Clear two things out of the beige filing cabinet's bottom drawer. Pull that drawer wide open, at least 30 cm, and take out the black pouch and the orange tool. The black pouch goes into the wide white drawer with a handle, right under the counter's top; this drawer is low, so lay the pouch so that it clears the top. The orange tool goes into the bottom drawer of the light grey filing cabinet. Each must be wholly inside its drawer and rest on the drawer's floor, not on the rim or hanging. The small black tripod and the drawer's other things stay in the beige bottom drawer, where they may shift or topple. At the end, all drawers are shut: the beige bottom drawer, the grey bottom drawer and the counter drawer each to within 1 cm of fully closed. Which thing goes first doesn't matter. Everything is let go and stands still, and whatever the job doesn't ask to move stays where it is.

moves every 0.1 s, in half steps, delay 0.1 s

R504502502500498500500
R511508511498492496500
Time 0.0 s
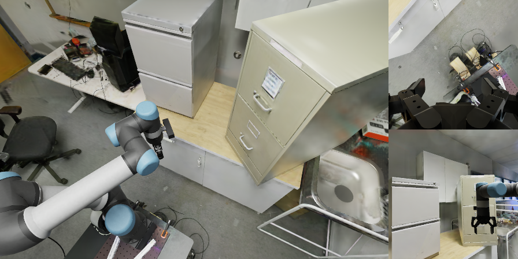C555 R454703362498600500537500407085

R524518524495484492500
R539532541491472487500
R554548560487460483500
R566564581484448477500
R573580601480438473500
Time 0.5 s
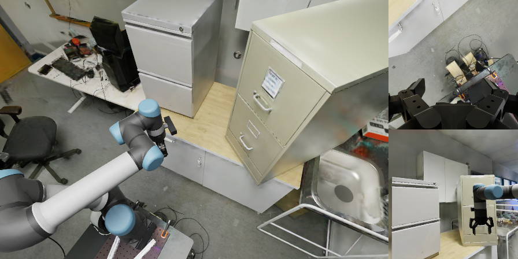C555 R460707368504600496548495413085

R574596623476428466500
R566612643475420462500
R555626662471414460500
R536640675469408456500
R513654683467406454500
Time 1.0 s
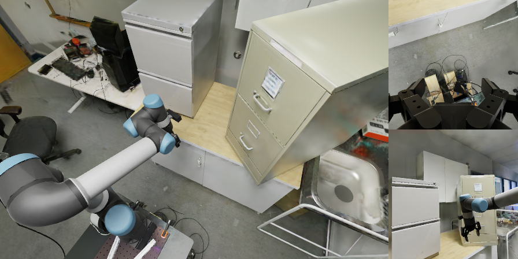C555 R470723388525596489575473440085

R487664688465404449500
R459672684464404447500
R432678674464404445500
R405680658464408443500
R382680636464410443500
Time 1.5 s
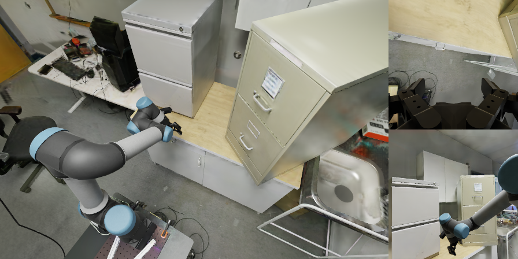C555 R467748416555583493583445488085

R364676609466416441500
R352668582468422442500
R346658553470428444500
R346646527472434446500
R351632506475442450500
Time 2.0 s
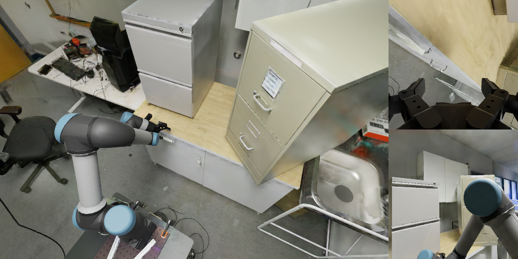C555 R447773431577563509559425529085

R365616486477450454500
R379600475481456459500
R398582469484464465500
R418564468488472471500
R442546472491480479500
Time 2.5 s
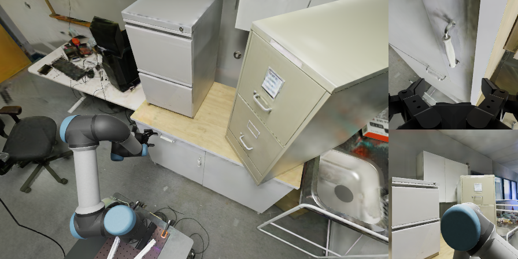C555 R429787429585548522534419547085

R463530479495488486500
R479518486497494492500
R489512491498496496500
R494508494
R496506496
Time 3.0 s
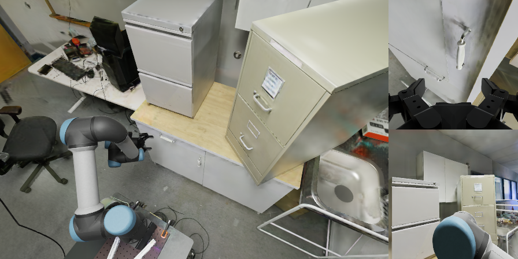C555 R424791427586543526525418551085

R498504496
R498504496
hold
hold
hold
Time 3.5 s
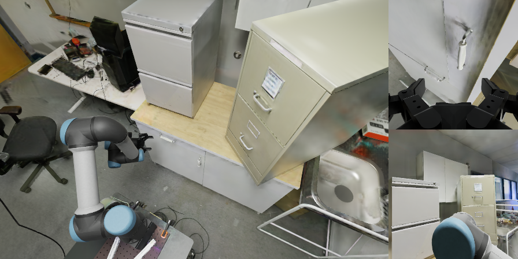C555 R423792426586543527525418551085

hold
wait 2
R509502509500500500473
R519506515500500500473
R529510522500500500473
R534512528
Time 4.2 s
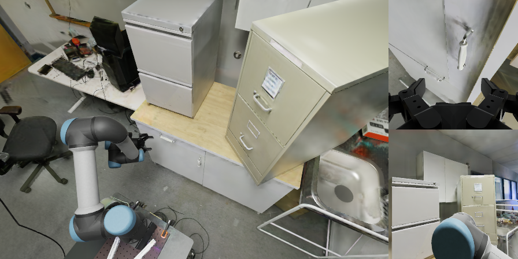C555 R424792427586543527524418552069

R538514531500502500489
R538514533
R538514533
R538514533500500500474
R540514533500500500474
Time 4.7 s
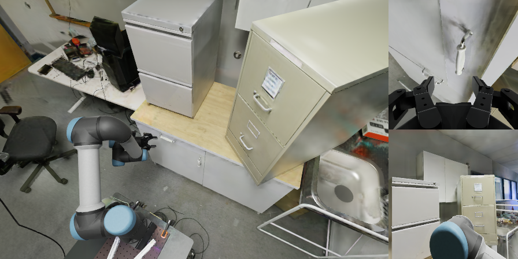C555 R429794431587542526524418552058

R540514533500500500474
R540516533502500500475
R540516533502500500489
R540516533
R540514531
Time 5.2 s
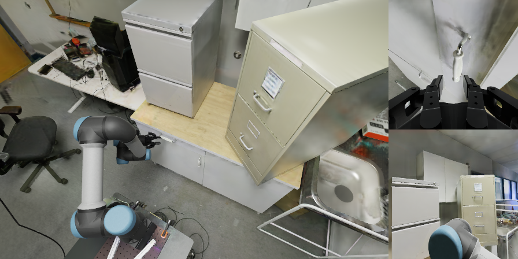C555 R435797436587542526524418552032

R540516527
R542518523
R545520521
R545520519
R543520517
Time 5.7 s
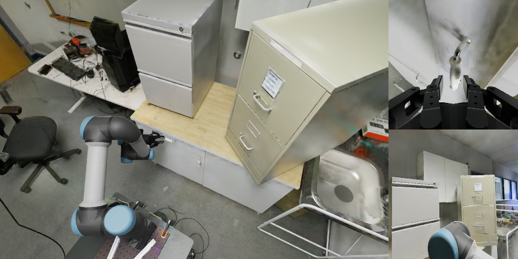C555 R440799439587542526524418552032

R533514512
R523510510
R516506507500502502487
R512504505500502502487
R508502505500500502487
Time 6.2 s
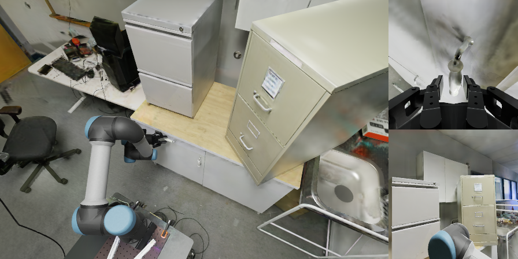C555 R444801440587542526524418552031

R506500504
R502500498
R499498492
R497498486
R493498481
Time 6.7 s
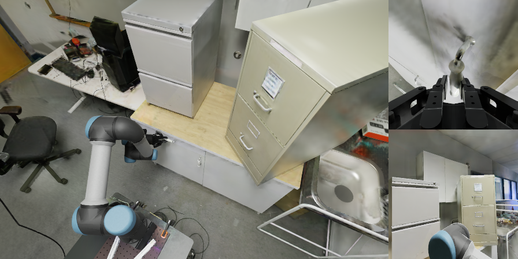C555 R445801440586543526525418552019

R490498475
R484498469
R481498463
R479498458
R479498454
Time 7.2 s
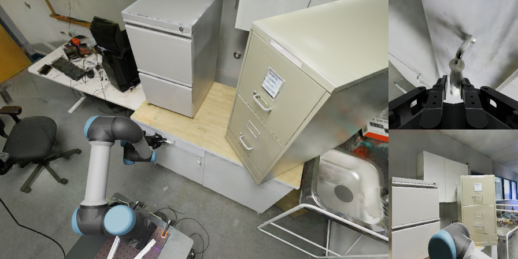C555 R443801436586543526525418552019

R477498454
R477498454
R477498454
R483498463
R483498463
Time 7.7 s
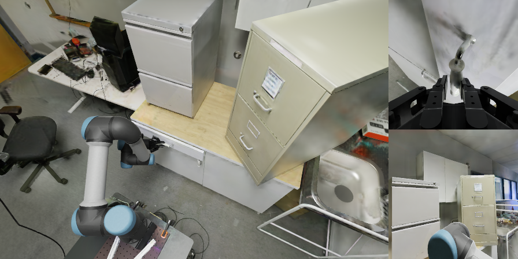C555 R440801429586543526525418552019

R483498463
R481498459
R479498456
R479498454
R477498454
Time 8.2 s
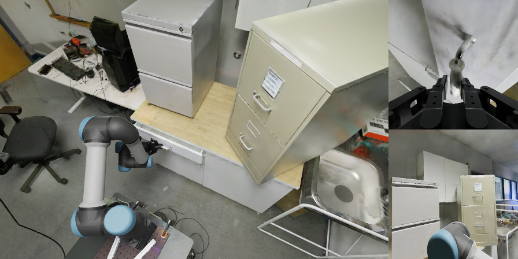C555 R437801423586543526525418552019

R477498454
R477498454
R483498463
R483498463
R483498463
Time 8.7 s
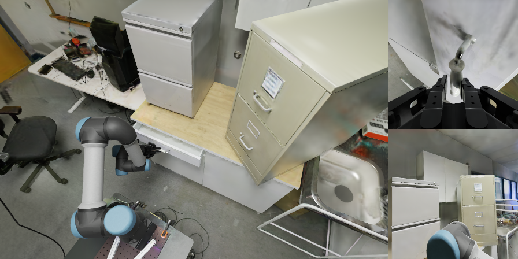C555 R434801417586543526525418552019

R481498459
R479498456
R477498454
R477498454
R477498454
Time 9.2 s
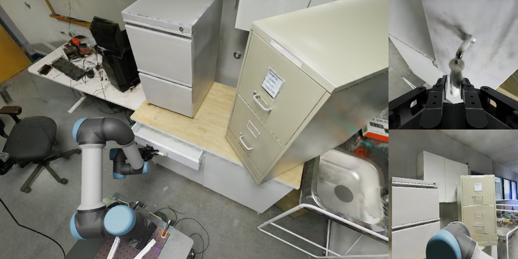C555 R431801411586543526525418552019

R477498454
R483498463
R483498463
R483498463
R481498461
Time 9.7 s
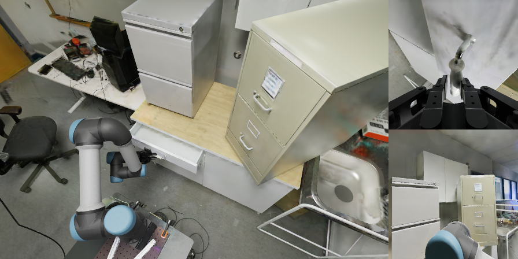C555 R428801405586543526525418552019

R479498456
R479498454
R477498454
R477498454
R477498454
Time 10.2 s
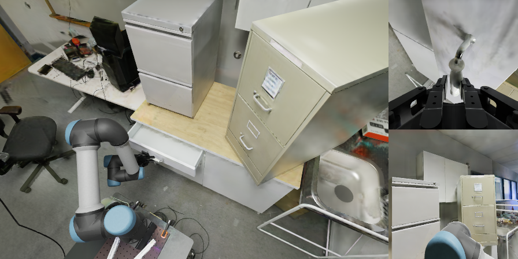C555 R425801399586543526525418552019

R483498463
R483498463
R483500463
R481500461
R479500456
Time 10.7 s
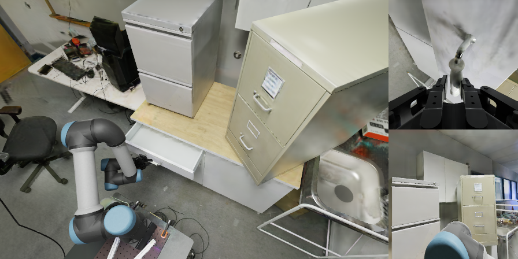C555 R423801393586543526525418552019

R477500454
R477500454
R477500454
R477500454
R481500463
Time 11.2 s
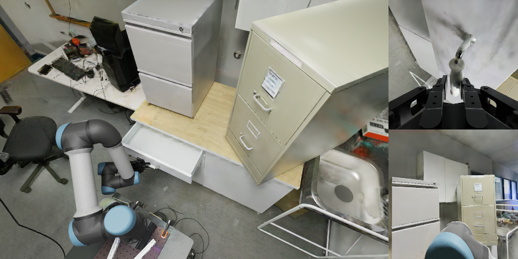C555 R419801386587543526525418552019

R486500473
R491500483
R495500492
R496500496
R498500498500500500513
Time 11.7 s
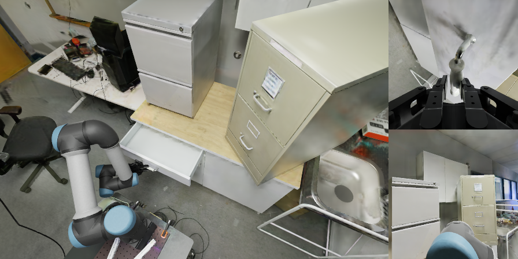C555 R418801383587543526525418552019

R500500500500500500513
R500500500500500500513
R500500500500500500512
R465478491
R429454481
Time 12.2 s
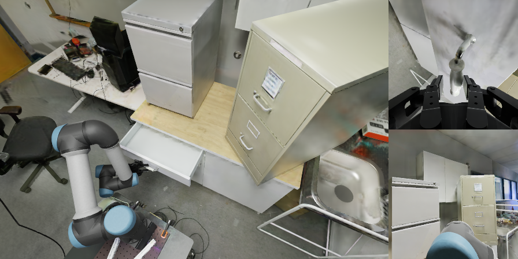C555 R418801383587543526525418552032

R459418481500500500513
R497388486500500500513
R545366491502500500527
R577354495502500500526
R594346499502500500528
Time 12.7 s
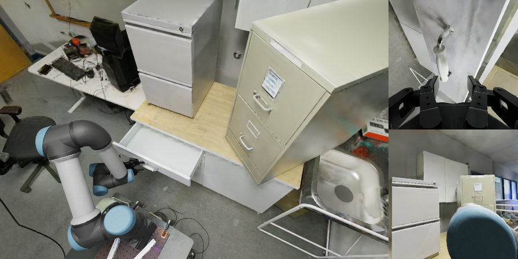C555 R416787381587543526525418552045

R578380499502500500526
R582378502500500500513
R584376502500500500526
R594364503500500500513
R576390501502500500513
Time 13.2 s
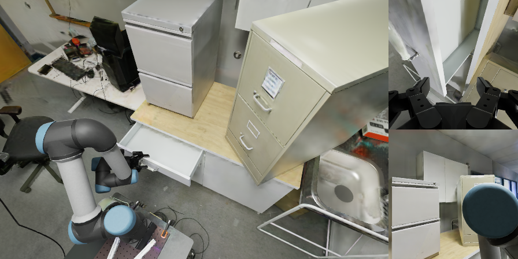C555 R429768381586543526525418552072

R554422500502502500513
R532454500
R516476499
R508486501
R504492500
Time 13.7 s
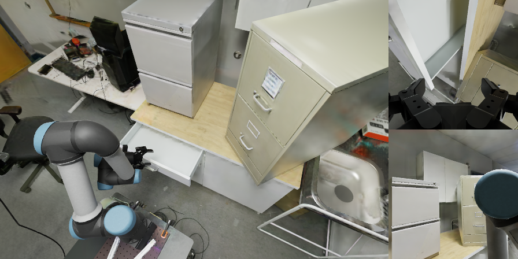C555 R435759381587543526525418552084

R502496500
hold
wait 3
R499502508502498502500
R500504532506496506500
R503506568513494515500
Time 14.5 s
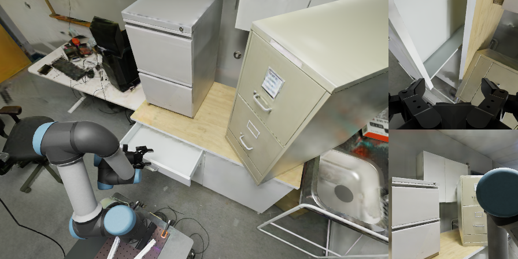C555 R435758382586543526525418551084

R508504615525490522500
R515494663536484529500
R523476710546476531500
R535446749558468530500
R530448703547472521500
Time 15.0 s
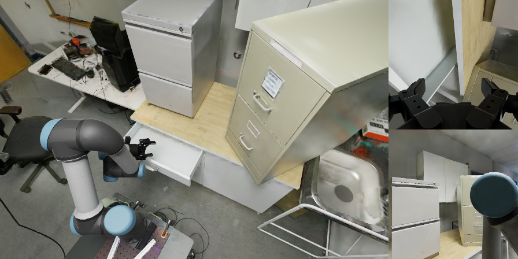C555 R437757403578549540534415540084

R543416718555466514500
R556380727560460504500
R547396680550468500500
R561360689557462490500
R569326683562458478500
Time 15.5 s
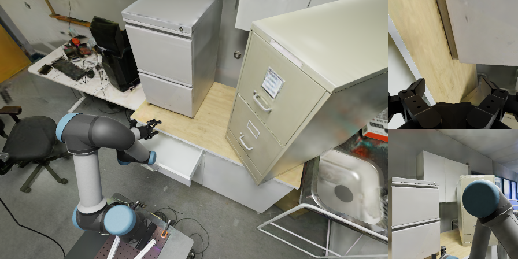C555 R444743435565538565533408520084

R558354642552466480500
R567326637556462468500
R568308619557464458500
R571290605560464446500
R566288585558466440500
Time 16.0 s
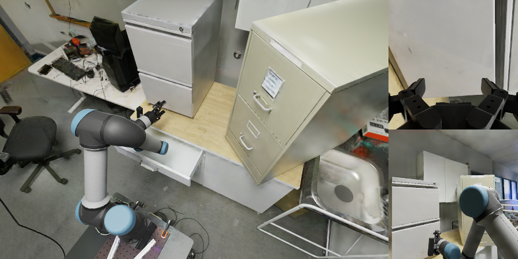C555 R454717457554507584517402497084

R558304560553472438500
R545338537542478443500
R533382522531486456500
R521426512520492469500
R512460505511496483500
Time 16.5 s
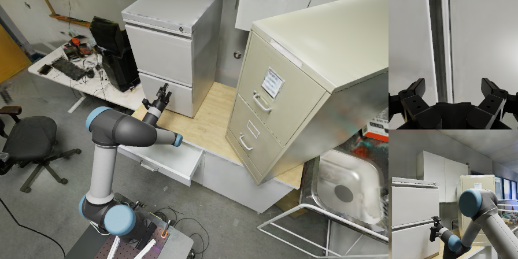C555 R461692465540473588492404474084

R506482502507498490500
R504492502
hold
hold
hold
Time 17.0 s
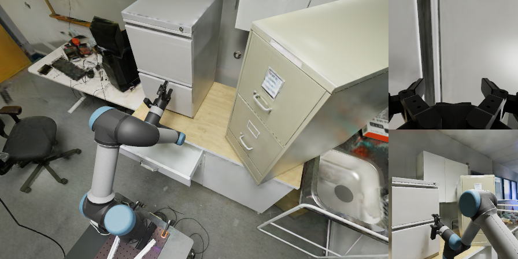C555 R462689465538469587488405471084

hold
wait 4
R503498510
R509494519
R512492527
R514490533
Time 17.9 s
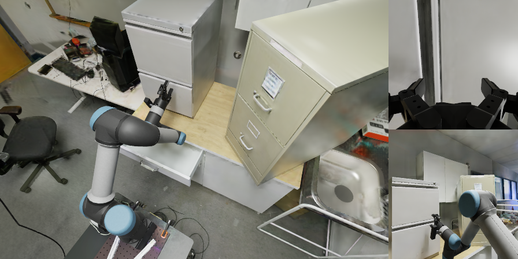C555 R462689467538469587488405471084

R514490533
R514492533
R512492529
R510492527
R508494525
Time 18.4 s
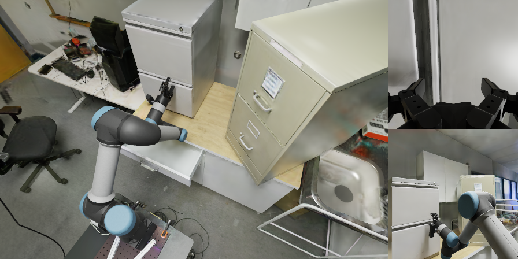C555 R464688471538469587488405471084

R507494521
R507496519
R505496518
R505498516
R503498516
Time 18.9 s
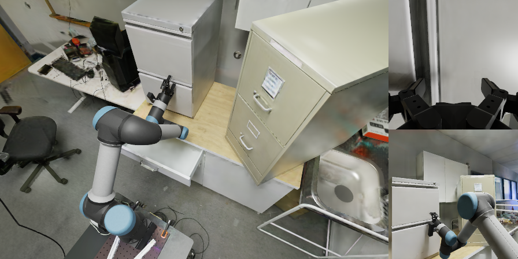C555 R466687474538469587488405471084

R503498512
R501496512
R501494512
R501490512
R501488512
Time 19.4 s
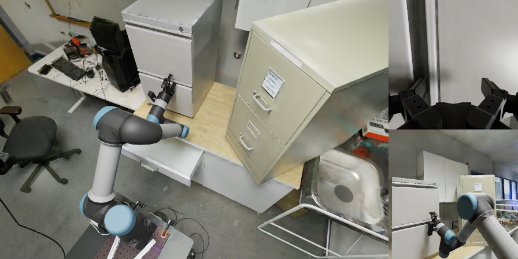C555 R467686476538469587488405471084

R501490510
R499494508
R500490506
R498486504
R498488502
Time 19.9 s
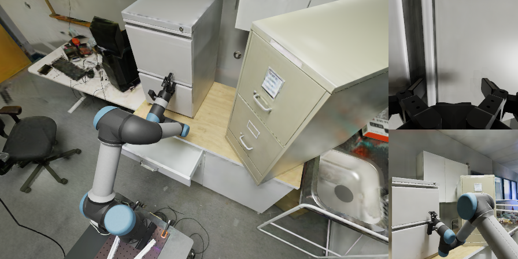C555 R467685477538469587488405471084

R496488502
R496490500
R496492500
R496492500
R496492500
R496492500
R498494500
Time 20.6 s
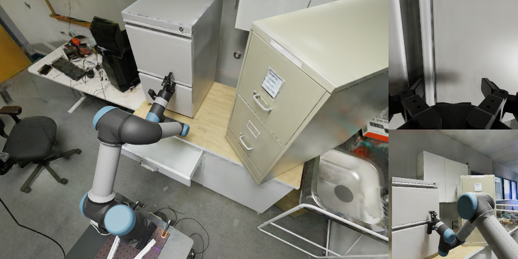C555 R467684477538469587488405472084

R498496500
R498496500
R498496498
R498496498
R498494498
R496492496
R493492483
R488492473
R483494463
R481494457
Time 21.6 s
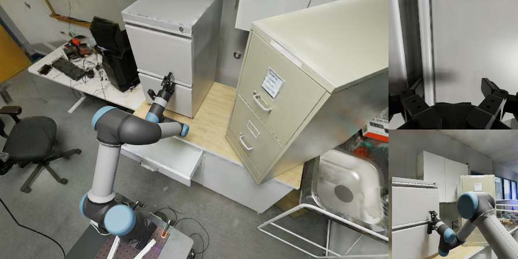C555 R466684476538470587488405472084

R479494452
R479494452
R479494452
R479494452
R479494452
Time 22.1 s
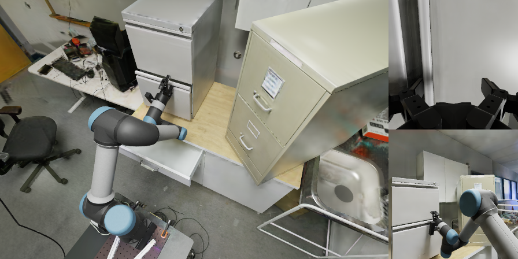C555 R464684470538470587488405472084

R477494450
R477494450
R477494450
R477494450
R479494452
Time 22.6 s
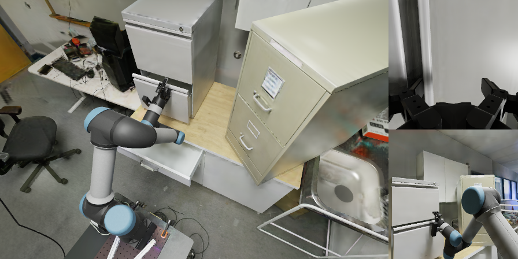C555 R461684462538470587488405472084

R479494452
R479494452
R477494450
R477494450
R477494450
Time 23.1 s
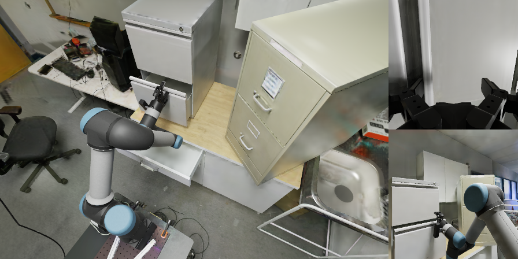C555 R458684455538470587488405472084

R477494450
R479494452
R479494452
R479494452
R477494450
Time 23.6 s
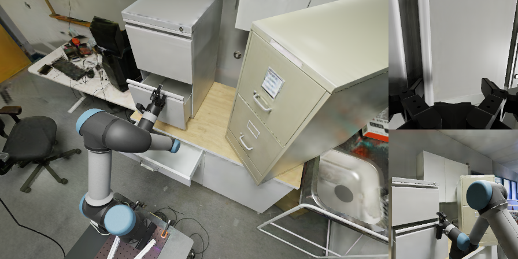C555 R455684449538470587488405472084

R477494450
R477494450
R477494450
R479494450
R479494450
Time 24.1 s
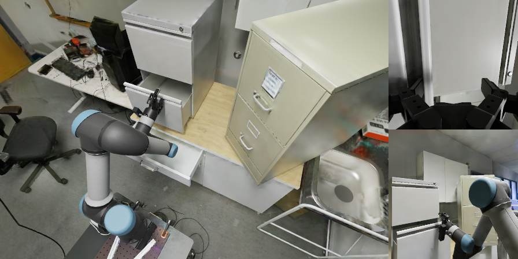C555 R452684442538470587488405472084

R479494450
R477494450
R477494450
R477494450
R477494450
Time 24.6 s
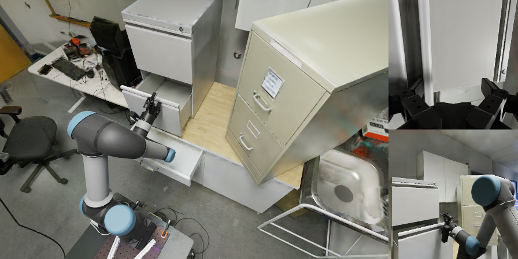C555 R449684435538470587488405472084

R479496452
R479496452
R479496452
R479496450
R477496450
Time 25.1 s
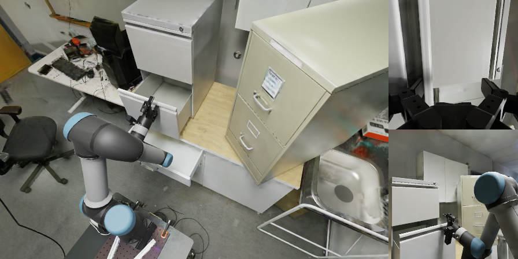C555 R446684428538470587488405472084

R477496450
R477496450
R479496452
R483496463
R488496473
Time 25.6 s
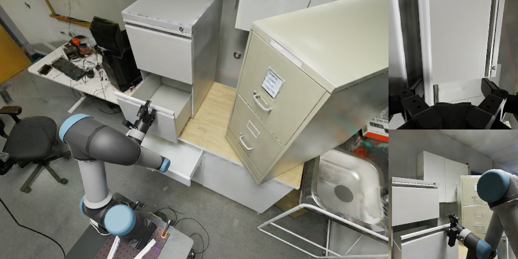C555 R443684421538470587488405472084

R493502483
R495508490
R493512483
R490514475
R486518467
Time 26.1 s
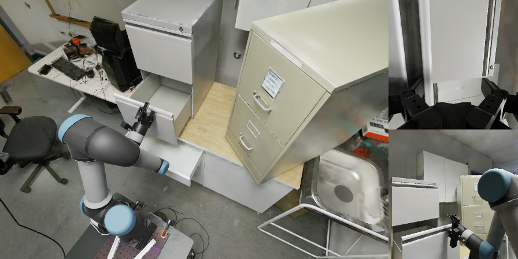C555 R442684419538469587487405471084

R485520463
R485522459
R521496451487510509486
R560470444479520519486
R595444436468532526471
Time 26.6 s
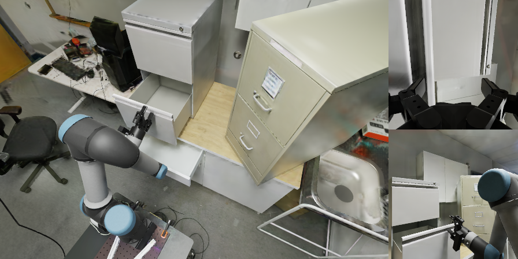C555 R441684413539470587488405473084

R619428430462538531472
R630420425460542533470
R636418423457544535471
R636416419457546535470
R638416419457546535472
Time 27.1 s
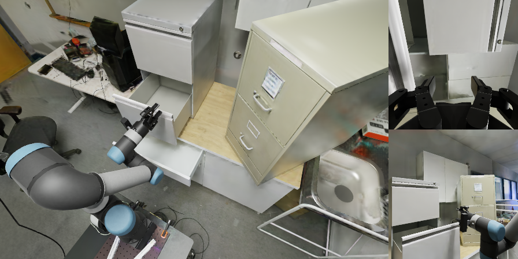C555 R459671403559494581500400493041

R605436437468536528485
R571460455477524520487
R542480471487514513500
R523494486493508508500
R515502493496504504500
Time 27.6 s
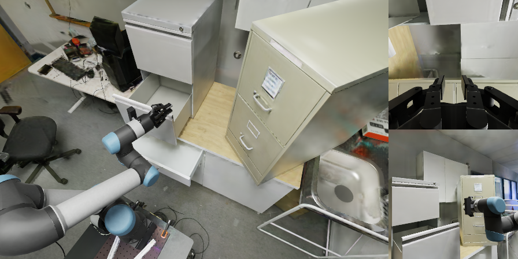C555 R471663395569511571510401505027

R510506497
R508508499
R506508500
R502506502
R500504502
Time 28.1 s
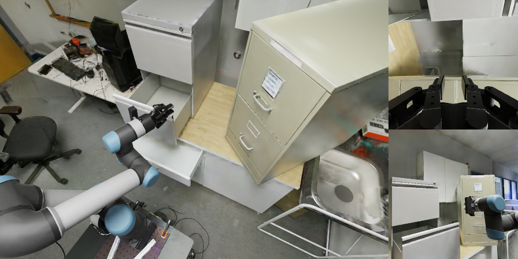C555 R472663395570513570512401506027

hold
hold
hold
hold
R518508505496504504500
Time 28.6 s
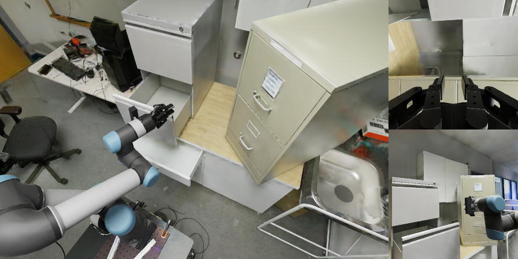C555 R472663395570512570511401506027

R573530515487516513500
R655566525472532526500
R741610527457550539500
R715598519462544533500
R764636505453556541500
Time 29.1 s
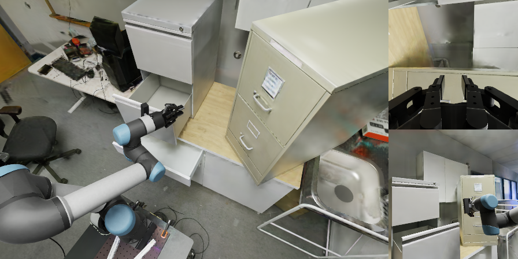C555 R491672398577529558524404516027

R699606496464542532500
R738642475453554539500
R682610475464540530500
R716642453455550537500
R725660434451552539500
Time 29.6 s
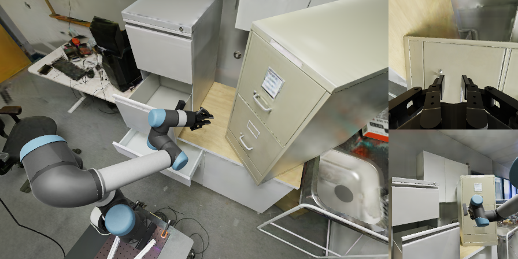C555 R523691397580552530545415527027

R681632441460542531500
R669632432460542531500
R631604439468532524500
R591574454477524516500
R558546470485514511500
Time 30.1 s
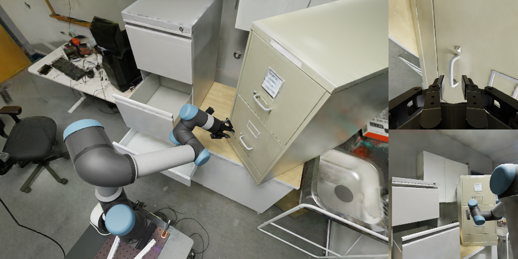C555 R549710388573568501564430532027

R533524482492508505500
R517510489496504504500
R511502493
R506500494
R504498496
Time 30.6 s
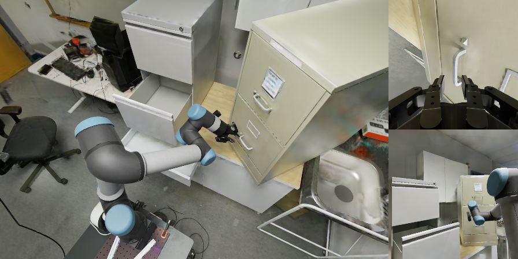C555 R552714386571570496567433532027

hold
hold
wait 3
R508506501
R516514501
R526522500
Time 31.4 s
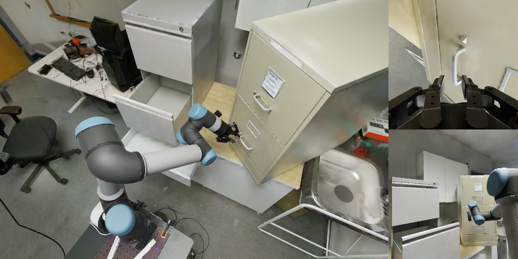C555 R553714386571570496567434532027

R532528500
R536532499
R536532499
R536532499
R534534500
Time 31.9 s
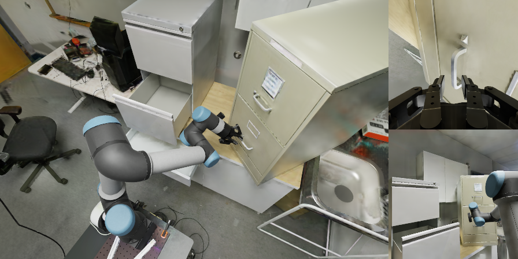C555 R558718385571570496567433532027

R534534500
R536534501
R534534500
R526526500
R518518501
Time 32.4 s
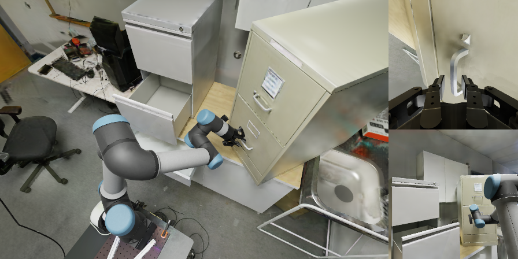C555 R563723385571570496567433532027

R510512501500500500491
R506508500500500500491
R504504500500500500491
R504502500
R496502498
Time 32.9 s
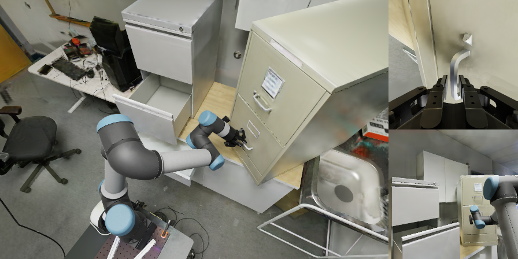C555 R564724385571570496567433532018

R490500495
R484500493
R481500491
R471498488
R463498483
R457500481
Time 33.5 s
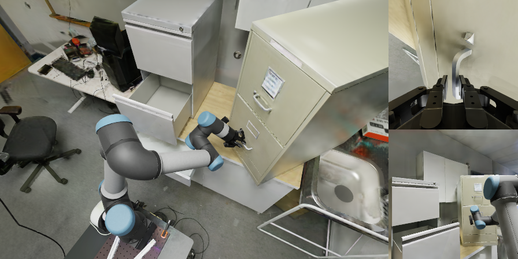C555 R563724384571570496567433532018

R451500479
R449500478
R447500478
R447500478
R449500478
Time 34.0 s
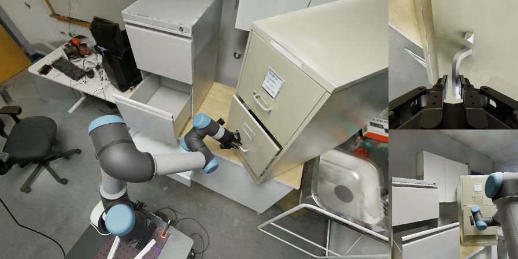C555 R556724381571570496567433532018

R449500478
R449500478
R449502478
R447502478
R447502478
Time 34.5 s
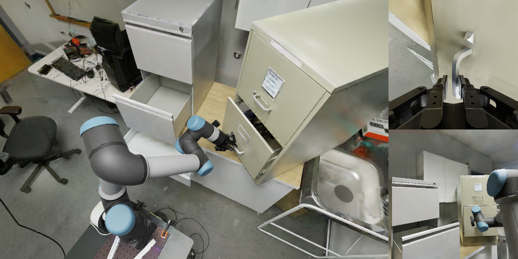C555 R550724378571570496567433532018

R447502478
R448502476
R449502478
R449502478
R449502478
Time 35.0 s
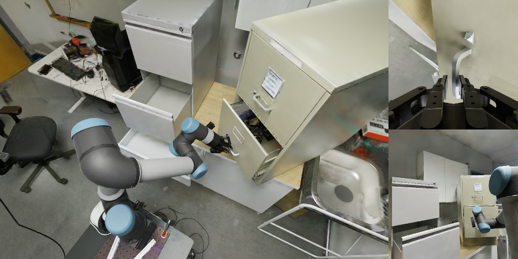C555 R543724375571570496567433532018

R447502478
R448502476
R448502476
R448502476
R448502476
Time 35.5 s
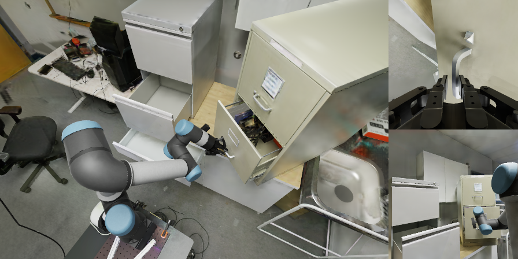C555 R537724372571570496567433532018

R449502478
R449502478
R449502478
R447502478
R448502476
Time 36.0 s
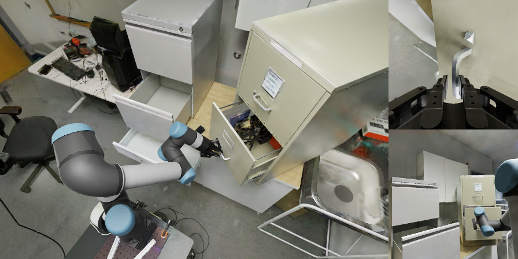C555 R531724369571570496567433532018

R448502476
R448502476
R448502476
R449502478
R449502478
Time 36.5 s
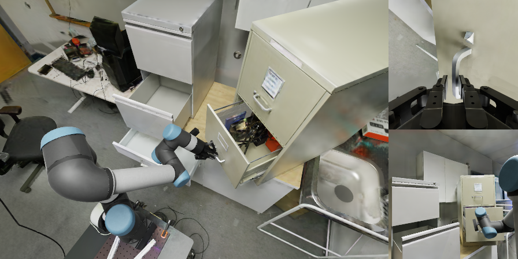C555 R523724365572570496567433532018

R449502478
R447504478
R448504476
R448504476
R448504476
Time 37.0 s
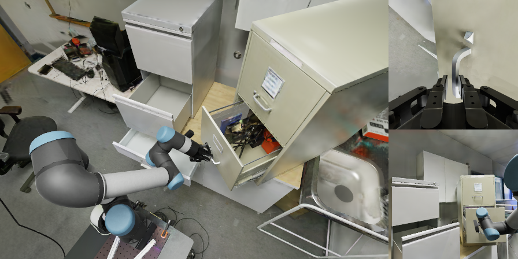C555 R517724362572570496567433532018

R448504476
R449504478
R450504476
R450504476
R448504476
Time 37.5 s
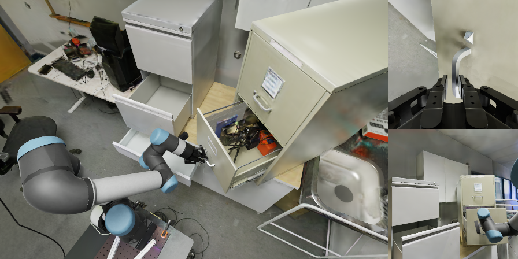C555 R510724359572570496567433532018

R448504476
R448506476
R448506476
R448506476
R450506476
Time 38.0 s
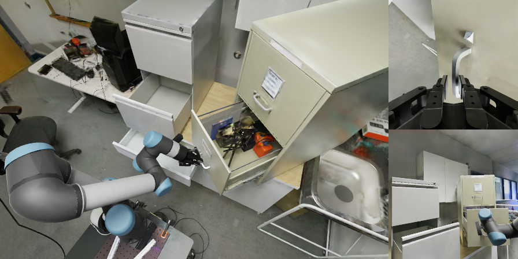C555 R504723357572570496567433532018

R450506476
R450506476
R448506476
R448506476
R448506476
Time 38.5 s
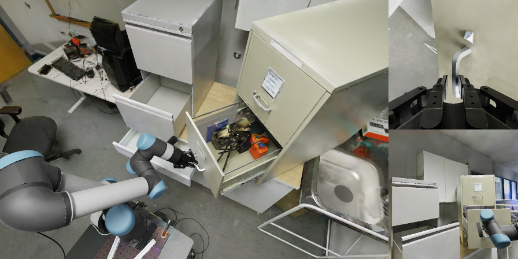C555 R497723353572570496567433532018

R448506476
R448508476
R450508476
R450508476
R450508476
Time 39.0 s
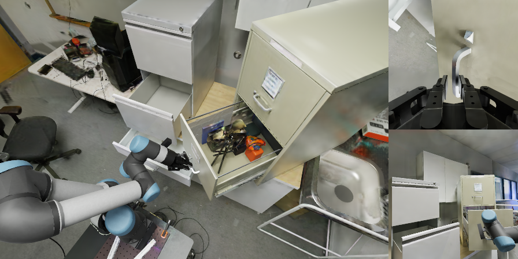C555 R490723350572570496567433531018

R448508476
R448508476
R448508476
R448508476
R448508476
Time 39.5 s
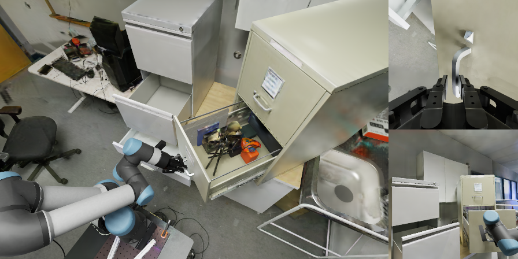C555 R484723347572570496567433531018

R450508476
R450508476
R450508476
R450508476
R450508476
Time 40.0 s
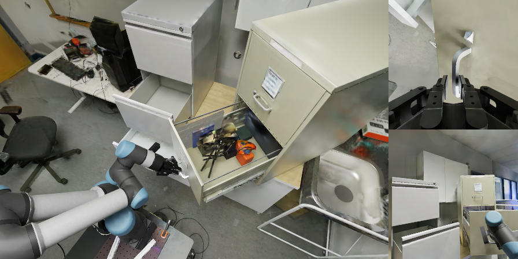C555 R478723344572570496567433531018

R450508476
R450508476
R450508476
R452508477
R452508477
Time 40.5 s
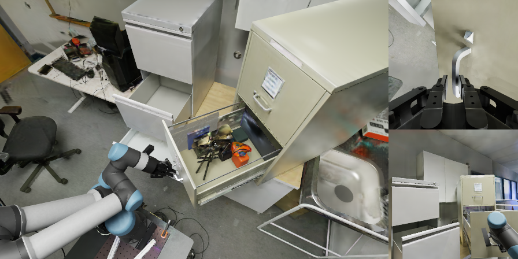C555 R470723341572570496567433531018

R452508477
R450508476
R450508476
R450508476
R450508476
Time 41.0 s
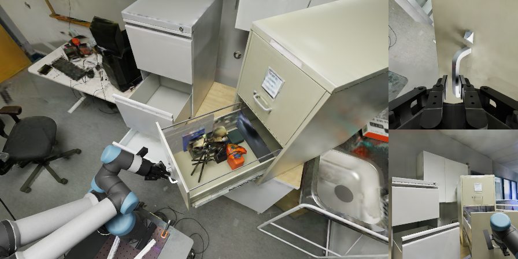C555 R464723337572570496567433531018

R450508476
R452510477
R463510481
R473510486
R483510491
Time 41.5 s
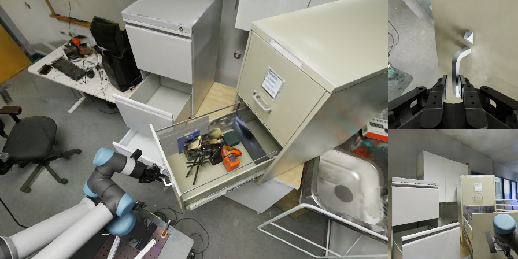C555 R458723335572570496567433531018

R488510493
R494510496500498500509
R496510498500498502509
R498510498500498502509
R498510498498500502508
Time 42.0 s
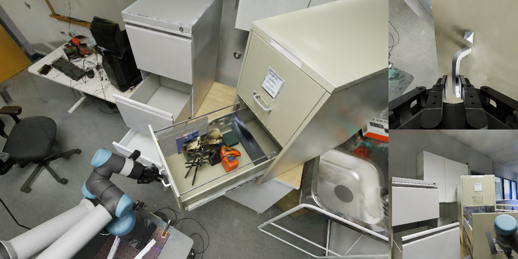C555 R457723334572569496567433531023

R470474500
R440440502
R442396502500500500507
R452360501500500500507
R470338498500500498515
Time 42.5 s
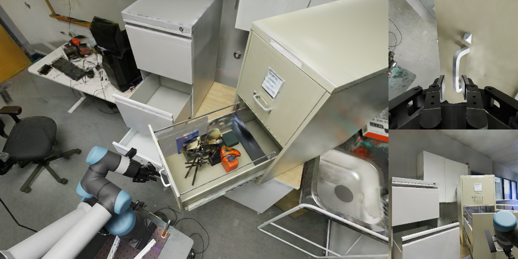C555 R452716335571570496568433532027

R484324497500500500514
R490318495502498506515
R494360496502498506515
R496360496501496514507
R496364498500494526514
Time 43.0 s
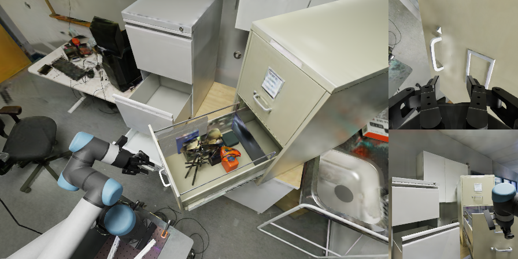C555 R450691335570572497569435532049

R496354498501492538507
R494350498501490548512
R494348498502490554513
R492348499504488558512
R492348499504488560512
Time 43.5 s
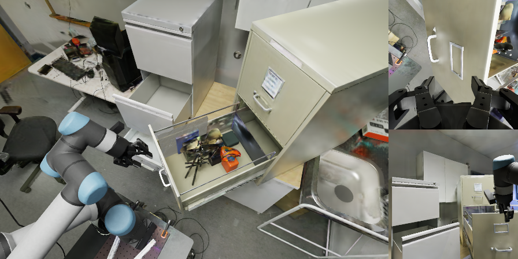C555 R450672335555584499579449534058

R492348501506488561513
R492348501506488563512
R492348501506490563513
R490348501504490562511
R492386501505492546506
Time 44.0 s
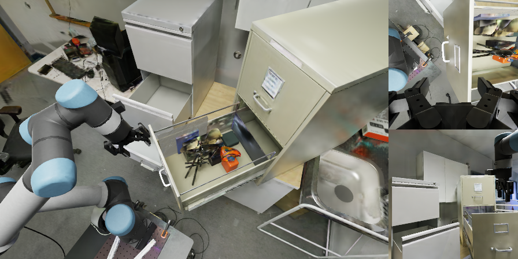C555 R449646335522597503589478539074

R494422502504494532505
R496456500503496518500
R496480500501498510500
R496492500
R496498500
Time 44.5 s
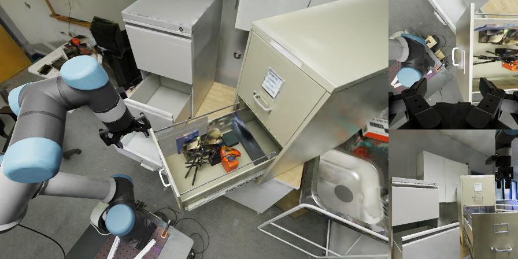C555 R448637335509600504591490541079

hold
hold
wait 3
R518504505
R569514519
R646534540500500502500
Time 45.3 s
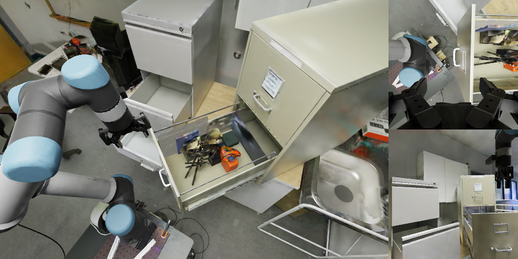C555 R449637335508600504591491541079

R730566562500498506500
R707562555
R760600564499498508500
R699582548
R749626556499500508500
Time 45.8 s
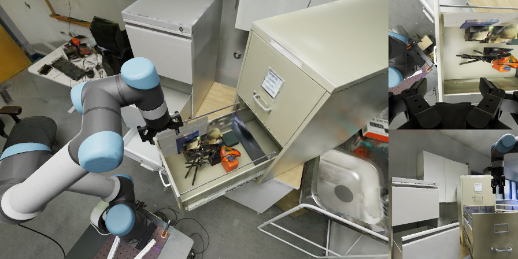C555 R480646343505600504591493542079

R692602542
R739652547499500508500
R684622535
R720672538502498506500
R666636528
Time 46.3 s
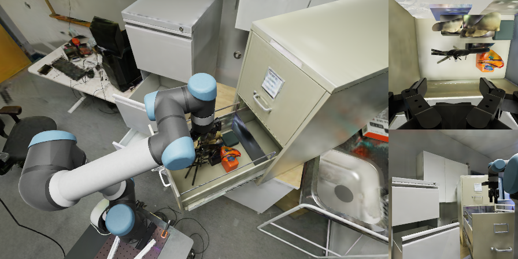C555 R512664350502600504591496542079

R691678527502498506500
R691700525502498506500
R651666519500500506500
R637666514500500506500
R604634509
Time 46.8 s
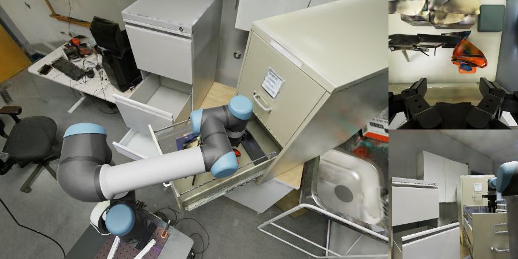C555 R538689354499600505590499543079

R570596505
R544562503
R524536500
R512520499
R506510498
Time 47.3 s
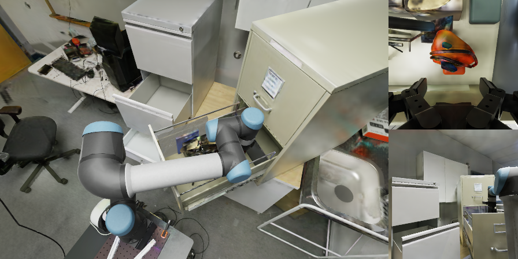C555 R547700355498600504590500543079

R504506498
R502504498
hold
hold
hold
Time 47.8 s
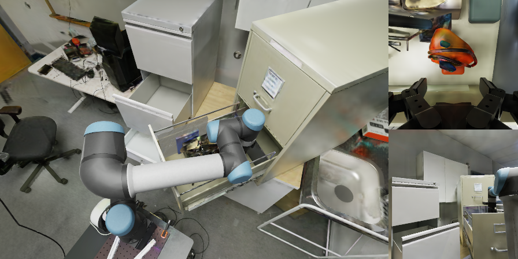C555 R547701355498600504590500543079

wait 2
R500512500
R500524500500502500500
R500534500
R502542498500506500500
R502546498500506500500
R502548498500506500500
R502550498500506500500
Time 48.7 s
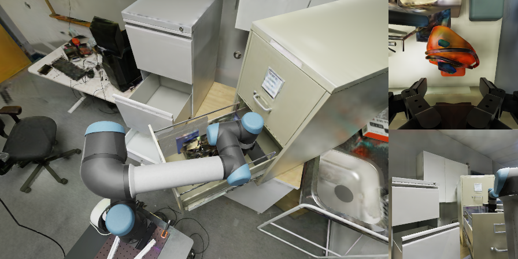C555 R547706355498600504591500541079

R502550498500506500500
R502538498
R500536500
R500534500
R500534502
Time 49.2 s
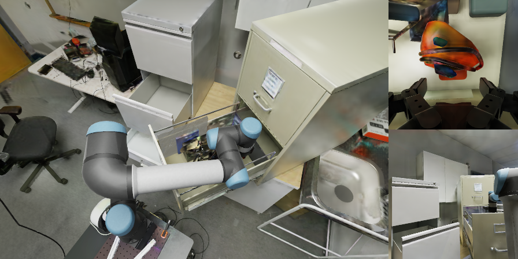C555 R547713354498600505592500539079

R500534502
R500532502
R500530502
R500526502
R500524502
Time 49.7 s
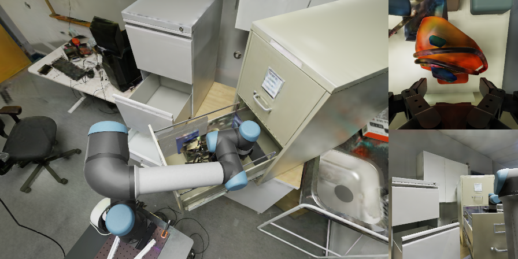C555 R547718354498600505592500539079

R500522502
R500520504
R498518504
R498516504
R498514504
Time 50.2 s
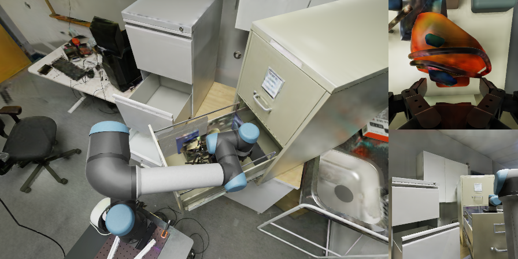C555 R547721354498600505592500539079

R498514504
R500512504
R500512504
R500510504
R498510504
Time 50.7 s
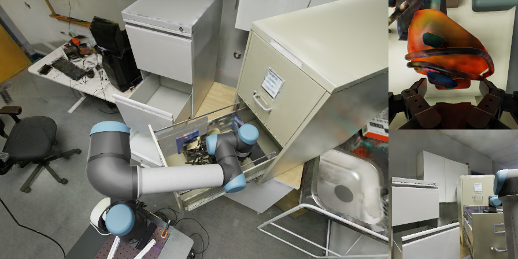C555 R547723354498600505592500539079

R498510504
R498508504
R498508504
R498508504
R498508504
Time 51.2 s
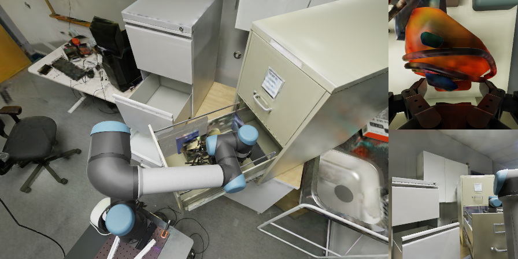C555 R547724354498600505592500539079

R500508504
R500506504
R500504504
R498502504500500500488
R498500504500500500488
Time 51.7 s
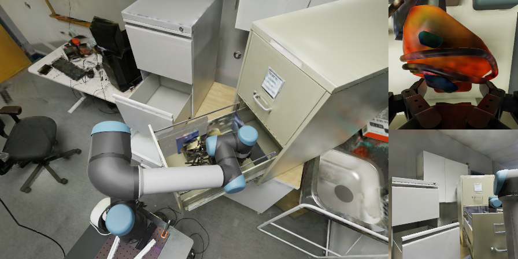C555 R547725354498600505592500539079

R498498504500500500460
R500496502500500500460
R500496502500500500460
R500496500500500500460
R500496500500500500460
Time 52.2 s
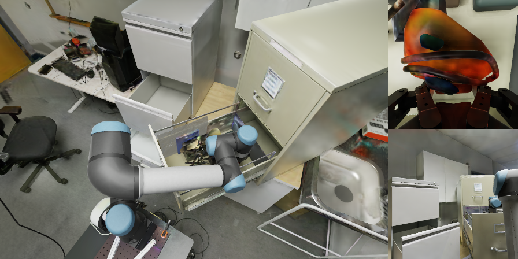C555 R547725355498600505592500539054

R500496500500500500460
R500496500500500500460
hold
hold
R502496500
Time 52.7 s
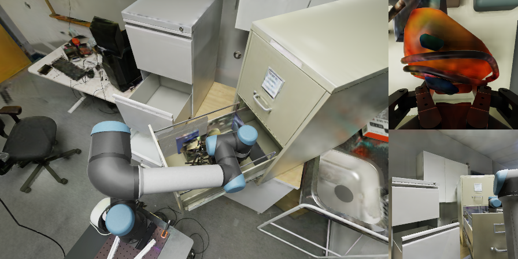C555 R547725355498600504592501539054

R529464512
R556430526
R554386524
R543352521
R527328512
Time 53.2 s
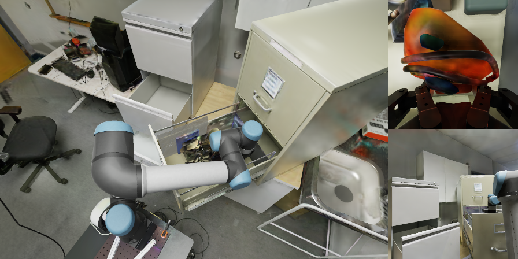C555 R552715357498600505592500539054

R514314507
R506354502
R500350500
R498346500
R483334507
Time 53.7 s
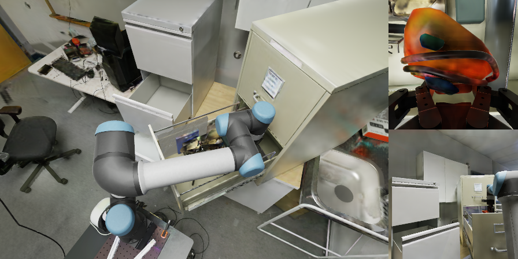C555 R554691358498600504592500539054

R471324516
R439334534
R410348548
R421392543
R404400549
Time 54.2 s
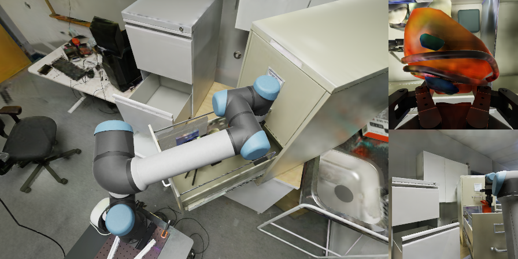C555 R547667362498600504592501539054

R394404555
R379398564
R367392569
R394414555
R390412556
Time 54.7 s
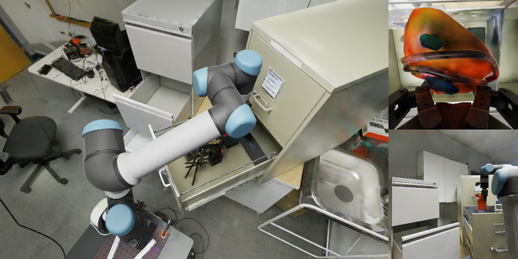C555 R530653371497600504592501539054

R386408558
R375400565
R365392571
R394414555
R392414557
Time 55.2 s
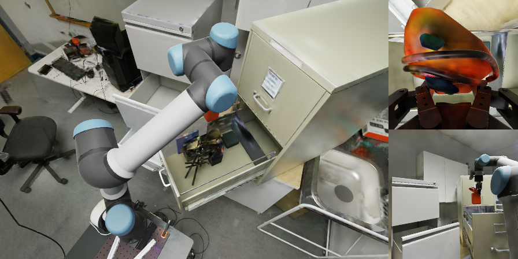C555 R515640380498600504592500539054

R388414558
R377406566
R367398571
R396420555
R427446539
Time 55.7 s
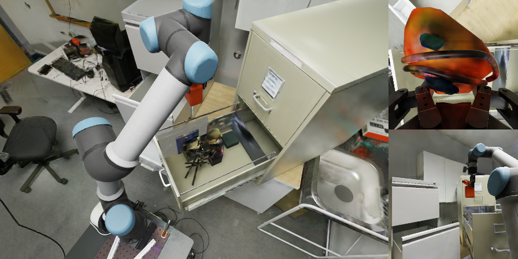C555 R495625390498600505592500539054

R458472521
R481488511
R494496506
hold
hold
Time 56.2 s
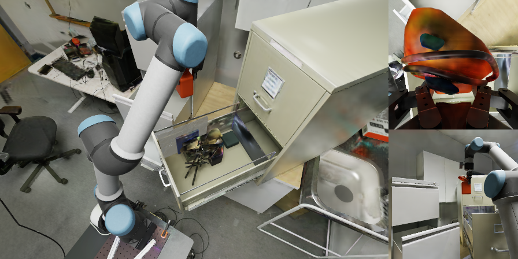C555 R490621392498600505592500539054

hold
R503510510500498500490
R505534540498490500490
R504572586498478500490
R494620642496464502490
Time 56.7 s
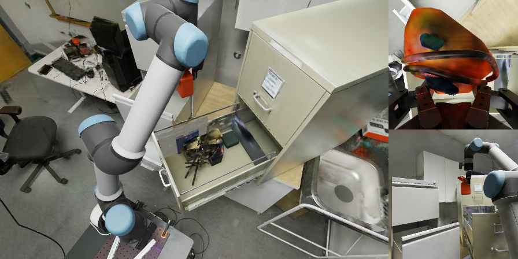C555 R490623395498600504591500540054

R476674695494448502490
R474650667494456502490
R444692695492446501490
R452648643494460500490
R416696672492448499490
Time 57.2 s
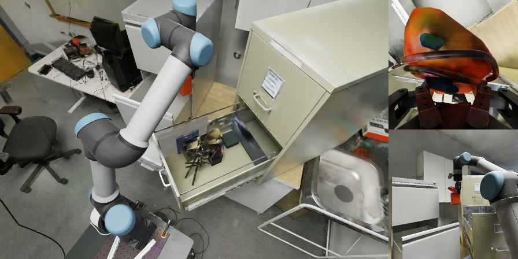C555 R487646421497600501579502561054

R429654629494460500490
R387708656492448499490
R406664616494460500490
R360718635492448499490
R387672598494460500490
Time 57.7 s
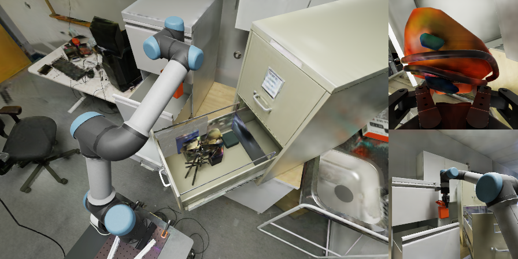C555 R473672443497600496563505577054

R342718605492450499490
R374670575494462500490
R336708575492452499490
R372660551494464500490
R342686545494458500490
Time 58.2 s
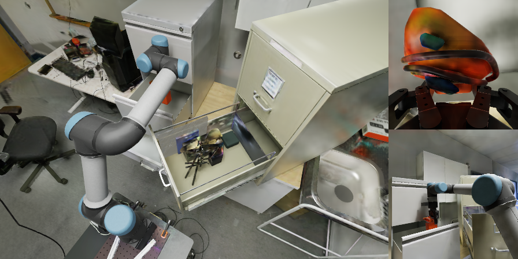C555 R452701457499600492544507589054

R331694532494456500490
R362656520494464500490
R369648509494466500490
R400614501496474500490
R430580497498482500490
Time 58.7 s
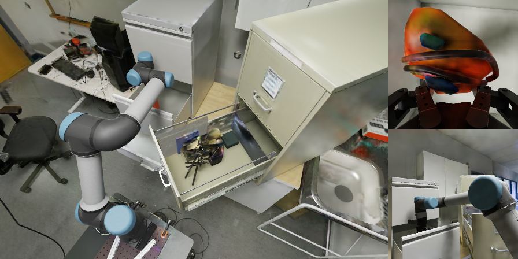C555 R431724461501599489527510596054

R456550497498488500490
R478528496498494500490
R490516497
R496510496
R498506496
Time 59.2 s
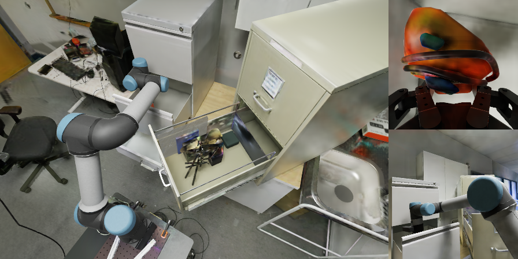C555 R425730461501599489522511597054

R500504496
hold
hold
hold
hold
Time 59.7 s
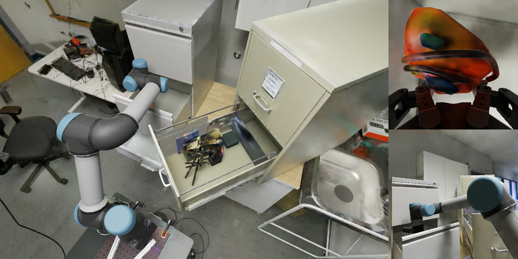C555 R425731460501599488522511597054

R502496502
R502496502
R502506502
R502514502
R502520502
R500526500
R500530500
R500530500
R500530500
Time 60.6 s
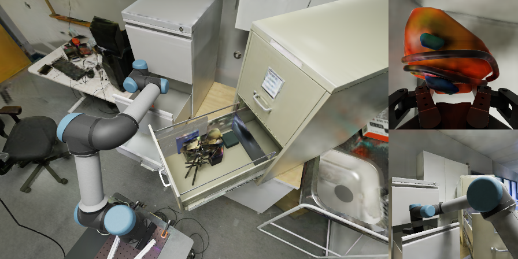C555 R425734461501599489522511597054

R500528500
R500526498
R500524498
R500522498
R500522500
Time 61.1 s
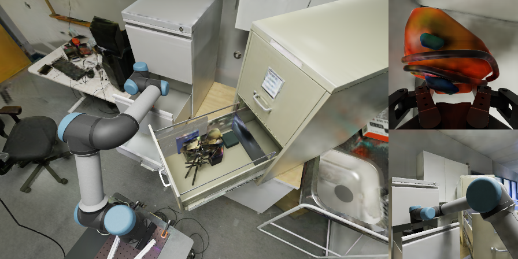C555 R425737460501599489522511597054

R500520500
R500518500
R500518500
R500516500
R500516498
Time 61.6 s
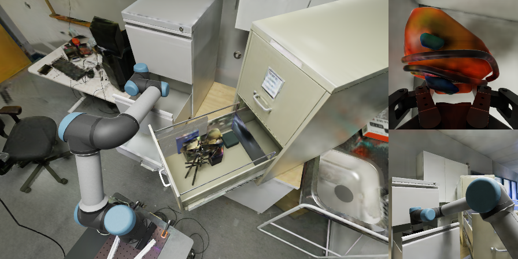C555 R425738461501599489522511597054

R500516498
R500516498
R500516500
R500514500
R500514500
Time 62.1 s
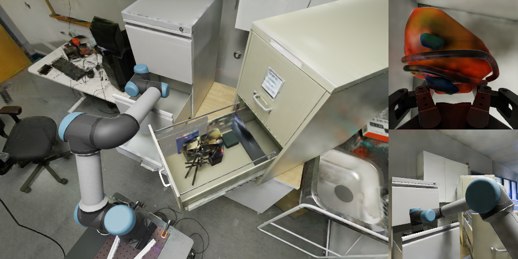C555 R425740461501599489522511597054

R500514500
R500514498
R500514498
R500512498
R500510500
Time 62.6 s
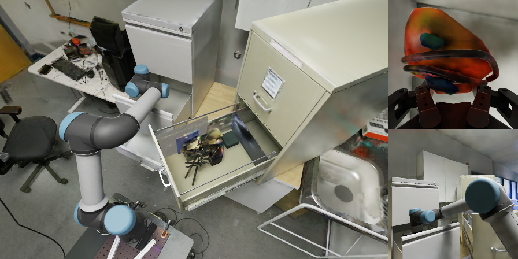C555 R425741460501599489522511597054

R500508500
R500508500
R500506500
R500504500
hold
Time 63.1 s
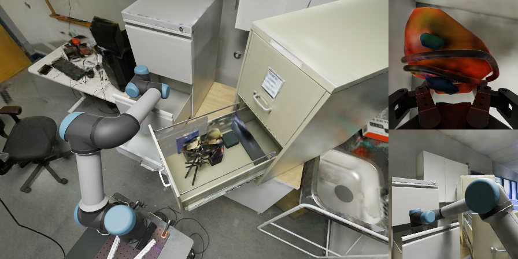C555 R425742461501599489522511597054

hold
hold
R500500500500500500526
R500500500500500500526
R500500500500500500526
R500500500500500500526
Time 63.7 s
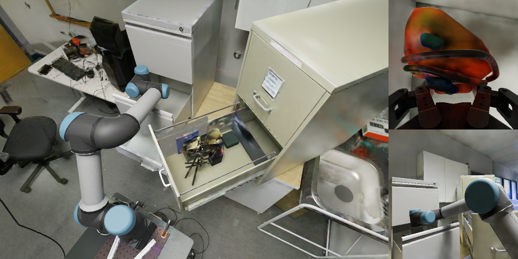C555 R425742461501599488522511597060

R500500500500500500520
R500498500500500500505
R500450500
R500402500
R500356500
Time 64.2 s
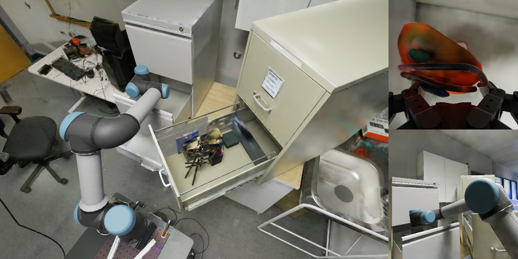C555 R425740460501599488522511597080

R500322500
R500350498502500500487
R500342498502500500487
R500336498502500500487
R494322494504502500490
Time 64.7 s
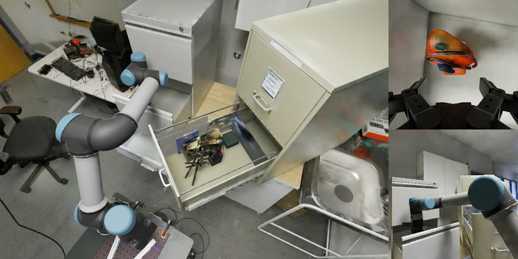C555 R425718461501599488522512597067

R494354494504502500487
R487348489504506500488
R462354475510518503479
R435352459516530505479
R408360445524540508485
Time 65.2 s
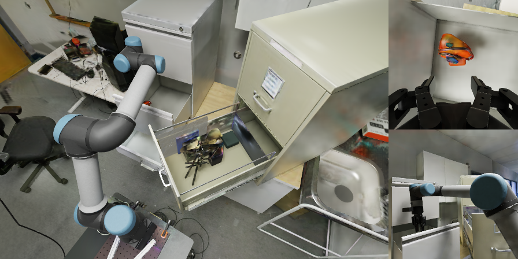C555 R424698460500599490525510596054

R419392452520534507485
R408402445524540508493
R400406441526544508488
R389402432527550510493
R379398427529554510487
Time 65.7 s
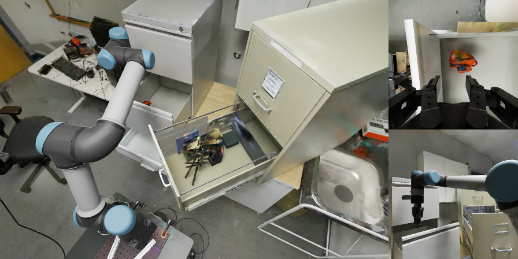C555 R409680452495600503546500589039

R373394423531556512487
R402418439523542510486
R400418439525544510487
R398416437525544510493
R389408432527550510487
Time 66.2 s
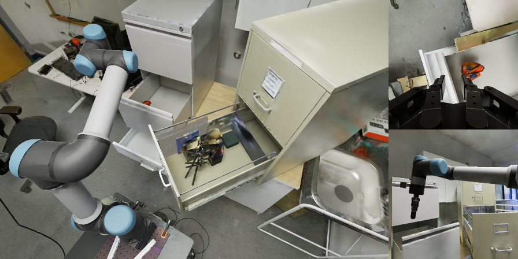C555 R393667442493598518568491573019

R379400425529554510494
R375394421531556510487
R404418437525544510487
R404416437525544510493
R402414435525546510487
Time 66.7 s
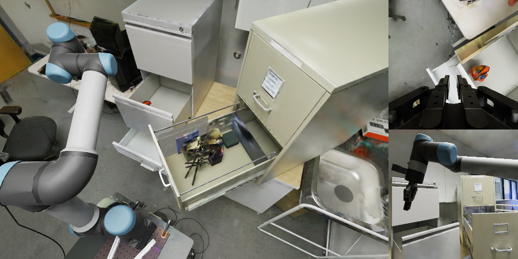C555 R377654433495594533585486551007

R393406430527550510493
R414424444522540508493
R439444458516528505494
R464464473510516503500
R481478485506508502500
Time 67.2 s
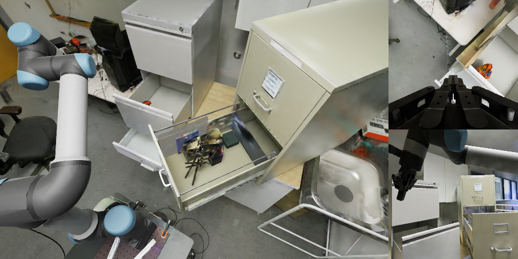C555 R365644425500590543594486531001

R491486489
R496490494
R500494496
hold
hold
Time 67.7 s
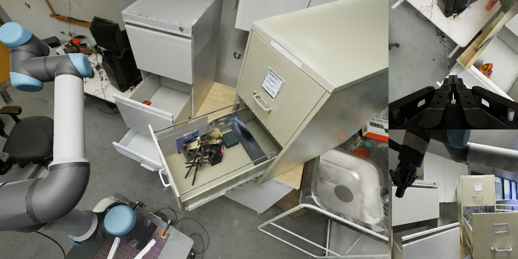C555 R363642424500589545595486529001

R502502502
R502504502
R502504502
R502504502
R502504502
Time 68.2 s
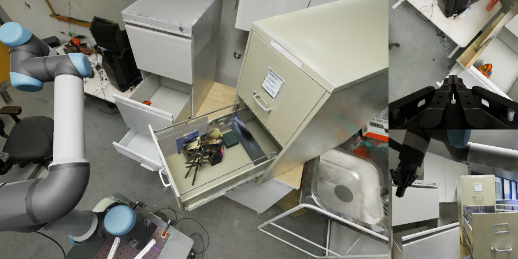C555 R363642424500589545594486530001

R500504502
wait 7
R502504502
R505518510504506500499
R513538521506512500499
R524566534510520501499
R533592544514526503499
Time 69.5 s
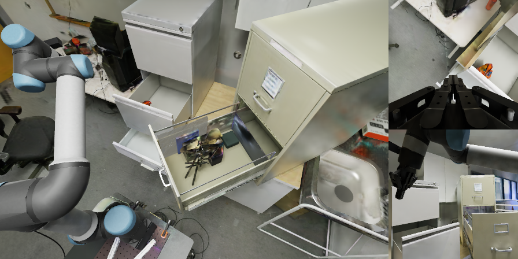C555 R364645426501589546595486527001

R545616549516534503499
R555638548520540505499
R565656543524546506499
R574668531526550508499
R581676516528552508499
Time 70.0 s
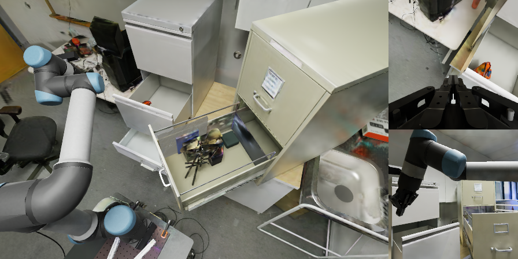C555 R370663432507585552599486509001

R584678498529552510499
R586674480529552510499
R585664464529550510499
R582650450527548510499
R576632443527542510499
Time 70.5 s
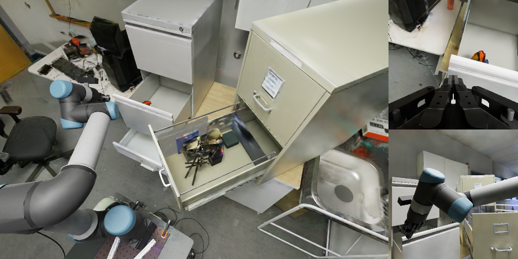C555 R383692432519577561597492479001

R566612441523536510499
R556588446520530507499
R541562457516522505499
R528538470510514503499
R517520481506508502499
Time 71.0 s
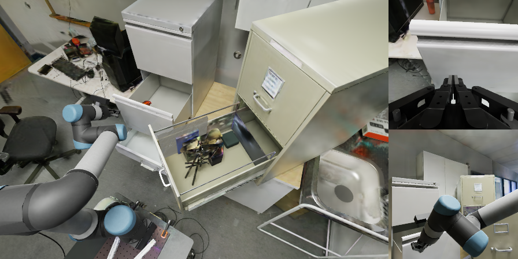C555 R391707424527572564593499463001

R511508489504504500499
R506502494
R504498496
R504498498
R504496498
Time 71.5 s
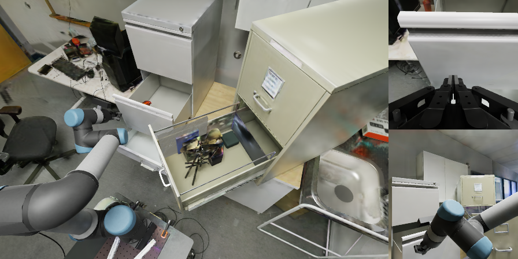C555 R392708423527571565592500461001

hold
hold
R505500512
R508500523
R512500533
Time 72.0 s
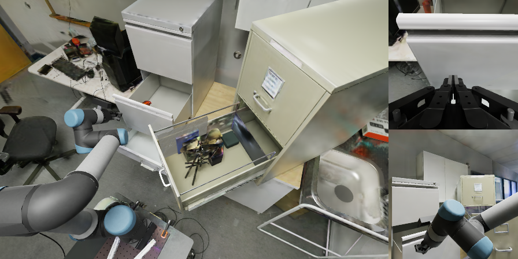C555 R393708423528571565592500461001

R515500541
R517500547
R517502549
R513502541
R510502535
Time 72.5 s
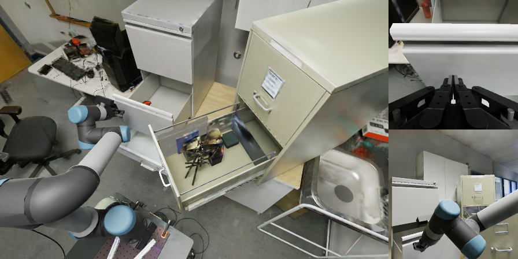C555 R395708428528570565592500461001

R508502531
R508500527
R508500527
R506500526
R506500526
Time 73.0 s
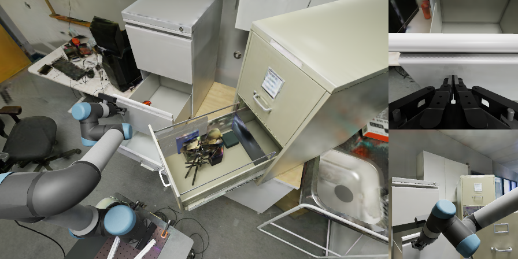C555 R397708433528570565592500461001

R506502526
R506502526
R510502533
R511502539
R515502543
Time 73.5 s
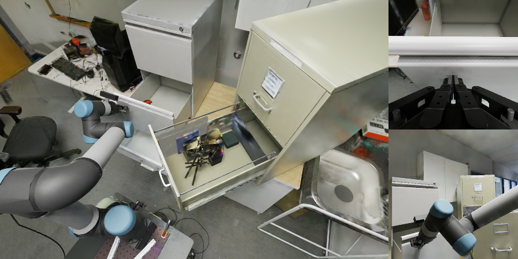C555 R398707436528570565592500461001

R515502547
R517502549
R516502551
R516502551
R516502551
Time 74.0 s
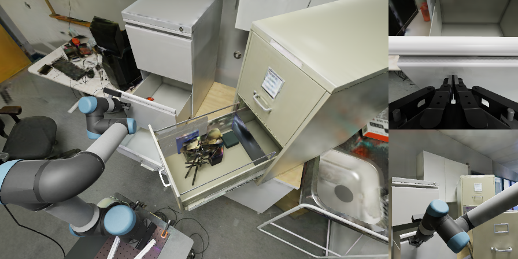C555 R401708443528570565592500461001

R516502551
R516502551
R513502543
R513502543
R513502543
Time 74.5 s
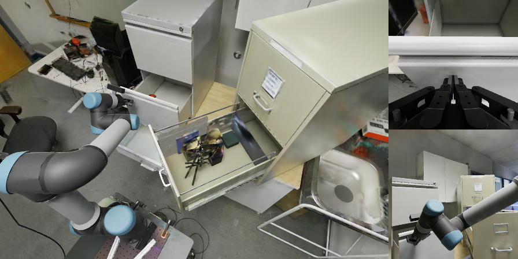C555 R404708449528570565592500461001

R515502545
R517502547
R517502549
R516502551
R516502551
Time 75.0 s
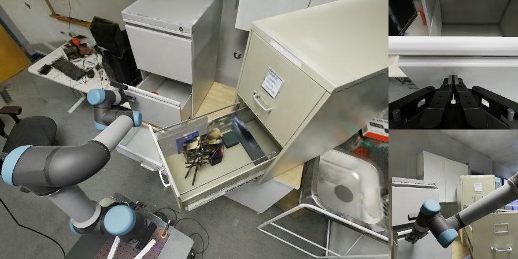C555 R407708455528570565592500461001

R513502543
R513502541
R513502543
R515502545
R517502547
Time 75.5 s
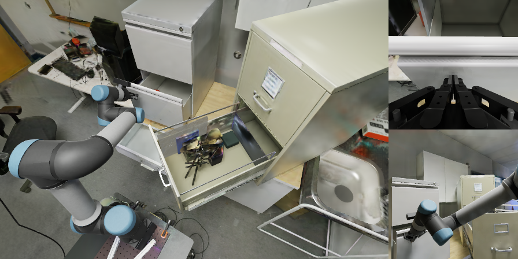C555 R409708461528570565592500461001

R517502549
R516500551
R516502551
R513502543
R513502543
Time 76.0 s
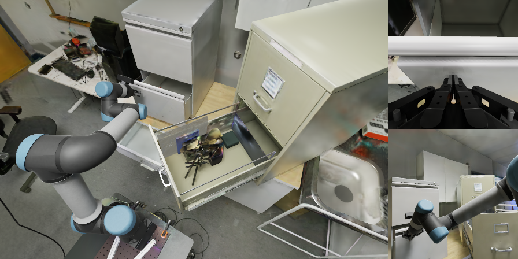C555 R412708468528571565592500461001

R513502543
R515500545
R517500547
R517502549
R516502551
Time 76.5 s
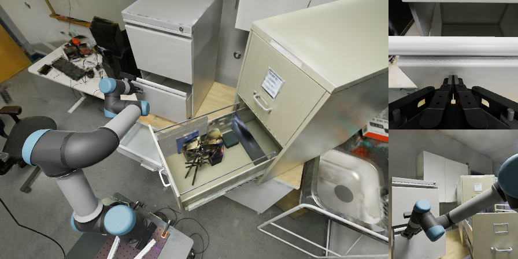C555 R415708474528571565592500461001

R516502551
R513500543
R513500543
R513500543
R515502545
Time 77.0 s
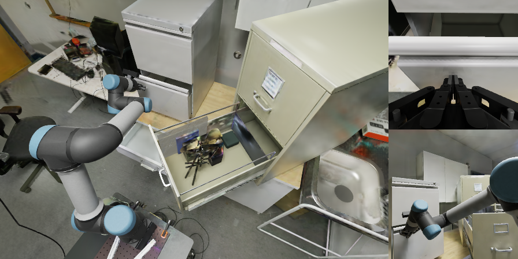C555 R417708480528571565592500461001

R517502547
R517502549
R516502551
R518502551
R513502543
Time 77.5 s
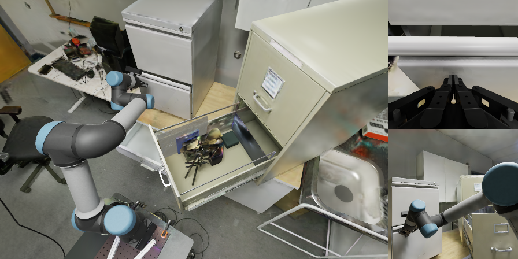C555 R420708486528571565592500461001

R510502535
R508502529
R506502525
R504502522
R503502516
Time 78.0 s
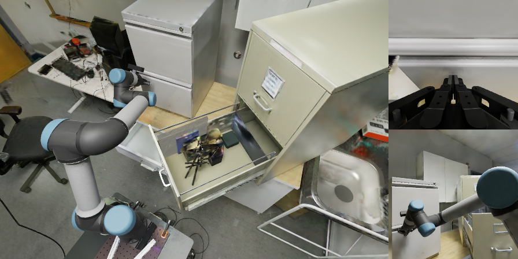C555 R422708490528571565592500461001

R501502512
R499502510
R499502508
R487474479
R473446450
R507422432491510509514
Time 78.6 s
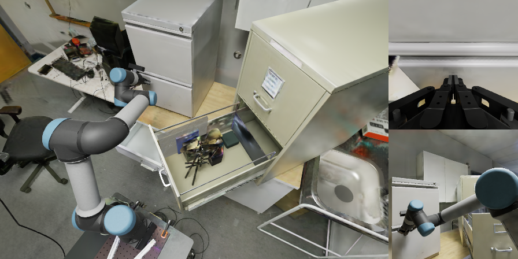C555 R422706490528571565592500461001

R542408423481522519513
R578402421472532526527
R604400423468538532527
R618396422465542536528
R624396423463544536527
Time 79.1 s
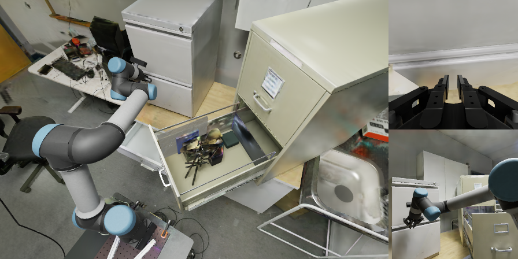C555 R431693479528581552586504448027

R626394423463544538529
R626394421463544538527
R594418440472534528514
R563442458480524521513
R534468476489514511500
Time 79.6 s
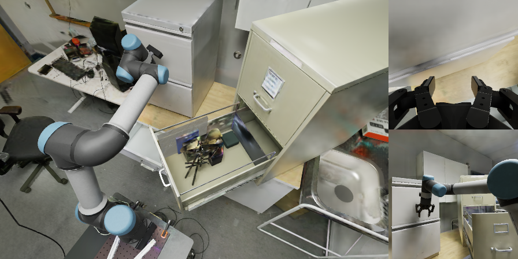C555 R449678468522592532572507431056

R515486489494506506500
R506496496
hold
hold
R498502502
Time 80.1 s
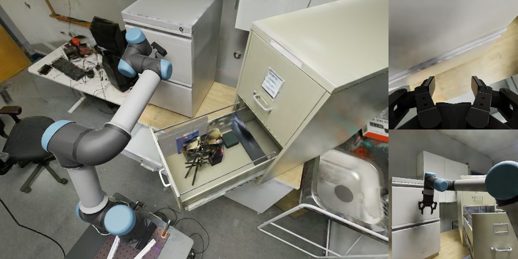C555 R451676467520594529569507428056

R498502502
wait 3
R517498493500502500500
R565494466494506502500
R636486423488510503500
R712476365482516505500
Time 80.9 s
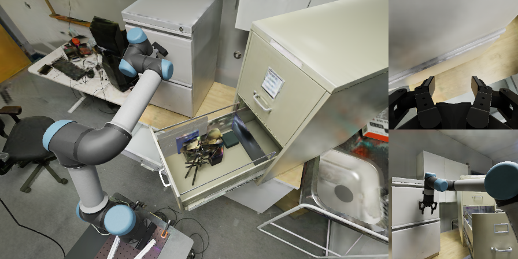C555 R455676465520594527568506427056

R689474377484514505500
R731466326479518509500
R672472362485514507500
R708464306481520511500
R655470347485516509500
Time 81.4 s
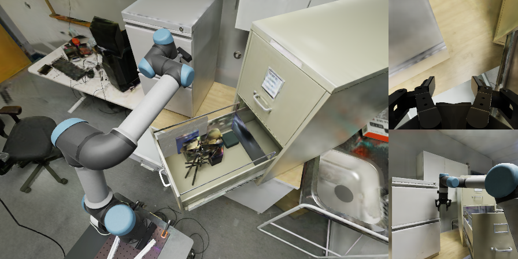C555 R486673444519597516562501422056

R685462287483520513500
R638468329487516511500
R658460273485520515500
R617468320489514513500
R626462272489518517500
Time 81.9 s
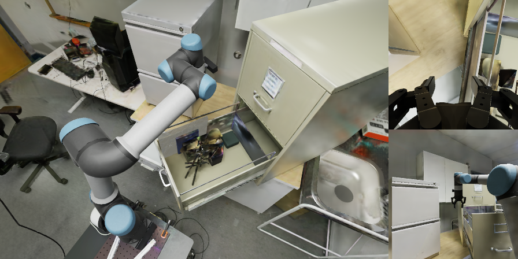C555 R511669416513599506554498416056

R618458244489520519500
R591464288493518518500
R578462281493518518500
R556466303495516516500
R540470336497514514500
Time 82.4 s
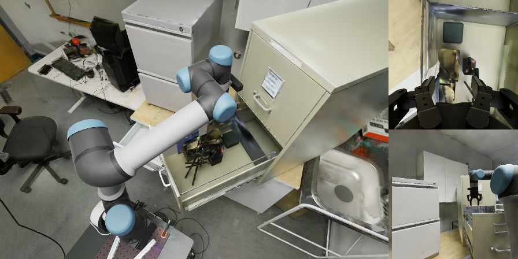C555 R526665383504600501547499412056

R524476383499510510500
R511482429500506506500
R505488460
R501490480
R499492490
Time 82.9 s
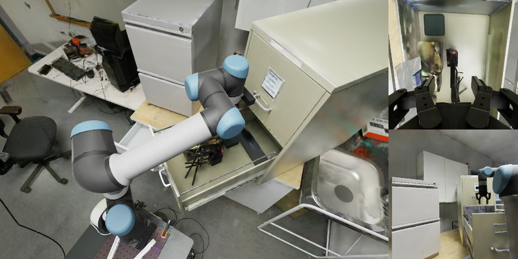C555 R529663370500600500543500410056

R498492494
R498494496
R498496498
hold
hold
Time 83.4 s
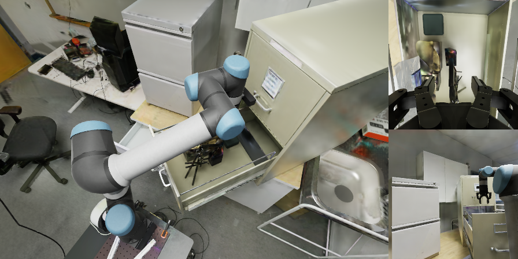C555 R529662369500600500543500410056

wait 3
R506524504
R519584511498500506500
R529658518495498512500
R531726522493498516500
R525698520493498514500
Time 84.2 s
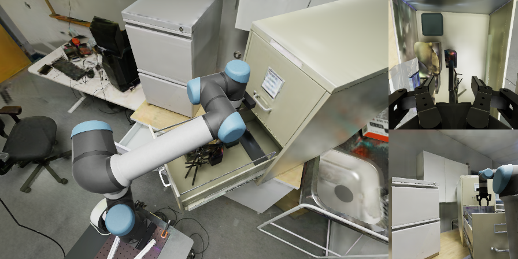C555 R532672370497600499543500410056

R513710515493498514500
R503676510493498512500
R500630506495500510500
R498586504495500508500
R498550502
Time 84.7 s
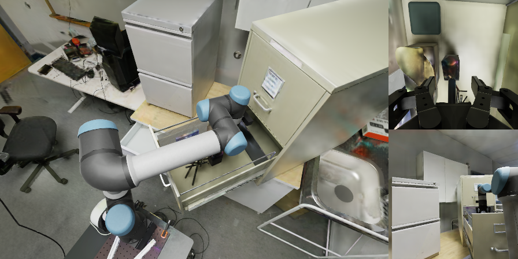C555 R533698372492600496544500410056

R498528502
R500518500
R500512500
R500510500
R500506500
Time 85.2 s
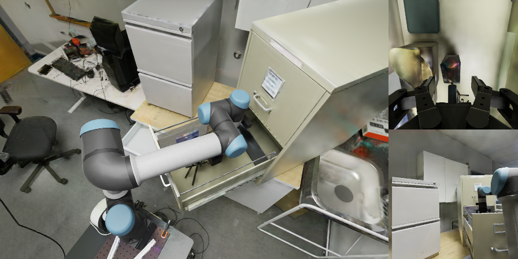C555 R533701372490599495544500410056

hold
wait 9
R500510500500500502500
R502520502498500504500
R502532502497500508500
R504544502495500510500
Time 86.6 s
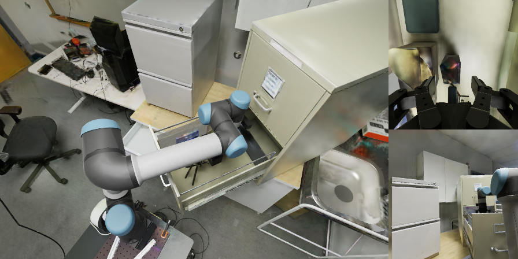C555 R533703372489599495544500410056

R504542502495500510500
R504544502495500510500
R504546502495500512500
R504548502495500512500
R504550502493500512500
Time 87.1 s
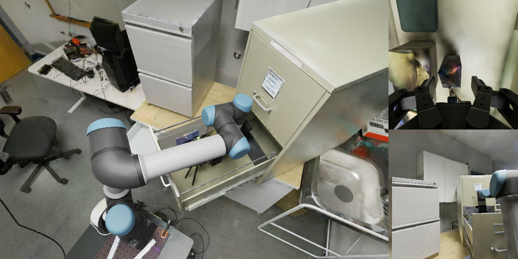C555 R534709372484598492544500410056

R504544502495500510500
R502542502495500508500
R498538500
R496538498
R494538498
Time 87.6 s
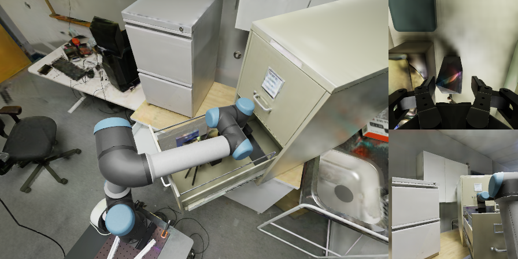C555 R534715372480598490544500410056

R494536498
R494534498
R494532498
R494530498
R494526498
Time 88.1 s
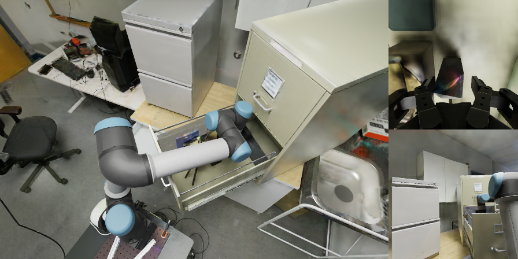C555 R533719372480598490544500410056

R496524498
R496522498
R496520498
R496520498
R496518498
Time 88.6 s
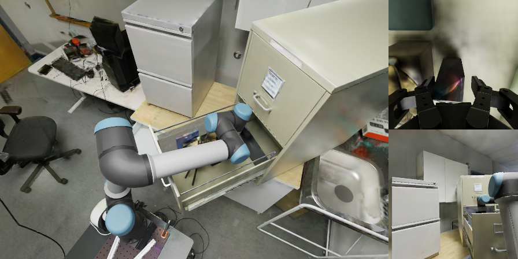C555 R533722372480597490544500410056

R496516498
R498516498
R498514498
R498514498
R498514498
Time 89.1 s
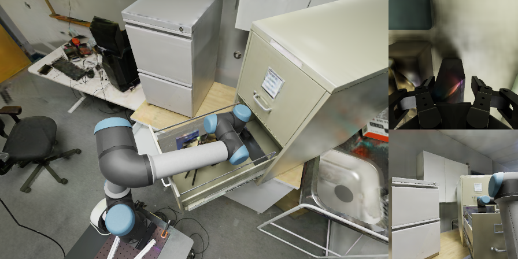C555 R532724372480597490544500410056

R498514498
R498514498
R498514498
R498514498
R498512498
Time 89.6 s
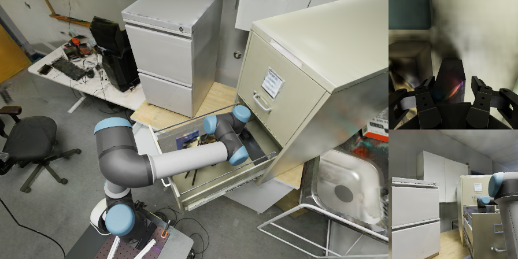C555 R532725372480598490544500410056

R498510498
R498508498
R498510498500500500460
R498510498500500500460
R498508500500500500460
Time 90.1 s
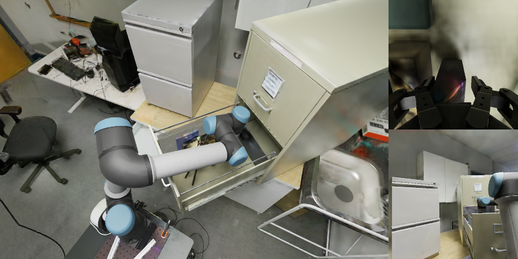C555 R532726371480597490544500410054

R500506500500500500460
R500502500500500500460
R500502500500500502467
R500502500500500502466
R504498502500500502466
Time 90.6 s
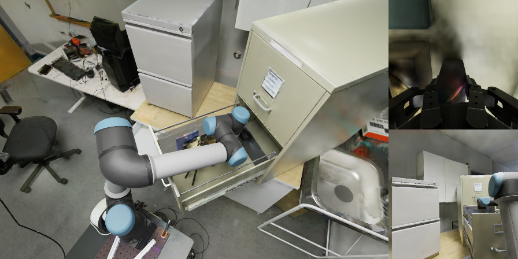C555 R532726371480598490544500410033

R510494505
R515492493
R519492483
R522492471
R525494464
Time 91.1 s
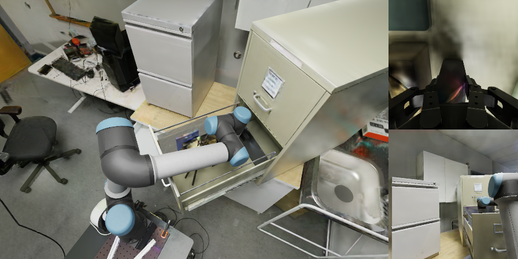C555 R533726371479597490544500410033

R525494458
R523494462
R521494459
R521492459
R521492455
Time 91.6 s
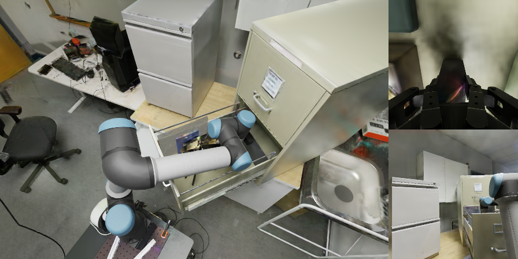C555 R537726365479597490544500410033

R521492455
R521492453
R519492459
R514444469507500482490
R511396481514502469490
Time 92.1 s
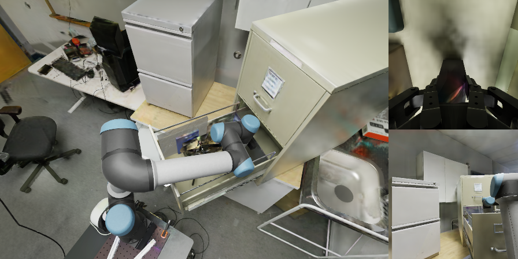C555 R540725359479597490544500410033

R507352488514502469490
R504324494512502475490
R502356496507500484490
R500348498505500490490
R500342498
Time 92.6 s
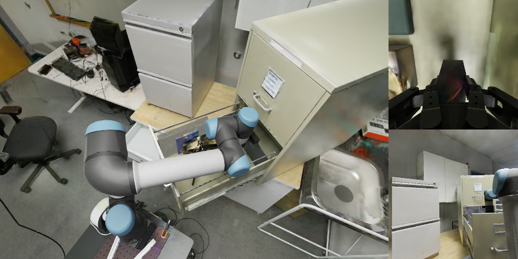C555 R541705358491600496543500410033

R500326498
R500360498
R498350498
R488346505500502494490
R477334512501506488490
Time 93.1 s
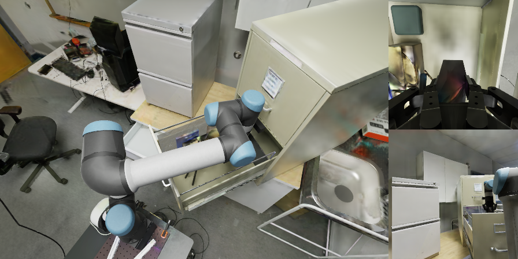C555 R540683357493600496543500410033

R450340529502512476490
R425348541503518464490
R402362553503524454490
R419398544503520460490
R410406548503522456490
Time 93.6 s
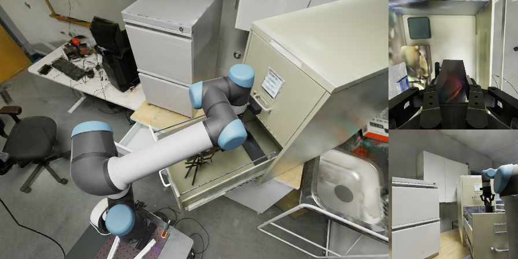C555 R532662363507600497535494407033

R404410549503524454490
R394406557502526448490
R383400562502528444490
R377396564504530442490
R375392565504530440490
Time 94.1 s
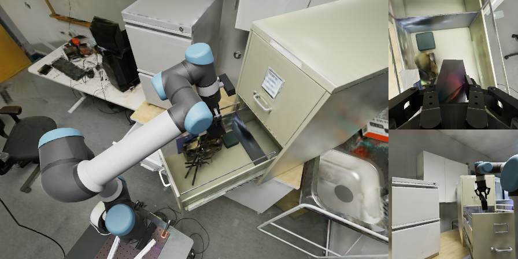C555 R517649371531595494521487403033

R373392565504530440490
R373390565504530440490
R373390565504530440490
R373390565504530438490
R402412549505522452490
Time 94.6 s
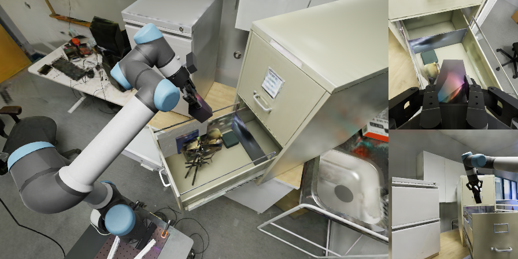C555 R500635380554583489503485401033

R402412549505522452490
R400410551505522452490
R392404557504524448490
R413422544503520458490
R438442532502514470490
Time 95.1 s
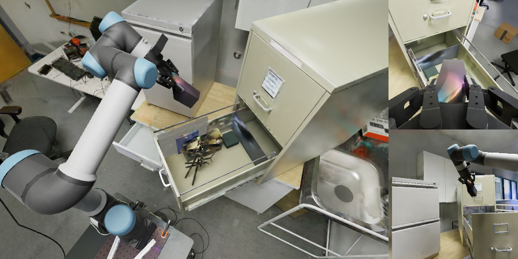C555 R483621389573565481485488402033

R463464517503506482490
R481480509503504490490
R492488503
R496492502
R498494500
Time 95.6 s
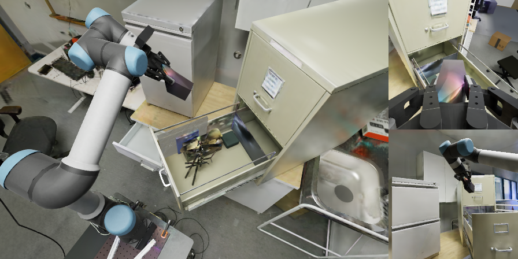C555 R479617391578559479481490402033

R500496500
hold
hold
R501510508
R502540532
R501584568498504500490
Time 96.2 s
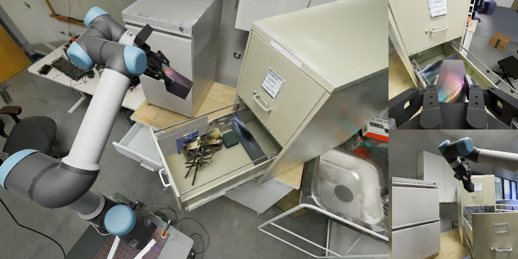C555 R479617392578559479480491402033

R496642610498506500490
R485704649498510498490
R485678625498510498490
R472724642498512498490
R477672603498508498490
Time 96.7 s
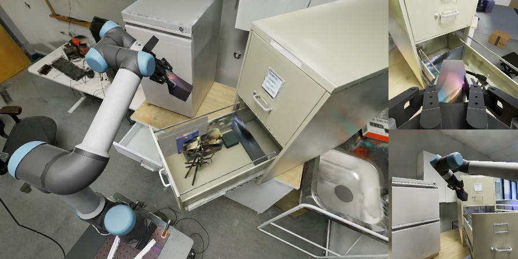C555 R478639409577559475477490403033

R460728619498510496490
R468680588498508496490
R447744603499510492490
R457694575498508494490
R432760581499508490490
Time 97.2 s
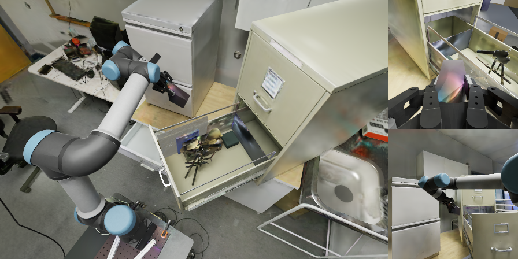C555 R472670425577557471472490405033

R446704558499506492490
R422768557497508488490
R437710538499506490490
R414768528497508486490
R433708515499506488490
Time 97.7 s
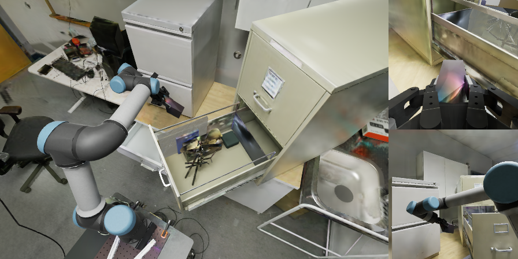C555 R463704434579552468468491406033

R412760500499506484490
R432700493499504488490
R414744474499504484490
R434686473499502488490
R421722454499502484490
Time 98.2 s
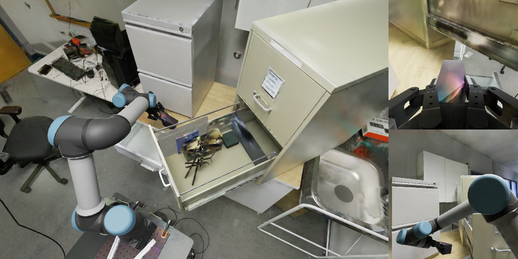C555 R451738434582546466464494407033

R414738434499500480490
R430694441499500484490
R429696425501500482490
R436680419501498482490
R444662418501498484490
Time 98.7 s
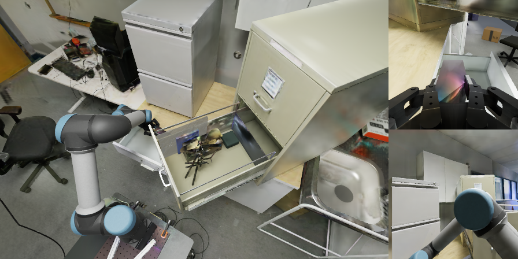C555 R440768426585539466464497407033

R455630431501498486490
R469588450501498492490
R482552467
R491528479
R497514488
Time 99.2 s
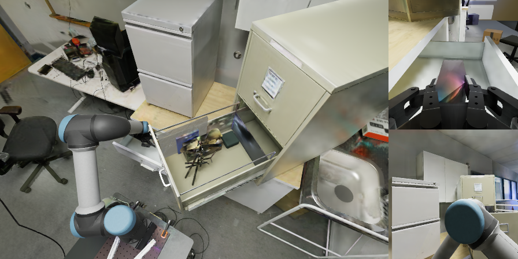C555 R434783419588535467465500406033

R499508492
R500506494
R500504494
R500502496
hold
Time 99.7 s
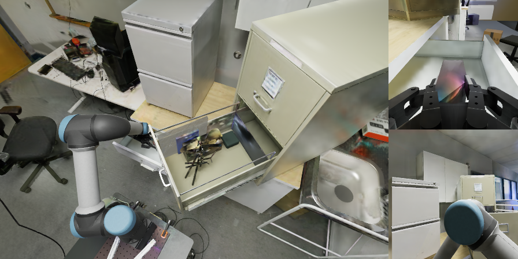C555 R434784418588535467465500406033

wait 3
R500508502
R500518502
R500524502
R500528502
R500528502
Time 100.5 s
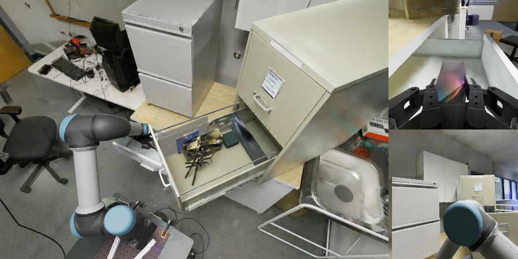C555 R434786417588534467465499406033

R500528502
R500526504
R500524504
R500520504
R500518504
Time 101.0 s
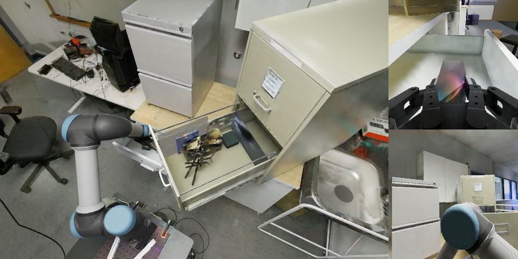C555 R434790417588534467465499406033

R500516504
R500516504
R500514504
R500512504
R500510504
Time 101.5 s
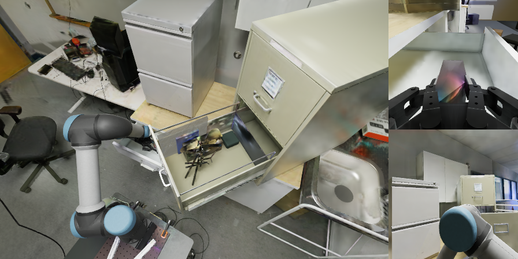C555 R434793417588534467465499406033

R500510504
R500508502
R500508502
R500508502
R500508504
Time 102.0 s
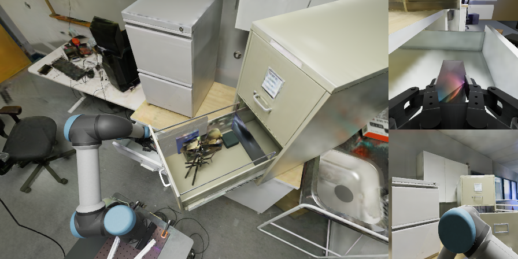C555 R434794417588534467465499406033

R500508504
R500508504
R500508504
R500508504
R500508502
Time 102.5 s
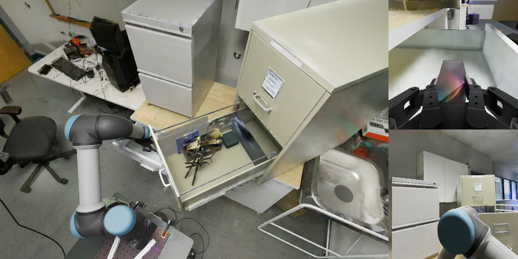C555 R434795417588534467465499406033

R500506502
R500504502
R500502504
hold
hold
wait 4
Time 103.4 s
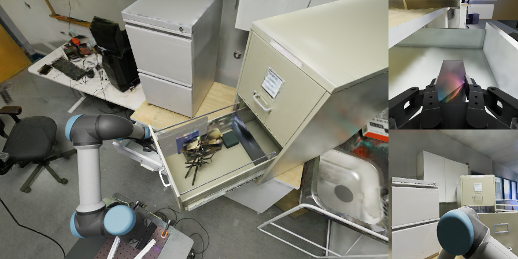C555 R434796418588535467465500406033

hold
R498500498500500500533
R498500500500500500533
R498500500500500500533
R498500500500502500533
R500500498500502500525
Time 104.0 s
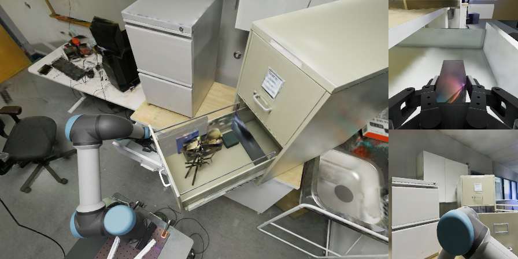C555 R434796418588535467465500406056

R500500498500502500510
R488476503
R475452508
R465426514
R457408519
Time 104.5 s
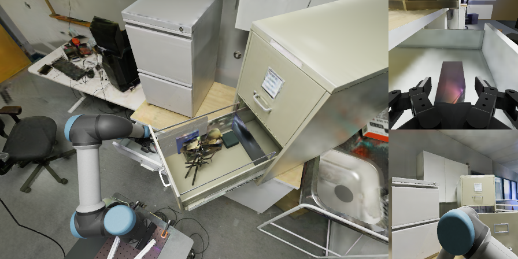C555 R432793418588534466464499407066

R440394526
R426384531
R420382494500484504489
R419384458497468510489
R423386420495452514478
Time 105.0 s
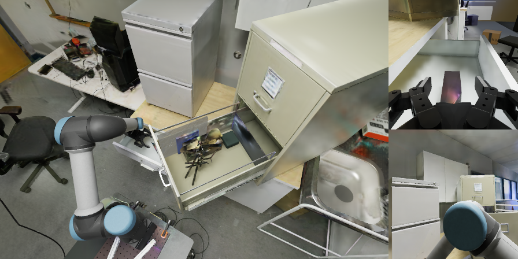C555 R423778420588535468467499406065

R425390396495442518479
R428390383493438518477
R446416406495450514478
R447416402495450514488
R447416400495448514478
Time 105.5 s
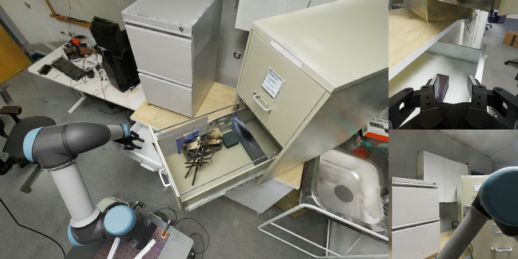C555 R412763405590542492494494400033

R440408389495444516489
R434402381493438518478
R433398375493436520479
R431396371493434520478
R447422400495450516479
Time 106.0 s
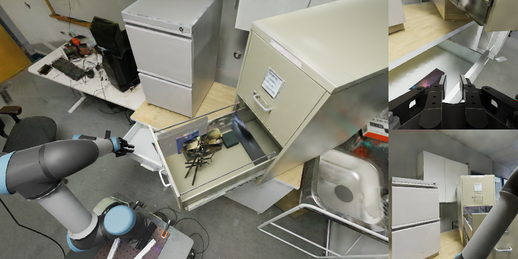C555 R402749389585550517524491403011

R447422400495448516489
R463446429497464510490
R475462450497474508500
R486478469498484504500
R493488483500492502500
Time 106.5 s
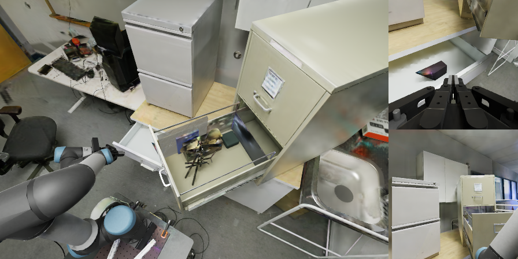C555 R396740377576556533544492411001

R497494492
R500496496
hold
hold
hold
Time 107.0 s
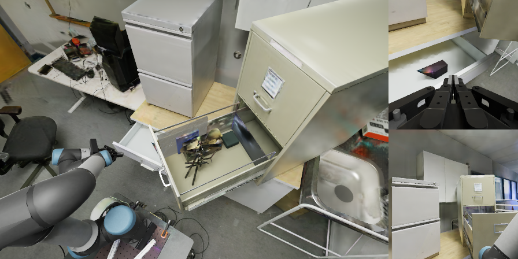C555 R396739376575556534546492412001

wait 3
R500504502
R495512508498500502499
R489524515496496504499
R482538527496494506499
R475554538493490510499
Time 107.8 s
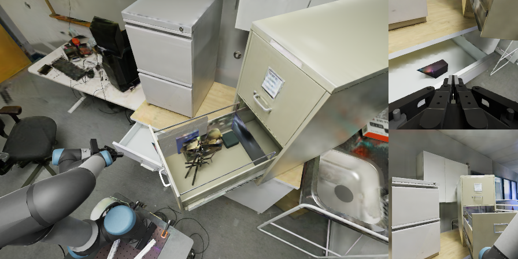C555 R395741377575557534547491412001

R469570548493488512499
R462586557491484513499
R457598563491480515499
R453610569491476515499
R451618571491472517499
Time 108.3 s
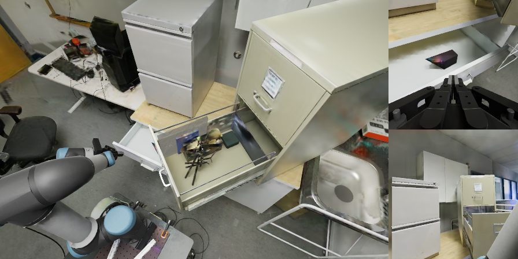C555 R391751384569562537553491416001

R451626571491470517499
R451630569493466518499
R451630565495464516499
R454628561497462514499
R456624555499460512499
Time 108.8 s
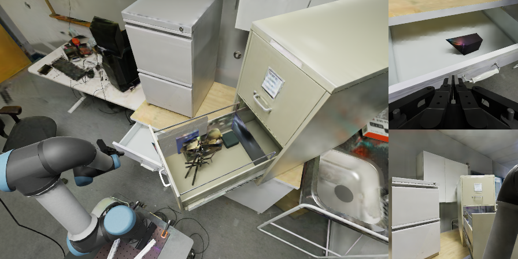C555 R383771395555570545568493427001

R461620547499460510499
R463612540501460510499
R468604532503462508499
R472592524504464506499
R477582518506466504499
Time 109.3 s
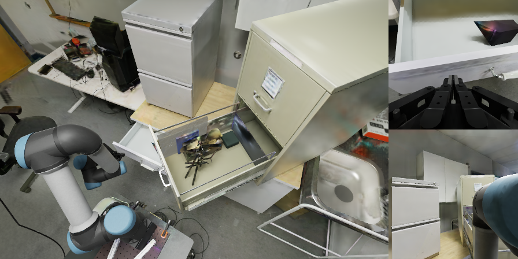C555 R377788401541572555582497442001

R479570513506470502499
R483558507506474502499
R488546505504478500499
R492532501504484500499
R494522502502490500499
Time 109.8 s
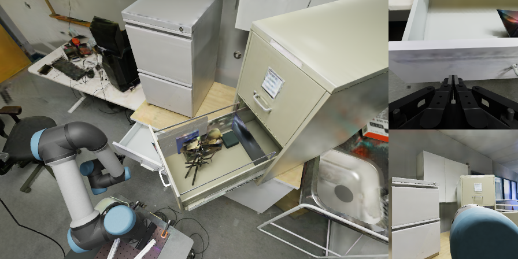C555 R374797402532571562589500454001

R496514502502494500499
R498508502
R498506502
R500504502
hold
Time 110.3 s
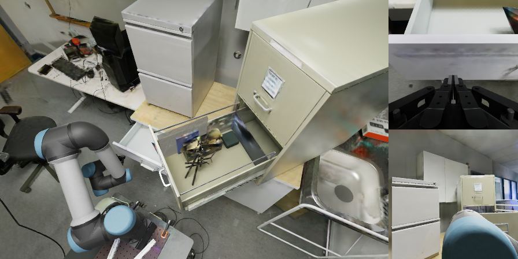C555 R374798402531570564590500457001

hold
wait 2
R505500508
R509500519
R510500523
R512500525
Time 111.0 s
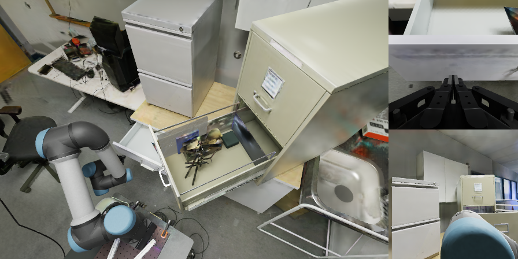C555 R375799404531570564590500457001

R512500523
R512500523
R511500521
R511500521
R511500521
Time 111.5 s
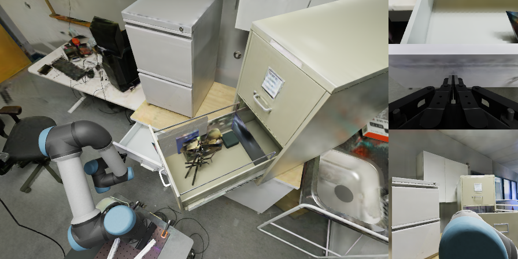C555 R376799407531570564590500457001

R511500521
R512500527
R516500533
R519500537
R516500531
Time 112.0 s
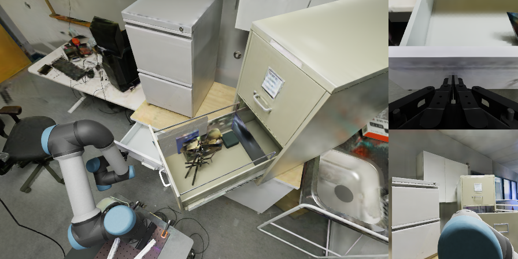C555 R378799411531571564590500457001

R516500533
R518500535
R519500539
R521500542
R521500544
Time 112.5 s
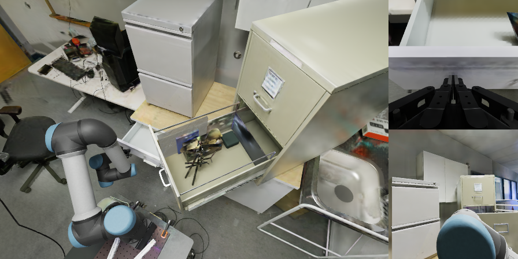C555 R381799417531571564590500457001

R521500544
R523500546
R518500535
R518500535
R517500537
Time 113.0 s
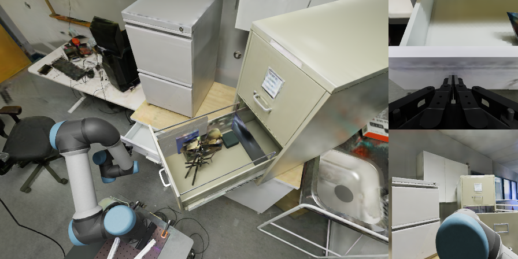C555 R384799423531571564590500457001

R519500539
R521500544
R521500544
R523500546
R523500546
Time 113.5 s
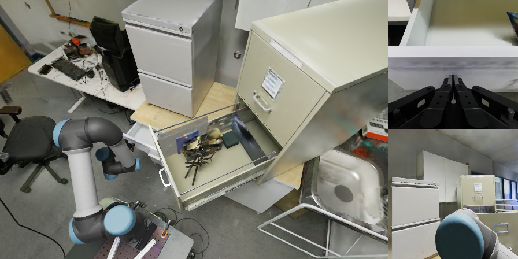C555 R387799429531570564590500457001

R518500535
R518500535
R517500537
R519500539
R521500544
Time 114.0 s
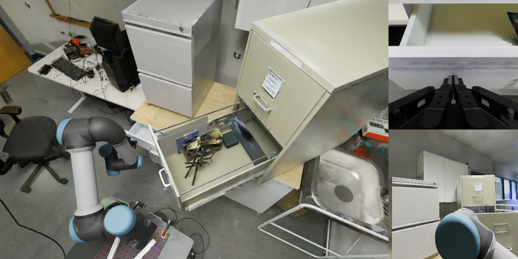C555 R389799435531570564590500457001

R521500544
R521500546
R523500546
R518498535
R518498535
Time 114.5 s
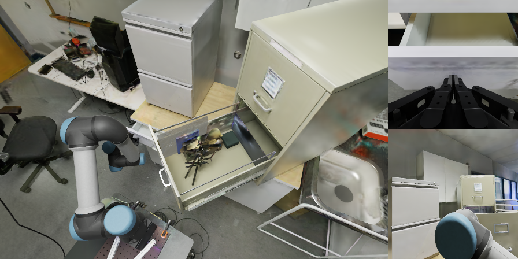C555 R393799441531571564590500457001

R518498535
R519500539
R521500544
R523498546
R523498546
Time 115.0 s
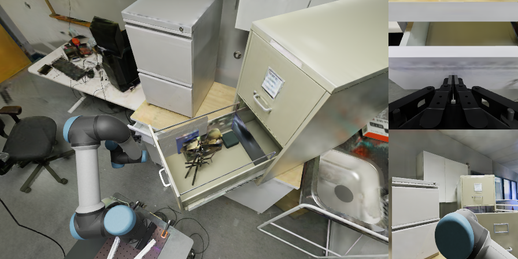C555 R395799447531571564590500457001

R523498546
R518498535
R517498537
R519498537
R519498541
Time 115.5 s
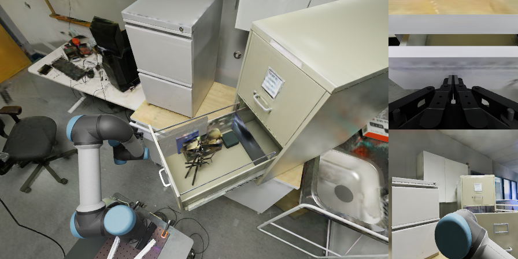C555 R398799452531571564590500457001

R521498544
R523498546
R523498546
R523498546
R517498537
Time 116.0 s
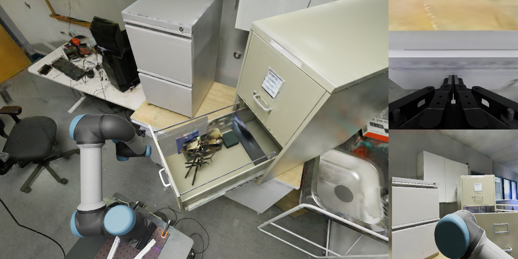C555 R401799459531571564590500457001

R514498529
R512498523
R511498519
R509498517
R507498513
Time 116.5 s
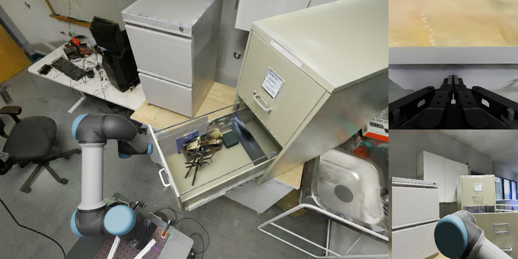C555 R403799463530571564590500457001

R505498510
R504498506
R502498504
R490470475
R476442448
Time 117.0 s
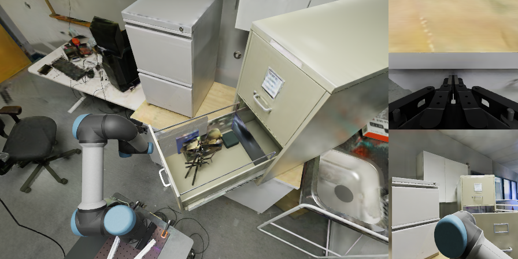C555 R403799463531571564590500457001

R478404420
R481372402
R488352391
R492380413
R496374410
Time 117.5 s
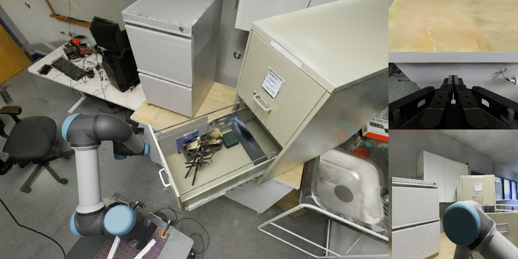C555 R401783451531571564590500457001

R498368408
R499354398
R500382418
R500376412
R500372408
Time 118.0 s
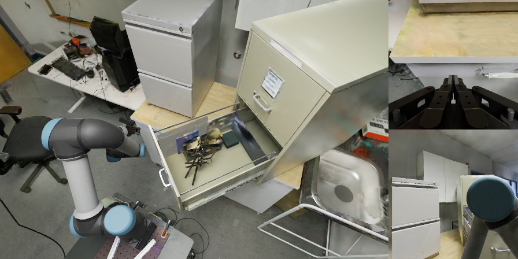C555 R401765439531571564590500457001

R501358398
R500384416
R500378410
R501372406
R499358396
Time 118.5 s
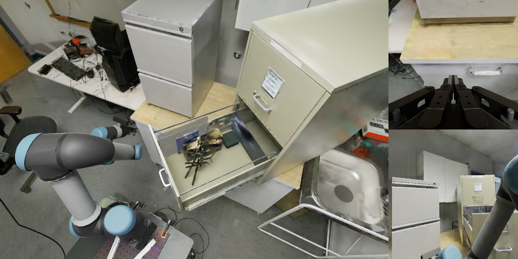C555 R402746426531571564590500457001

R500386416
R500380410
R501374406
R501360396
R500388414
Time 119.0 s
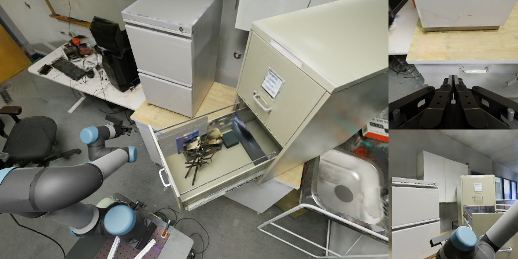C555 R402727413531571564590500457001

R500382408
R501416432
R499440452
R498464470
R499480484
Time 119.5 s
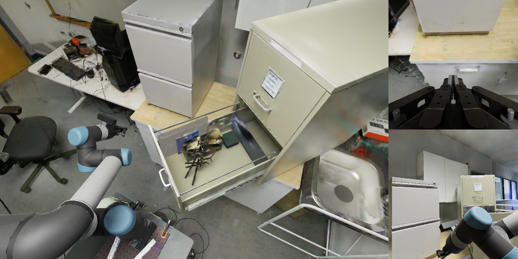C555 R402714403531571564590500457001

R499490492
R498494494
R498496496
hold
hold
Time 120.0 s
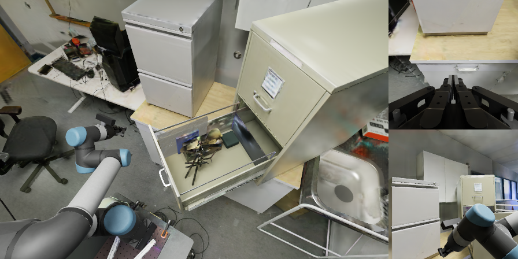C555 R402712401531571564590500457001

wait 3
R514496495498504500499
R548482479498516500499
R596460451498534500499
R643438412498552502499
R680422370500570502499
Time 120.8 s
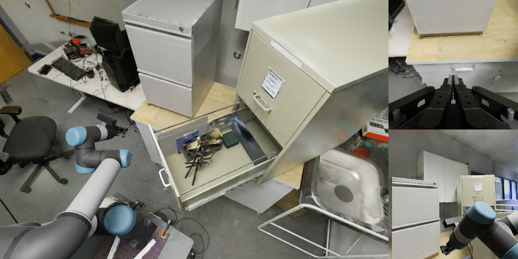C555 R409709398536571561586500449001

R694414333500582500499
R652432358500566500499
R639438341500568500499
R618448336500566500499
R602456337500564498499
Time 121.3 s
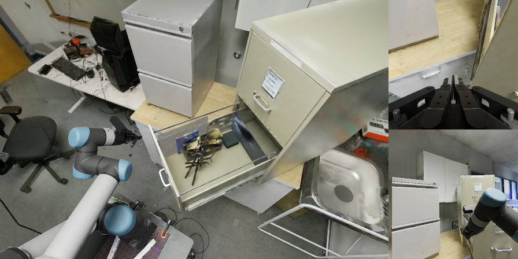C555 R432699378553571546565500424001

R578466361500552498499
R551476401500536498499
R528486440500522500499
R514492467500512500499
R507496484500506500499
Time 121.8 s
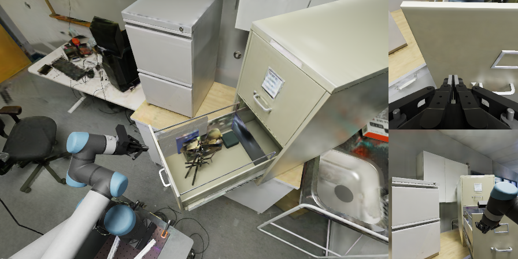C555 R442694359563571531544500410001

R505498492
R504498496
hold
hold
hold
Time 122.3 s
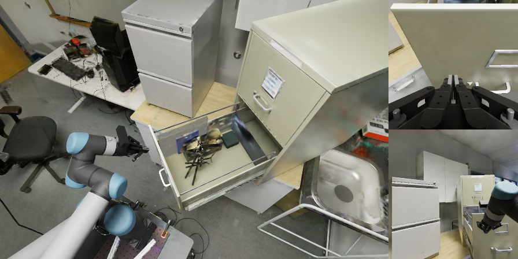C555 R443694358564571530543500410001

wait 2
R508500507
R517500511
R523500514
R525500514
R525500512
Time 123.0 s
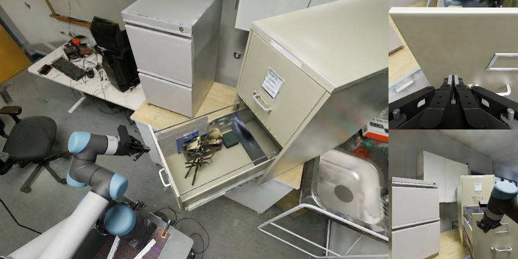C555 R445693359564571530543500410001

R523502512
R523502512
R521502512
R521502512
R521502512
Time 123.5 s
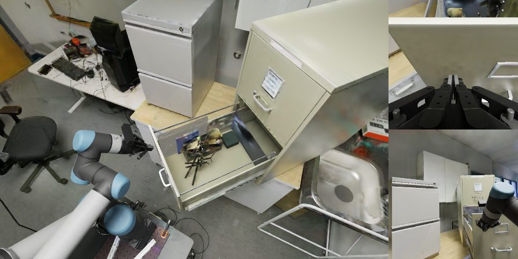C555 R449693361564571530543500410001

R527502514
R533502516
R539502519
R543502521
R544502523
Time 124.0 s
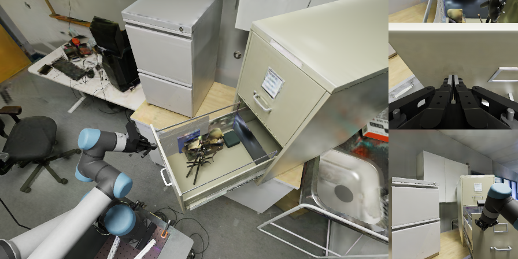C555 R452693363564571530543500410001

R546502523
R546502523
R546502523
R546502523
R546502523
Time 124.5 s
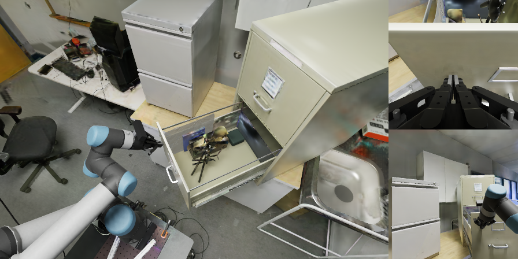C555 R460693366564571530543500410001

R546502523
R537502519
R537502519
R537502519
R539502521
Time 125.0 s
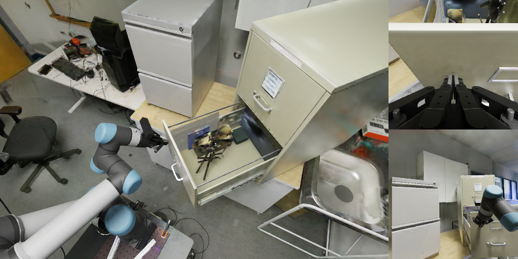C555 R466693369564571530543500410001

R543502521
R544502523
R544502523
R546502523
R546502523
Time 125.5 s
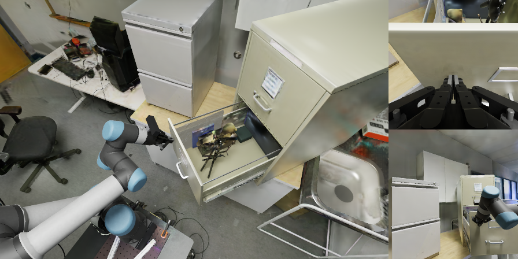C555 R472693372564571530543500410001

R537502519
R537500519
R537500519
R541500521
R542500523
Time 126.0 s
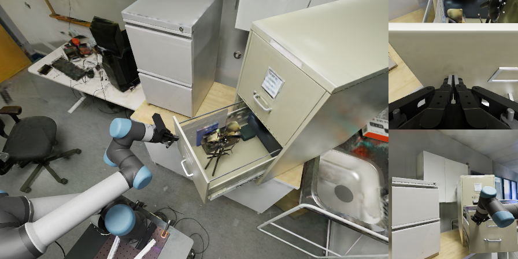C555 R477693374564571530543500410001

R544500523
R544500523
R546500523
R546500523
R537500521
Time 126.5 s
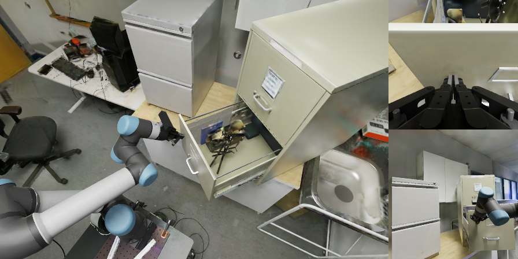C555 R484694378564571530543499410001

R537500521
R537500521
R541500521
R542500523
R544500523
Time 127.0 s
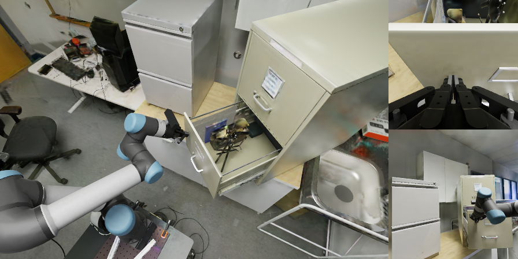C555 R489694380564571530543499410001

R546500523
R546500523
R546500525
R537500521
R537500521
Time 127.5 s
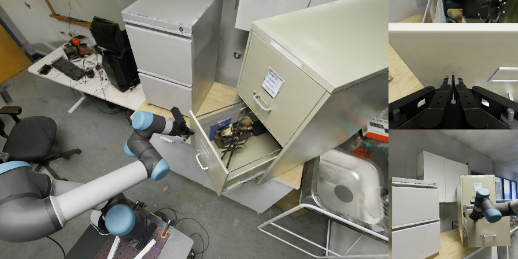C555 R497694384564571530543499410001

R537500521
R541500521
R542500523
R544500523
R544500523
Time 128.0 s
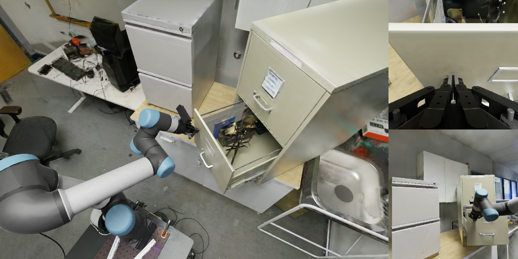C555 R502694386564571530543499410001

R546500525
R546500525
R537500521
R537500521
R537500521
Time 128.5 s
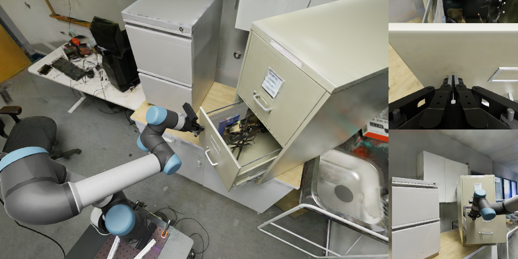C555 R509694389564571530543499410001

R540500523
R542500523
R544500525
R544500525
R546500525
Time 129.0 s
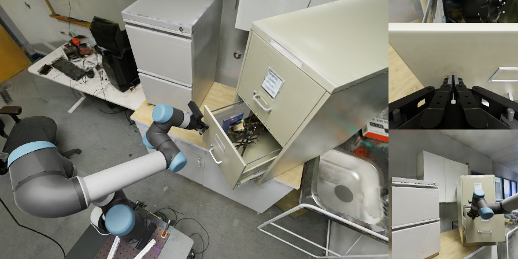C555 R515694392564571530543499410001

R546500525
R537500521
R537500521
R537500521
R540500523
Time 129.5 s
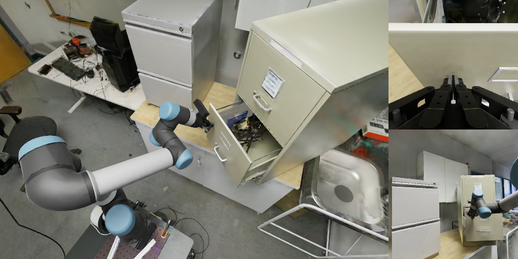C555 R521694395564571530543499410001

R542500523
R544500525
R546500525
R546500525
R546500525
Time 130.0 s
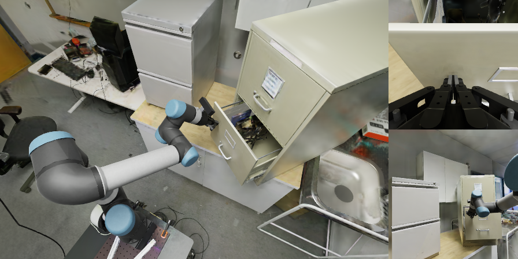C555 R527694398564571530543499410001

R537500521
R537500521
R537500521
R540500523
R542500523
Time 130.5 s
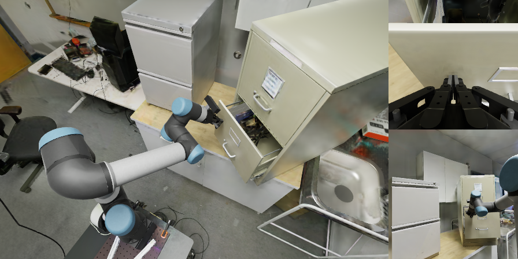C555 R533694401564571530543499410001

R544500525
R546500525
R546500525
R546500525
R537500521
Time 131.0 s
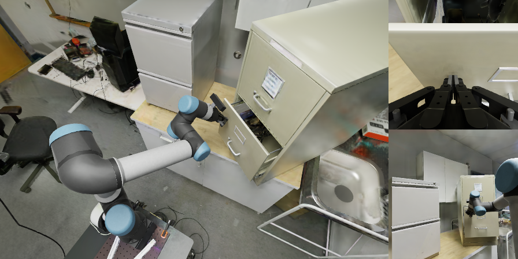C555 R539694404564571530543499410001

R537498521
R537498521
R540498523
R542500523
R544500525
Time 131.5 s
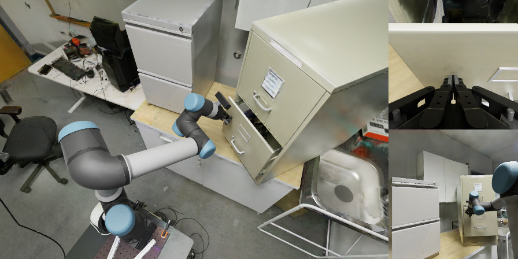C555 R545694407564571530543499410001

R544500525
R546500525
R546500525
R537500521
R529500518
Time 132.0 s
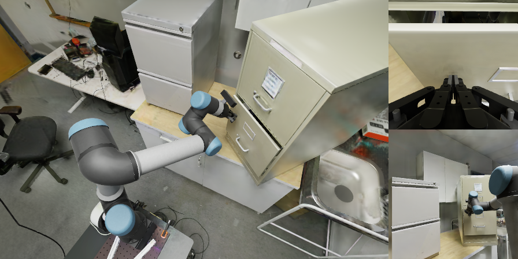C555 R552694410564571530543499410001

R523500514
R519500511
R517500511
R511500509
R508500507
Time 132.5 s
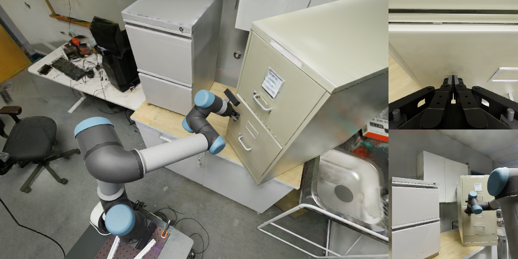C555 R555694411564571530543499410001

R506500506
R504500504
R474472492
R447444478
R424422469502500500540
R410412462502500500540
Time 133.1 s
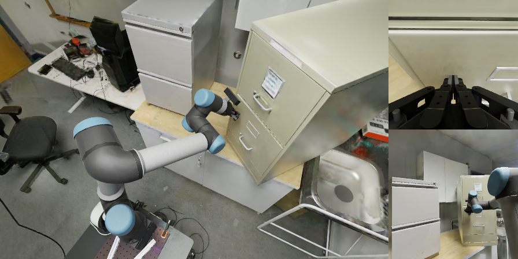C555 R552690410564571530543500410001

R405408457500500500540
R401408457500500500540
R424432467500500500540
R445456478500500500540
R467476488500500502540
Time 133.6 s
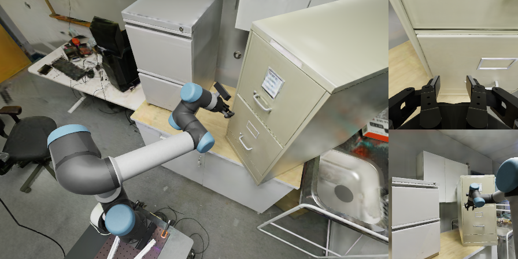C555 R540677404564570531543500410042

R480490495500500502540
R488498497500500502529
R492502499500500500515
R494502502
R496504502
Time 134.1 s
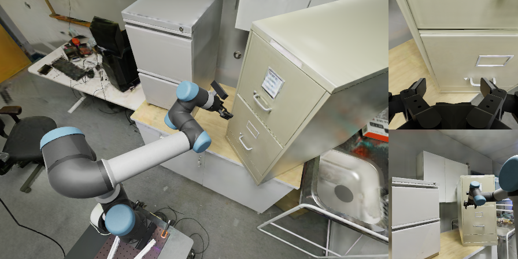C555 R537675403564571530543500410085

hold
hold
hold
hold
hold
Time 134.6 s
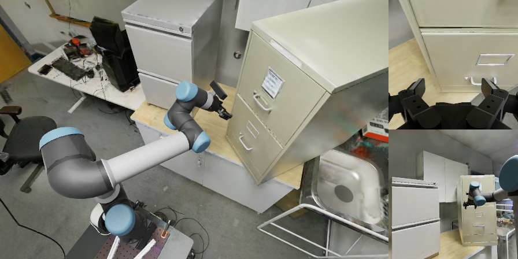C555 R537675403564570531543500410085

hold
hold
hold
hold
hold
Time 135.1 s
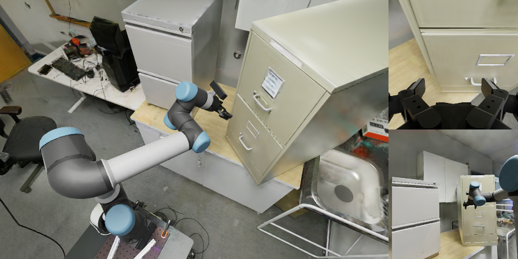C555 R537675403564570531543500410085

hold
hold
hold
hold
hold
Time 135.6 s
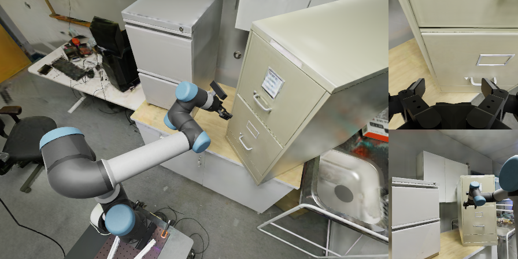C555 R537676403564571531543500410085

hold
hold
hold
hold
hold
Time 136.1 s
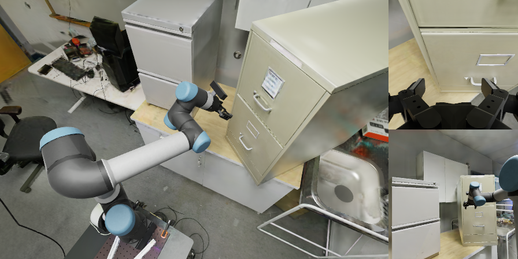C555 R537676403564571530543500410085

done
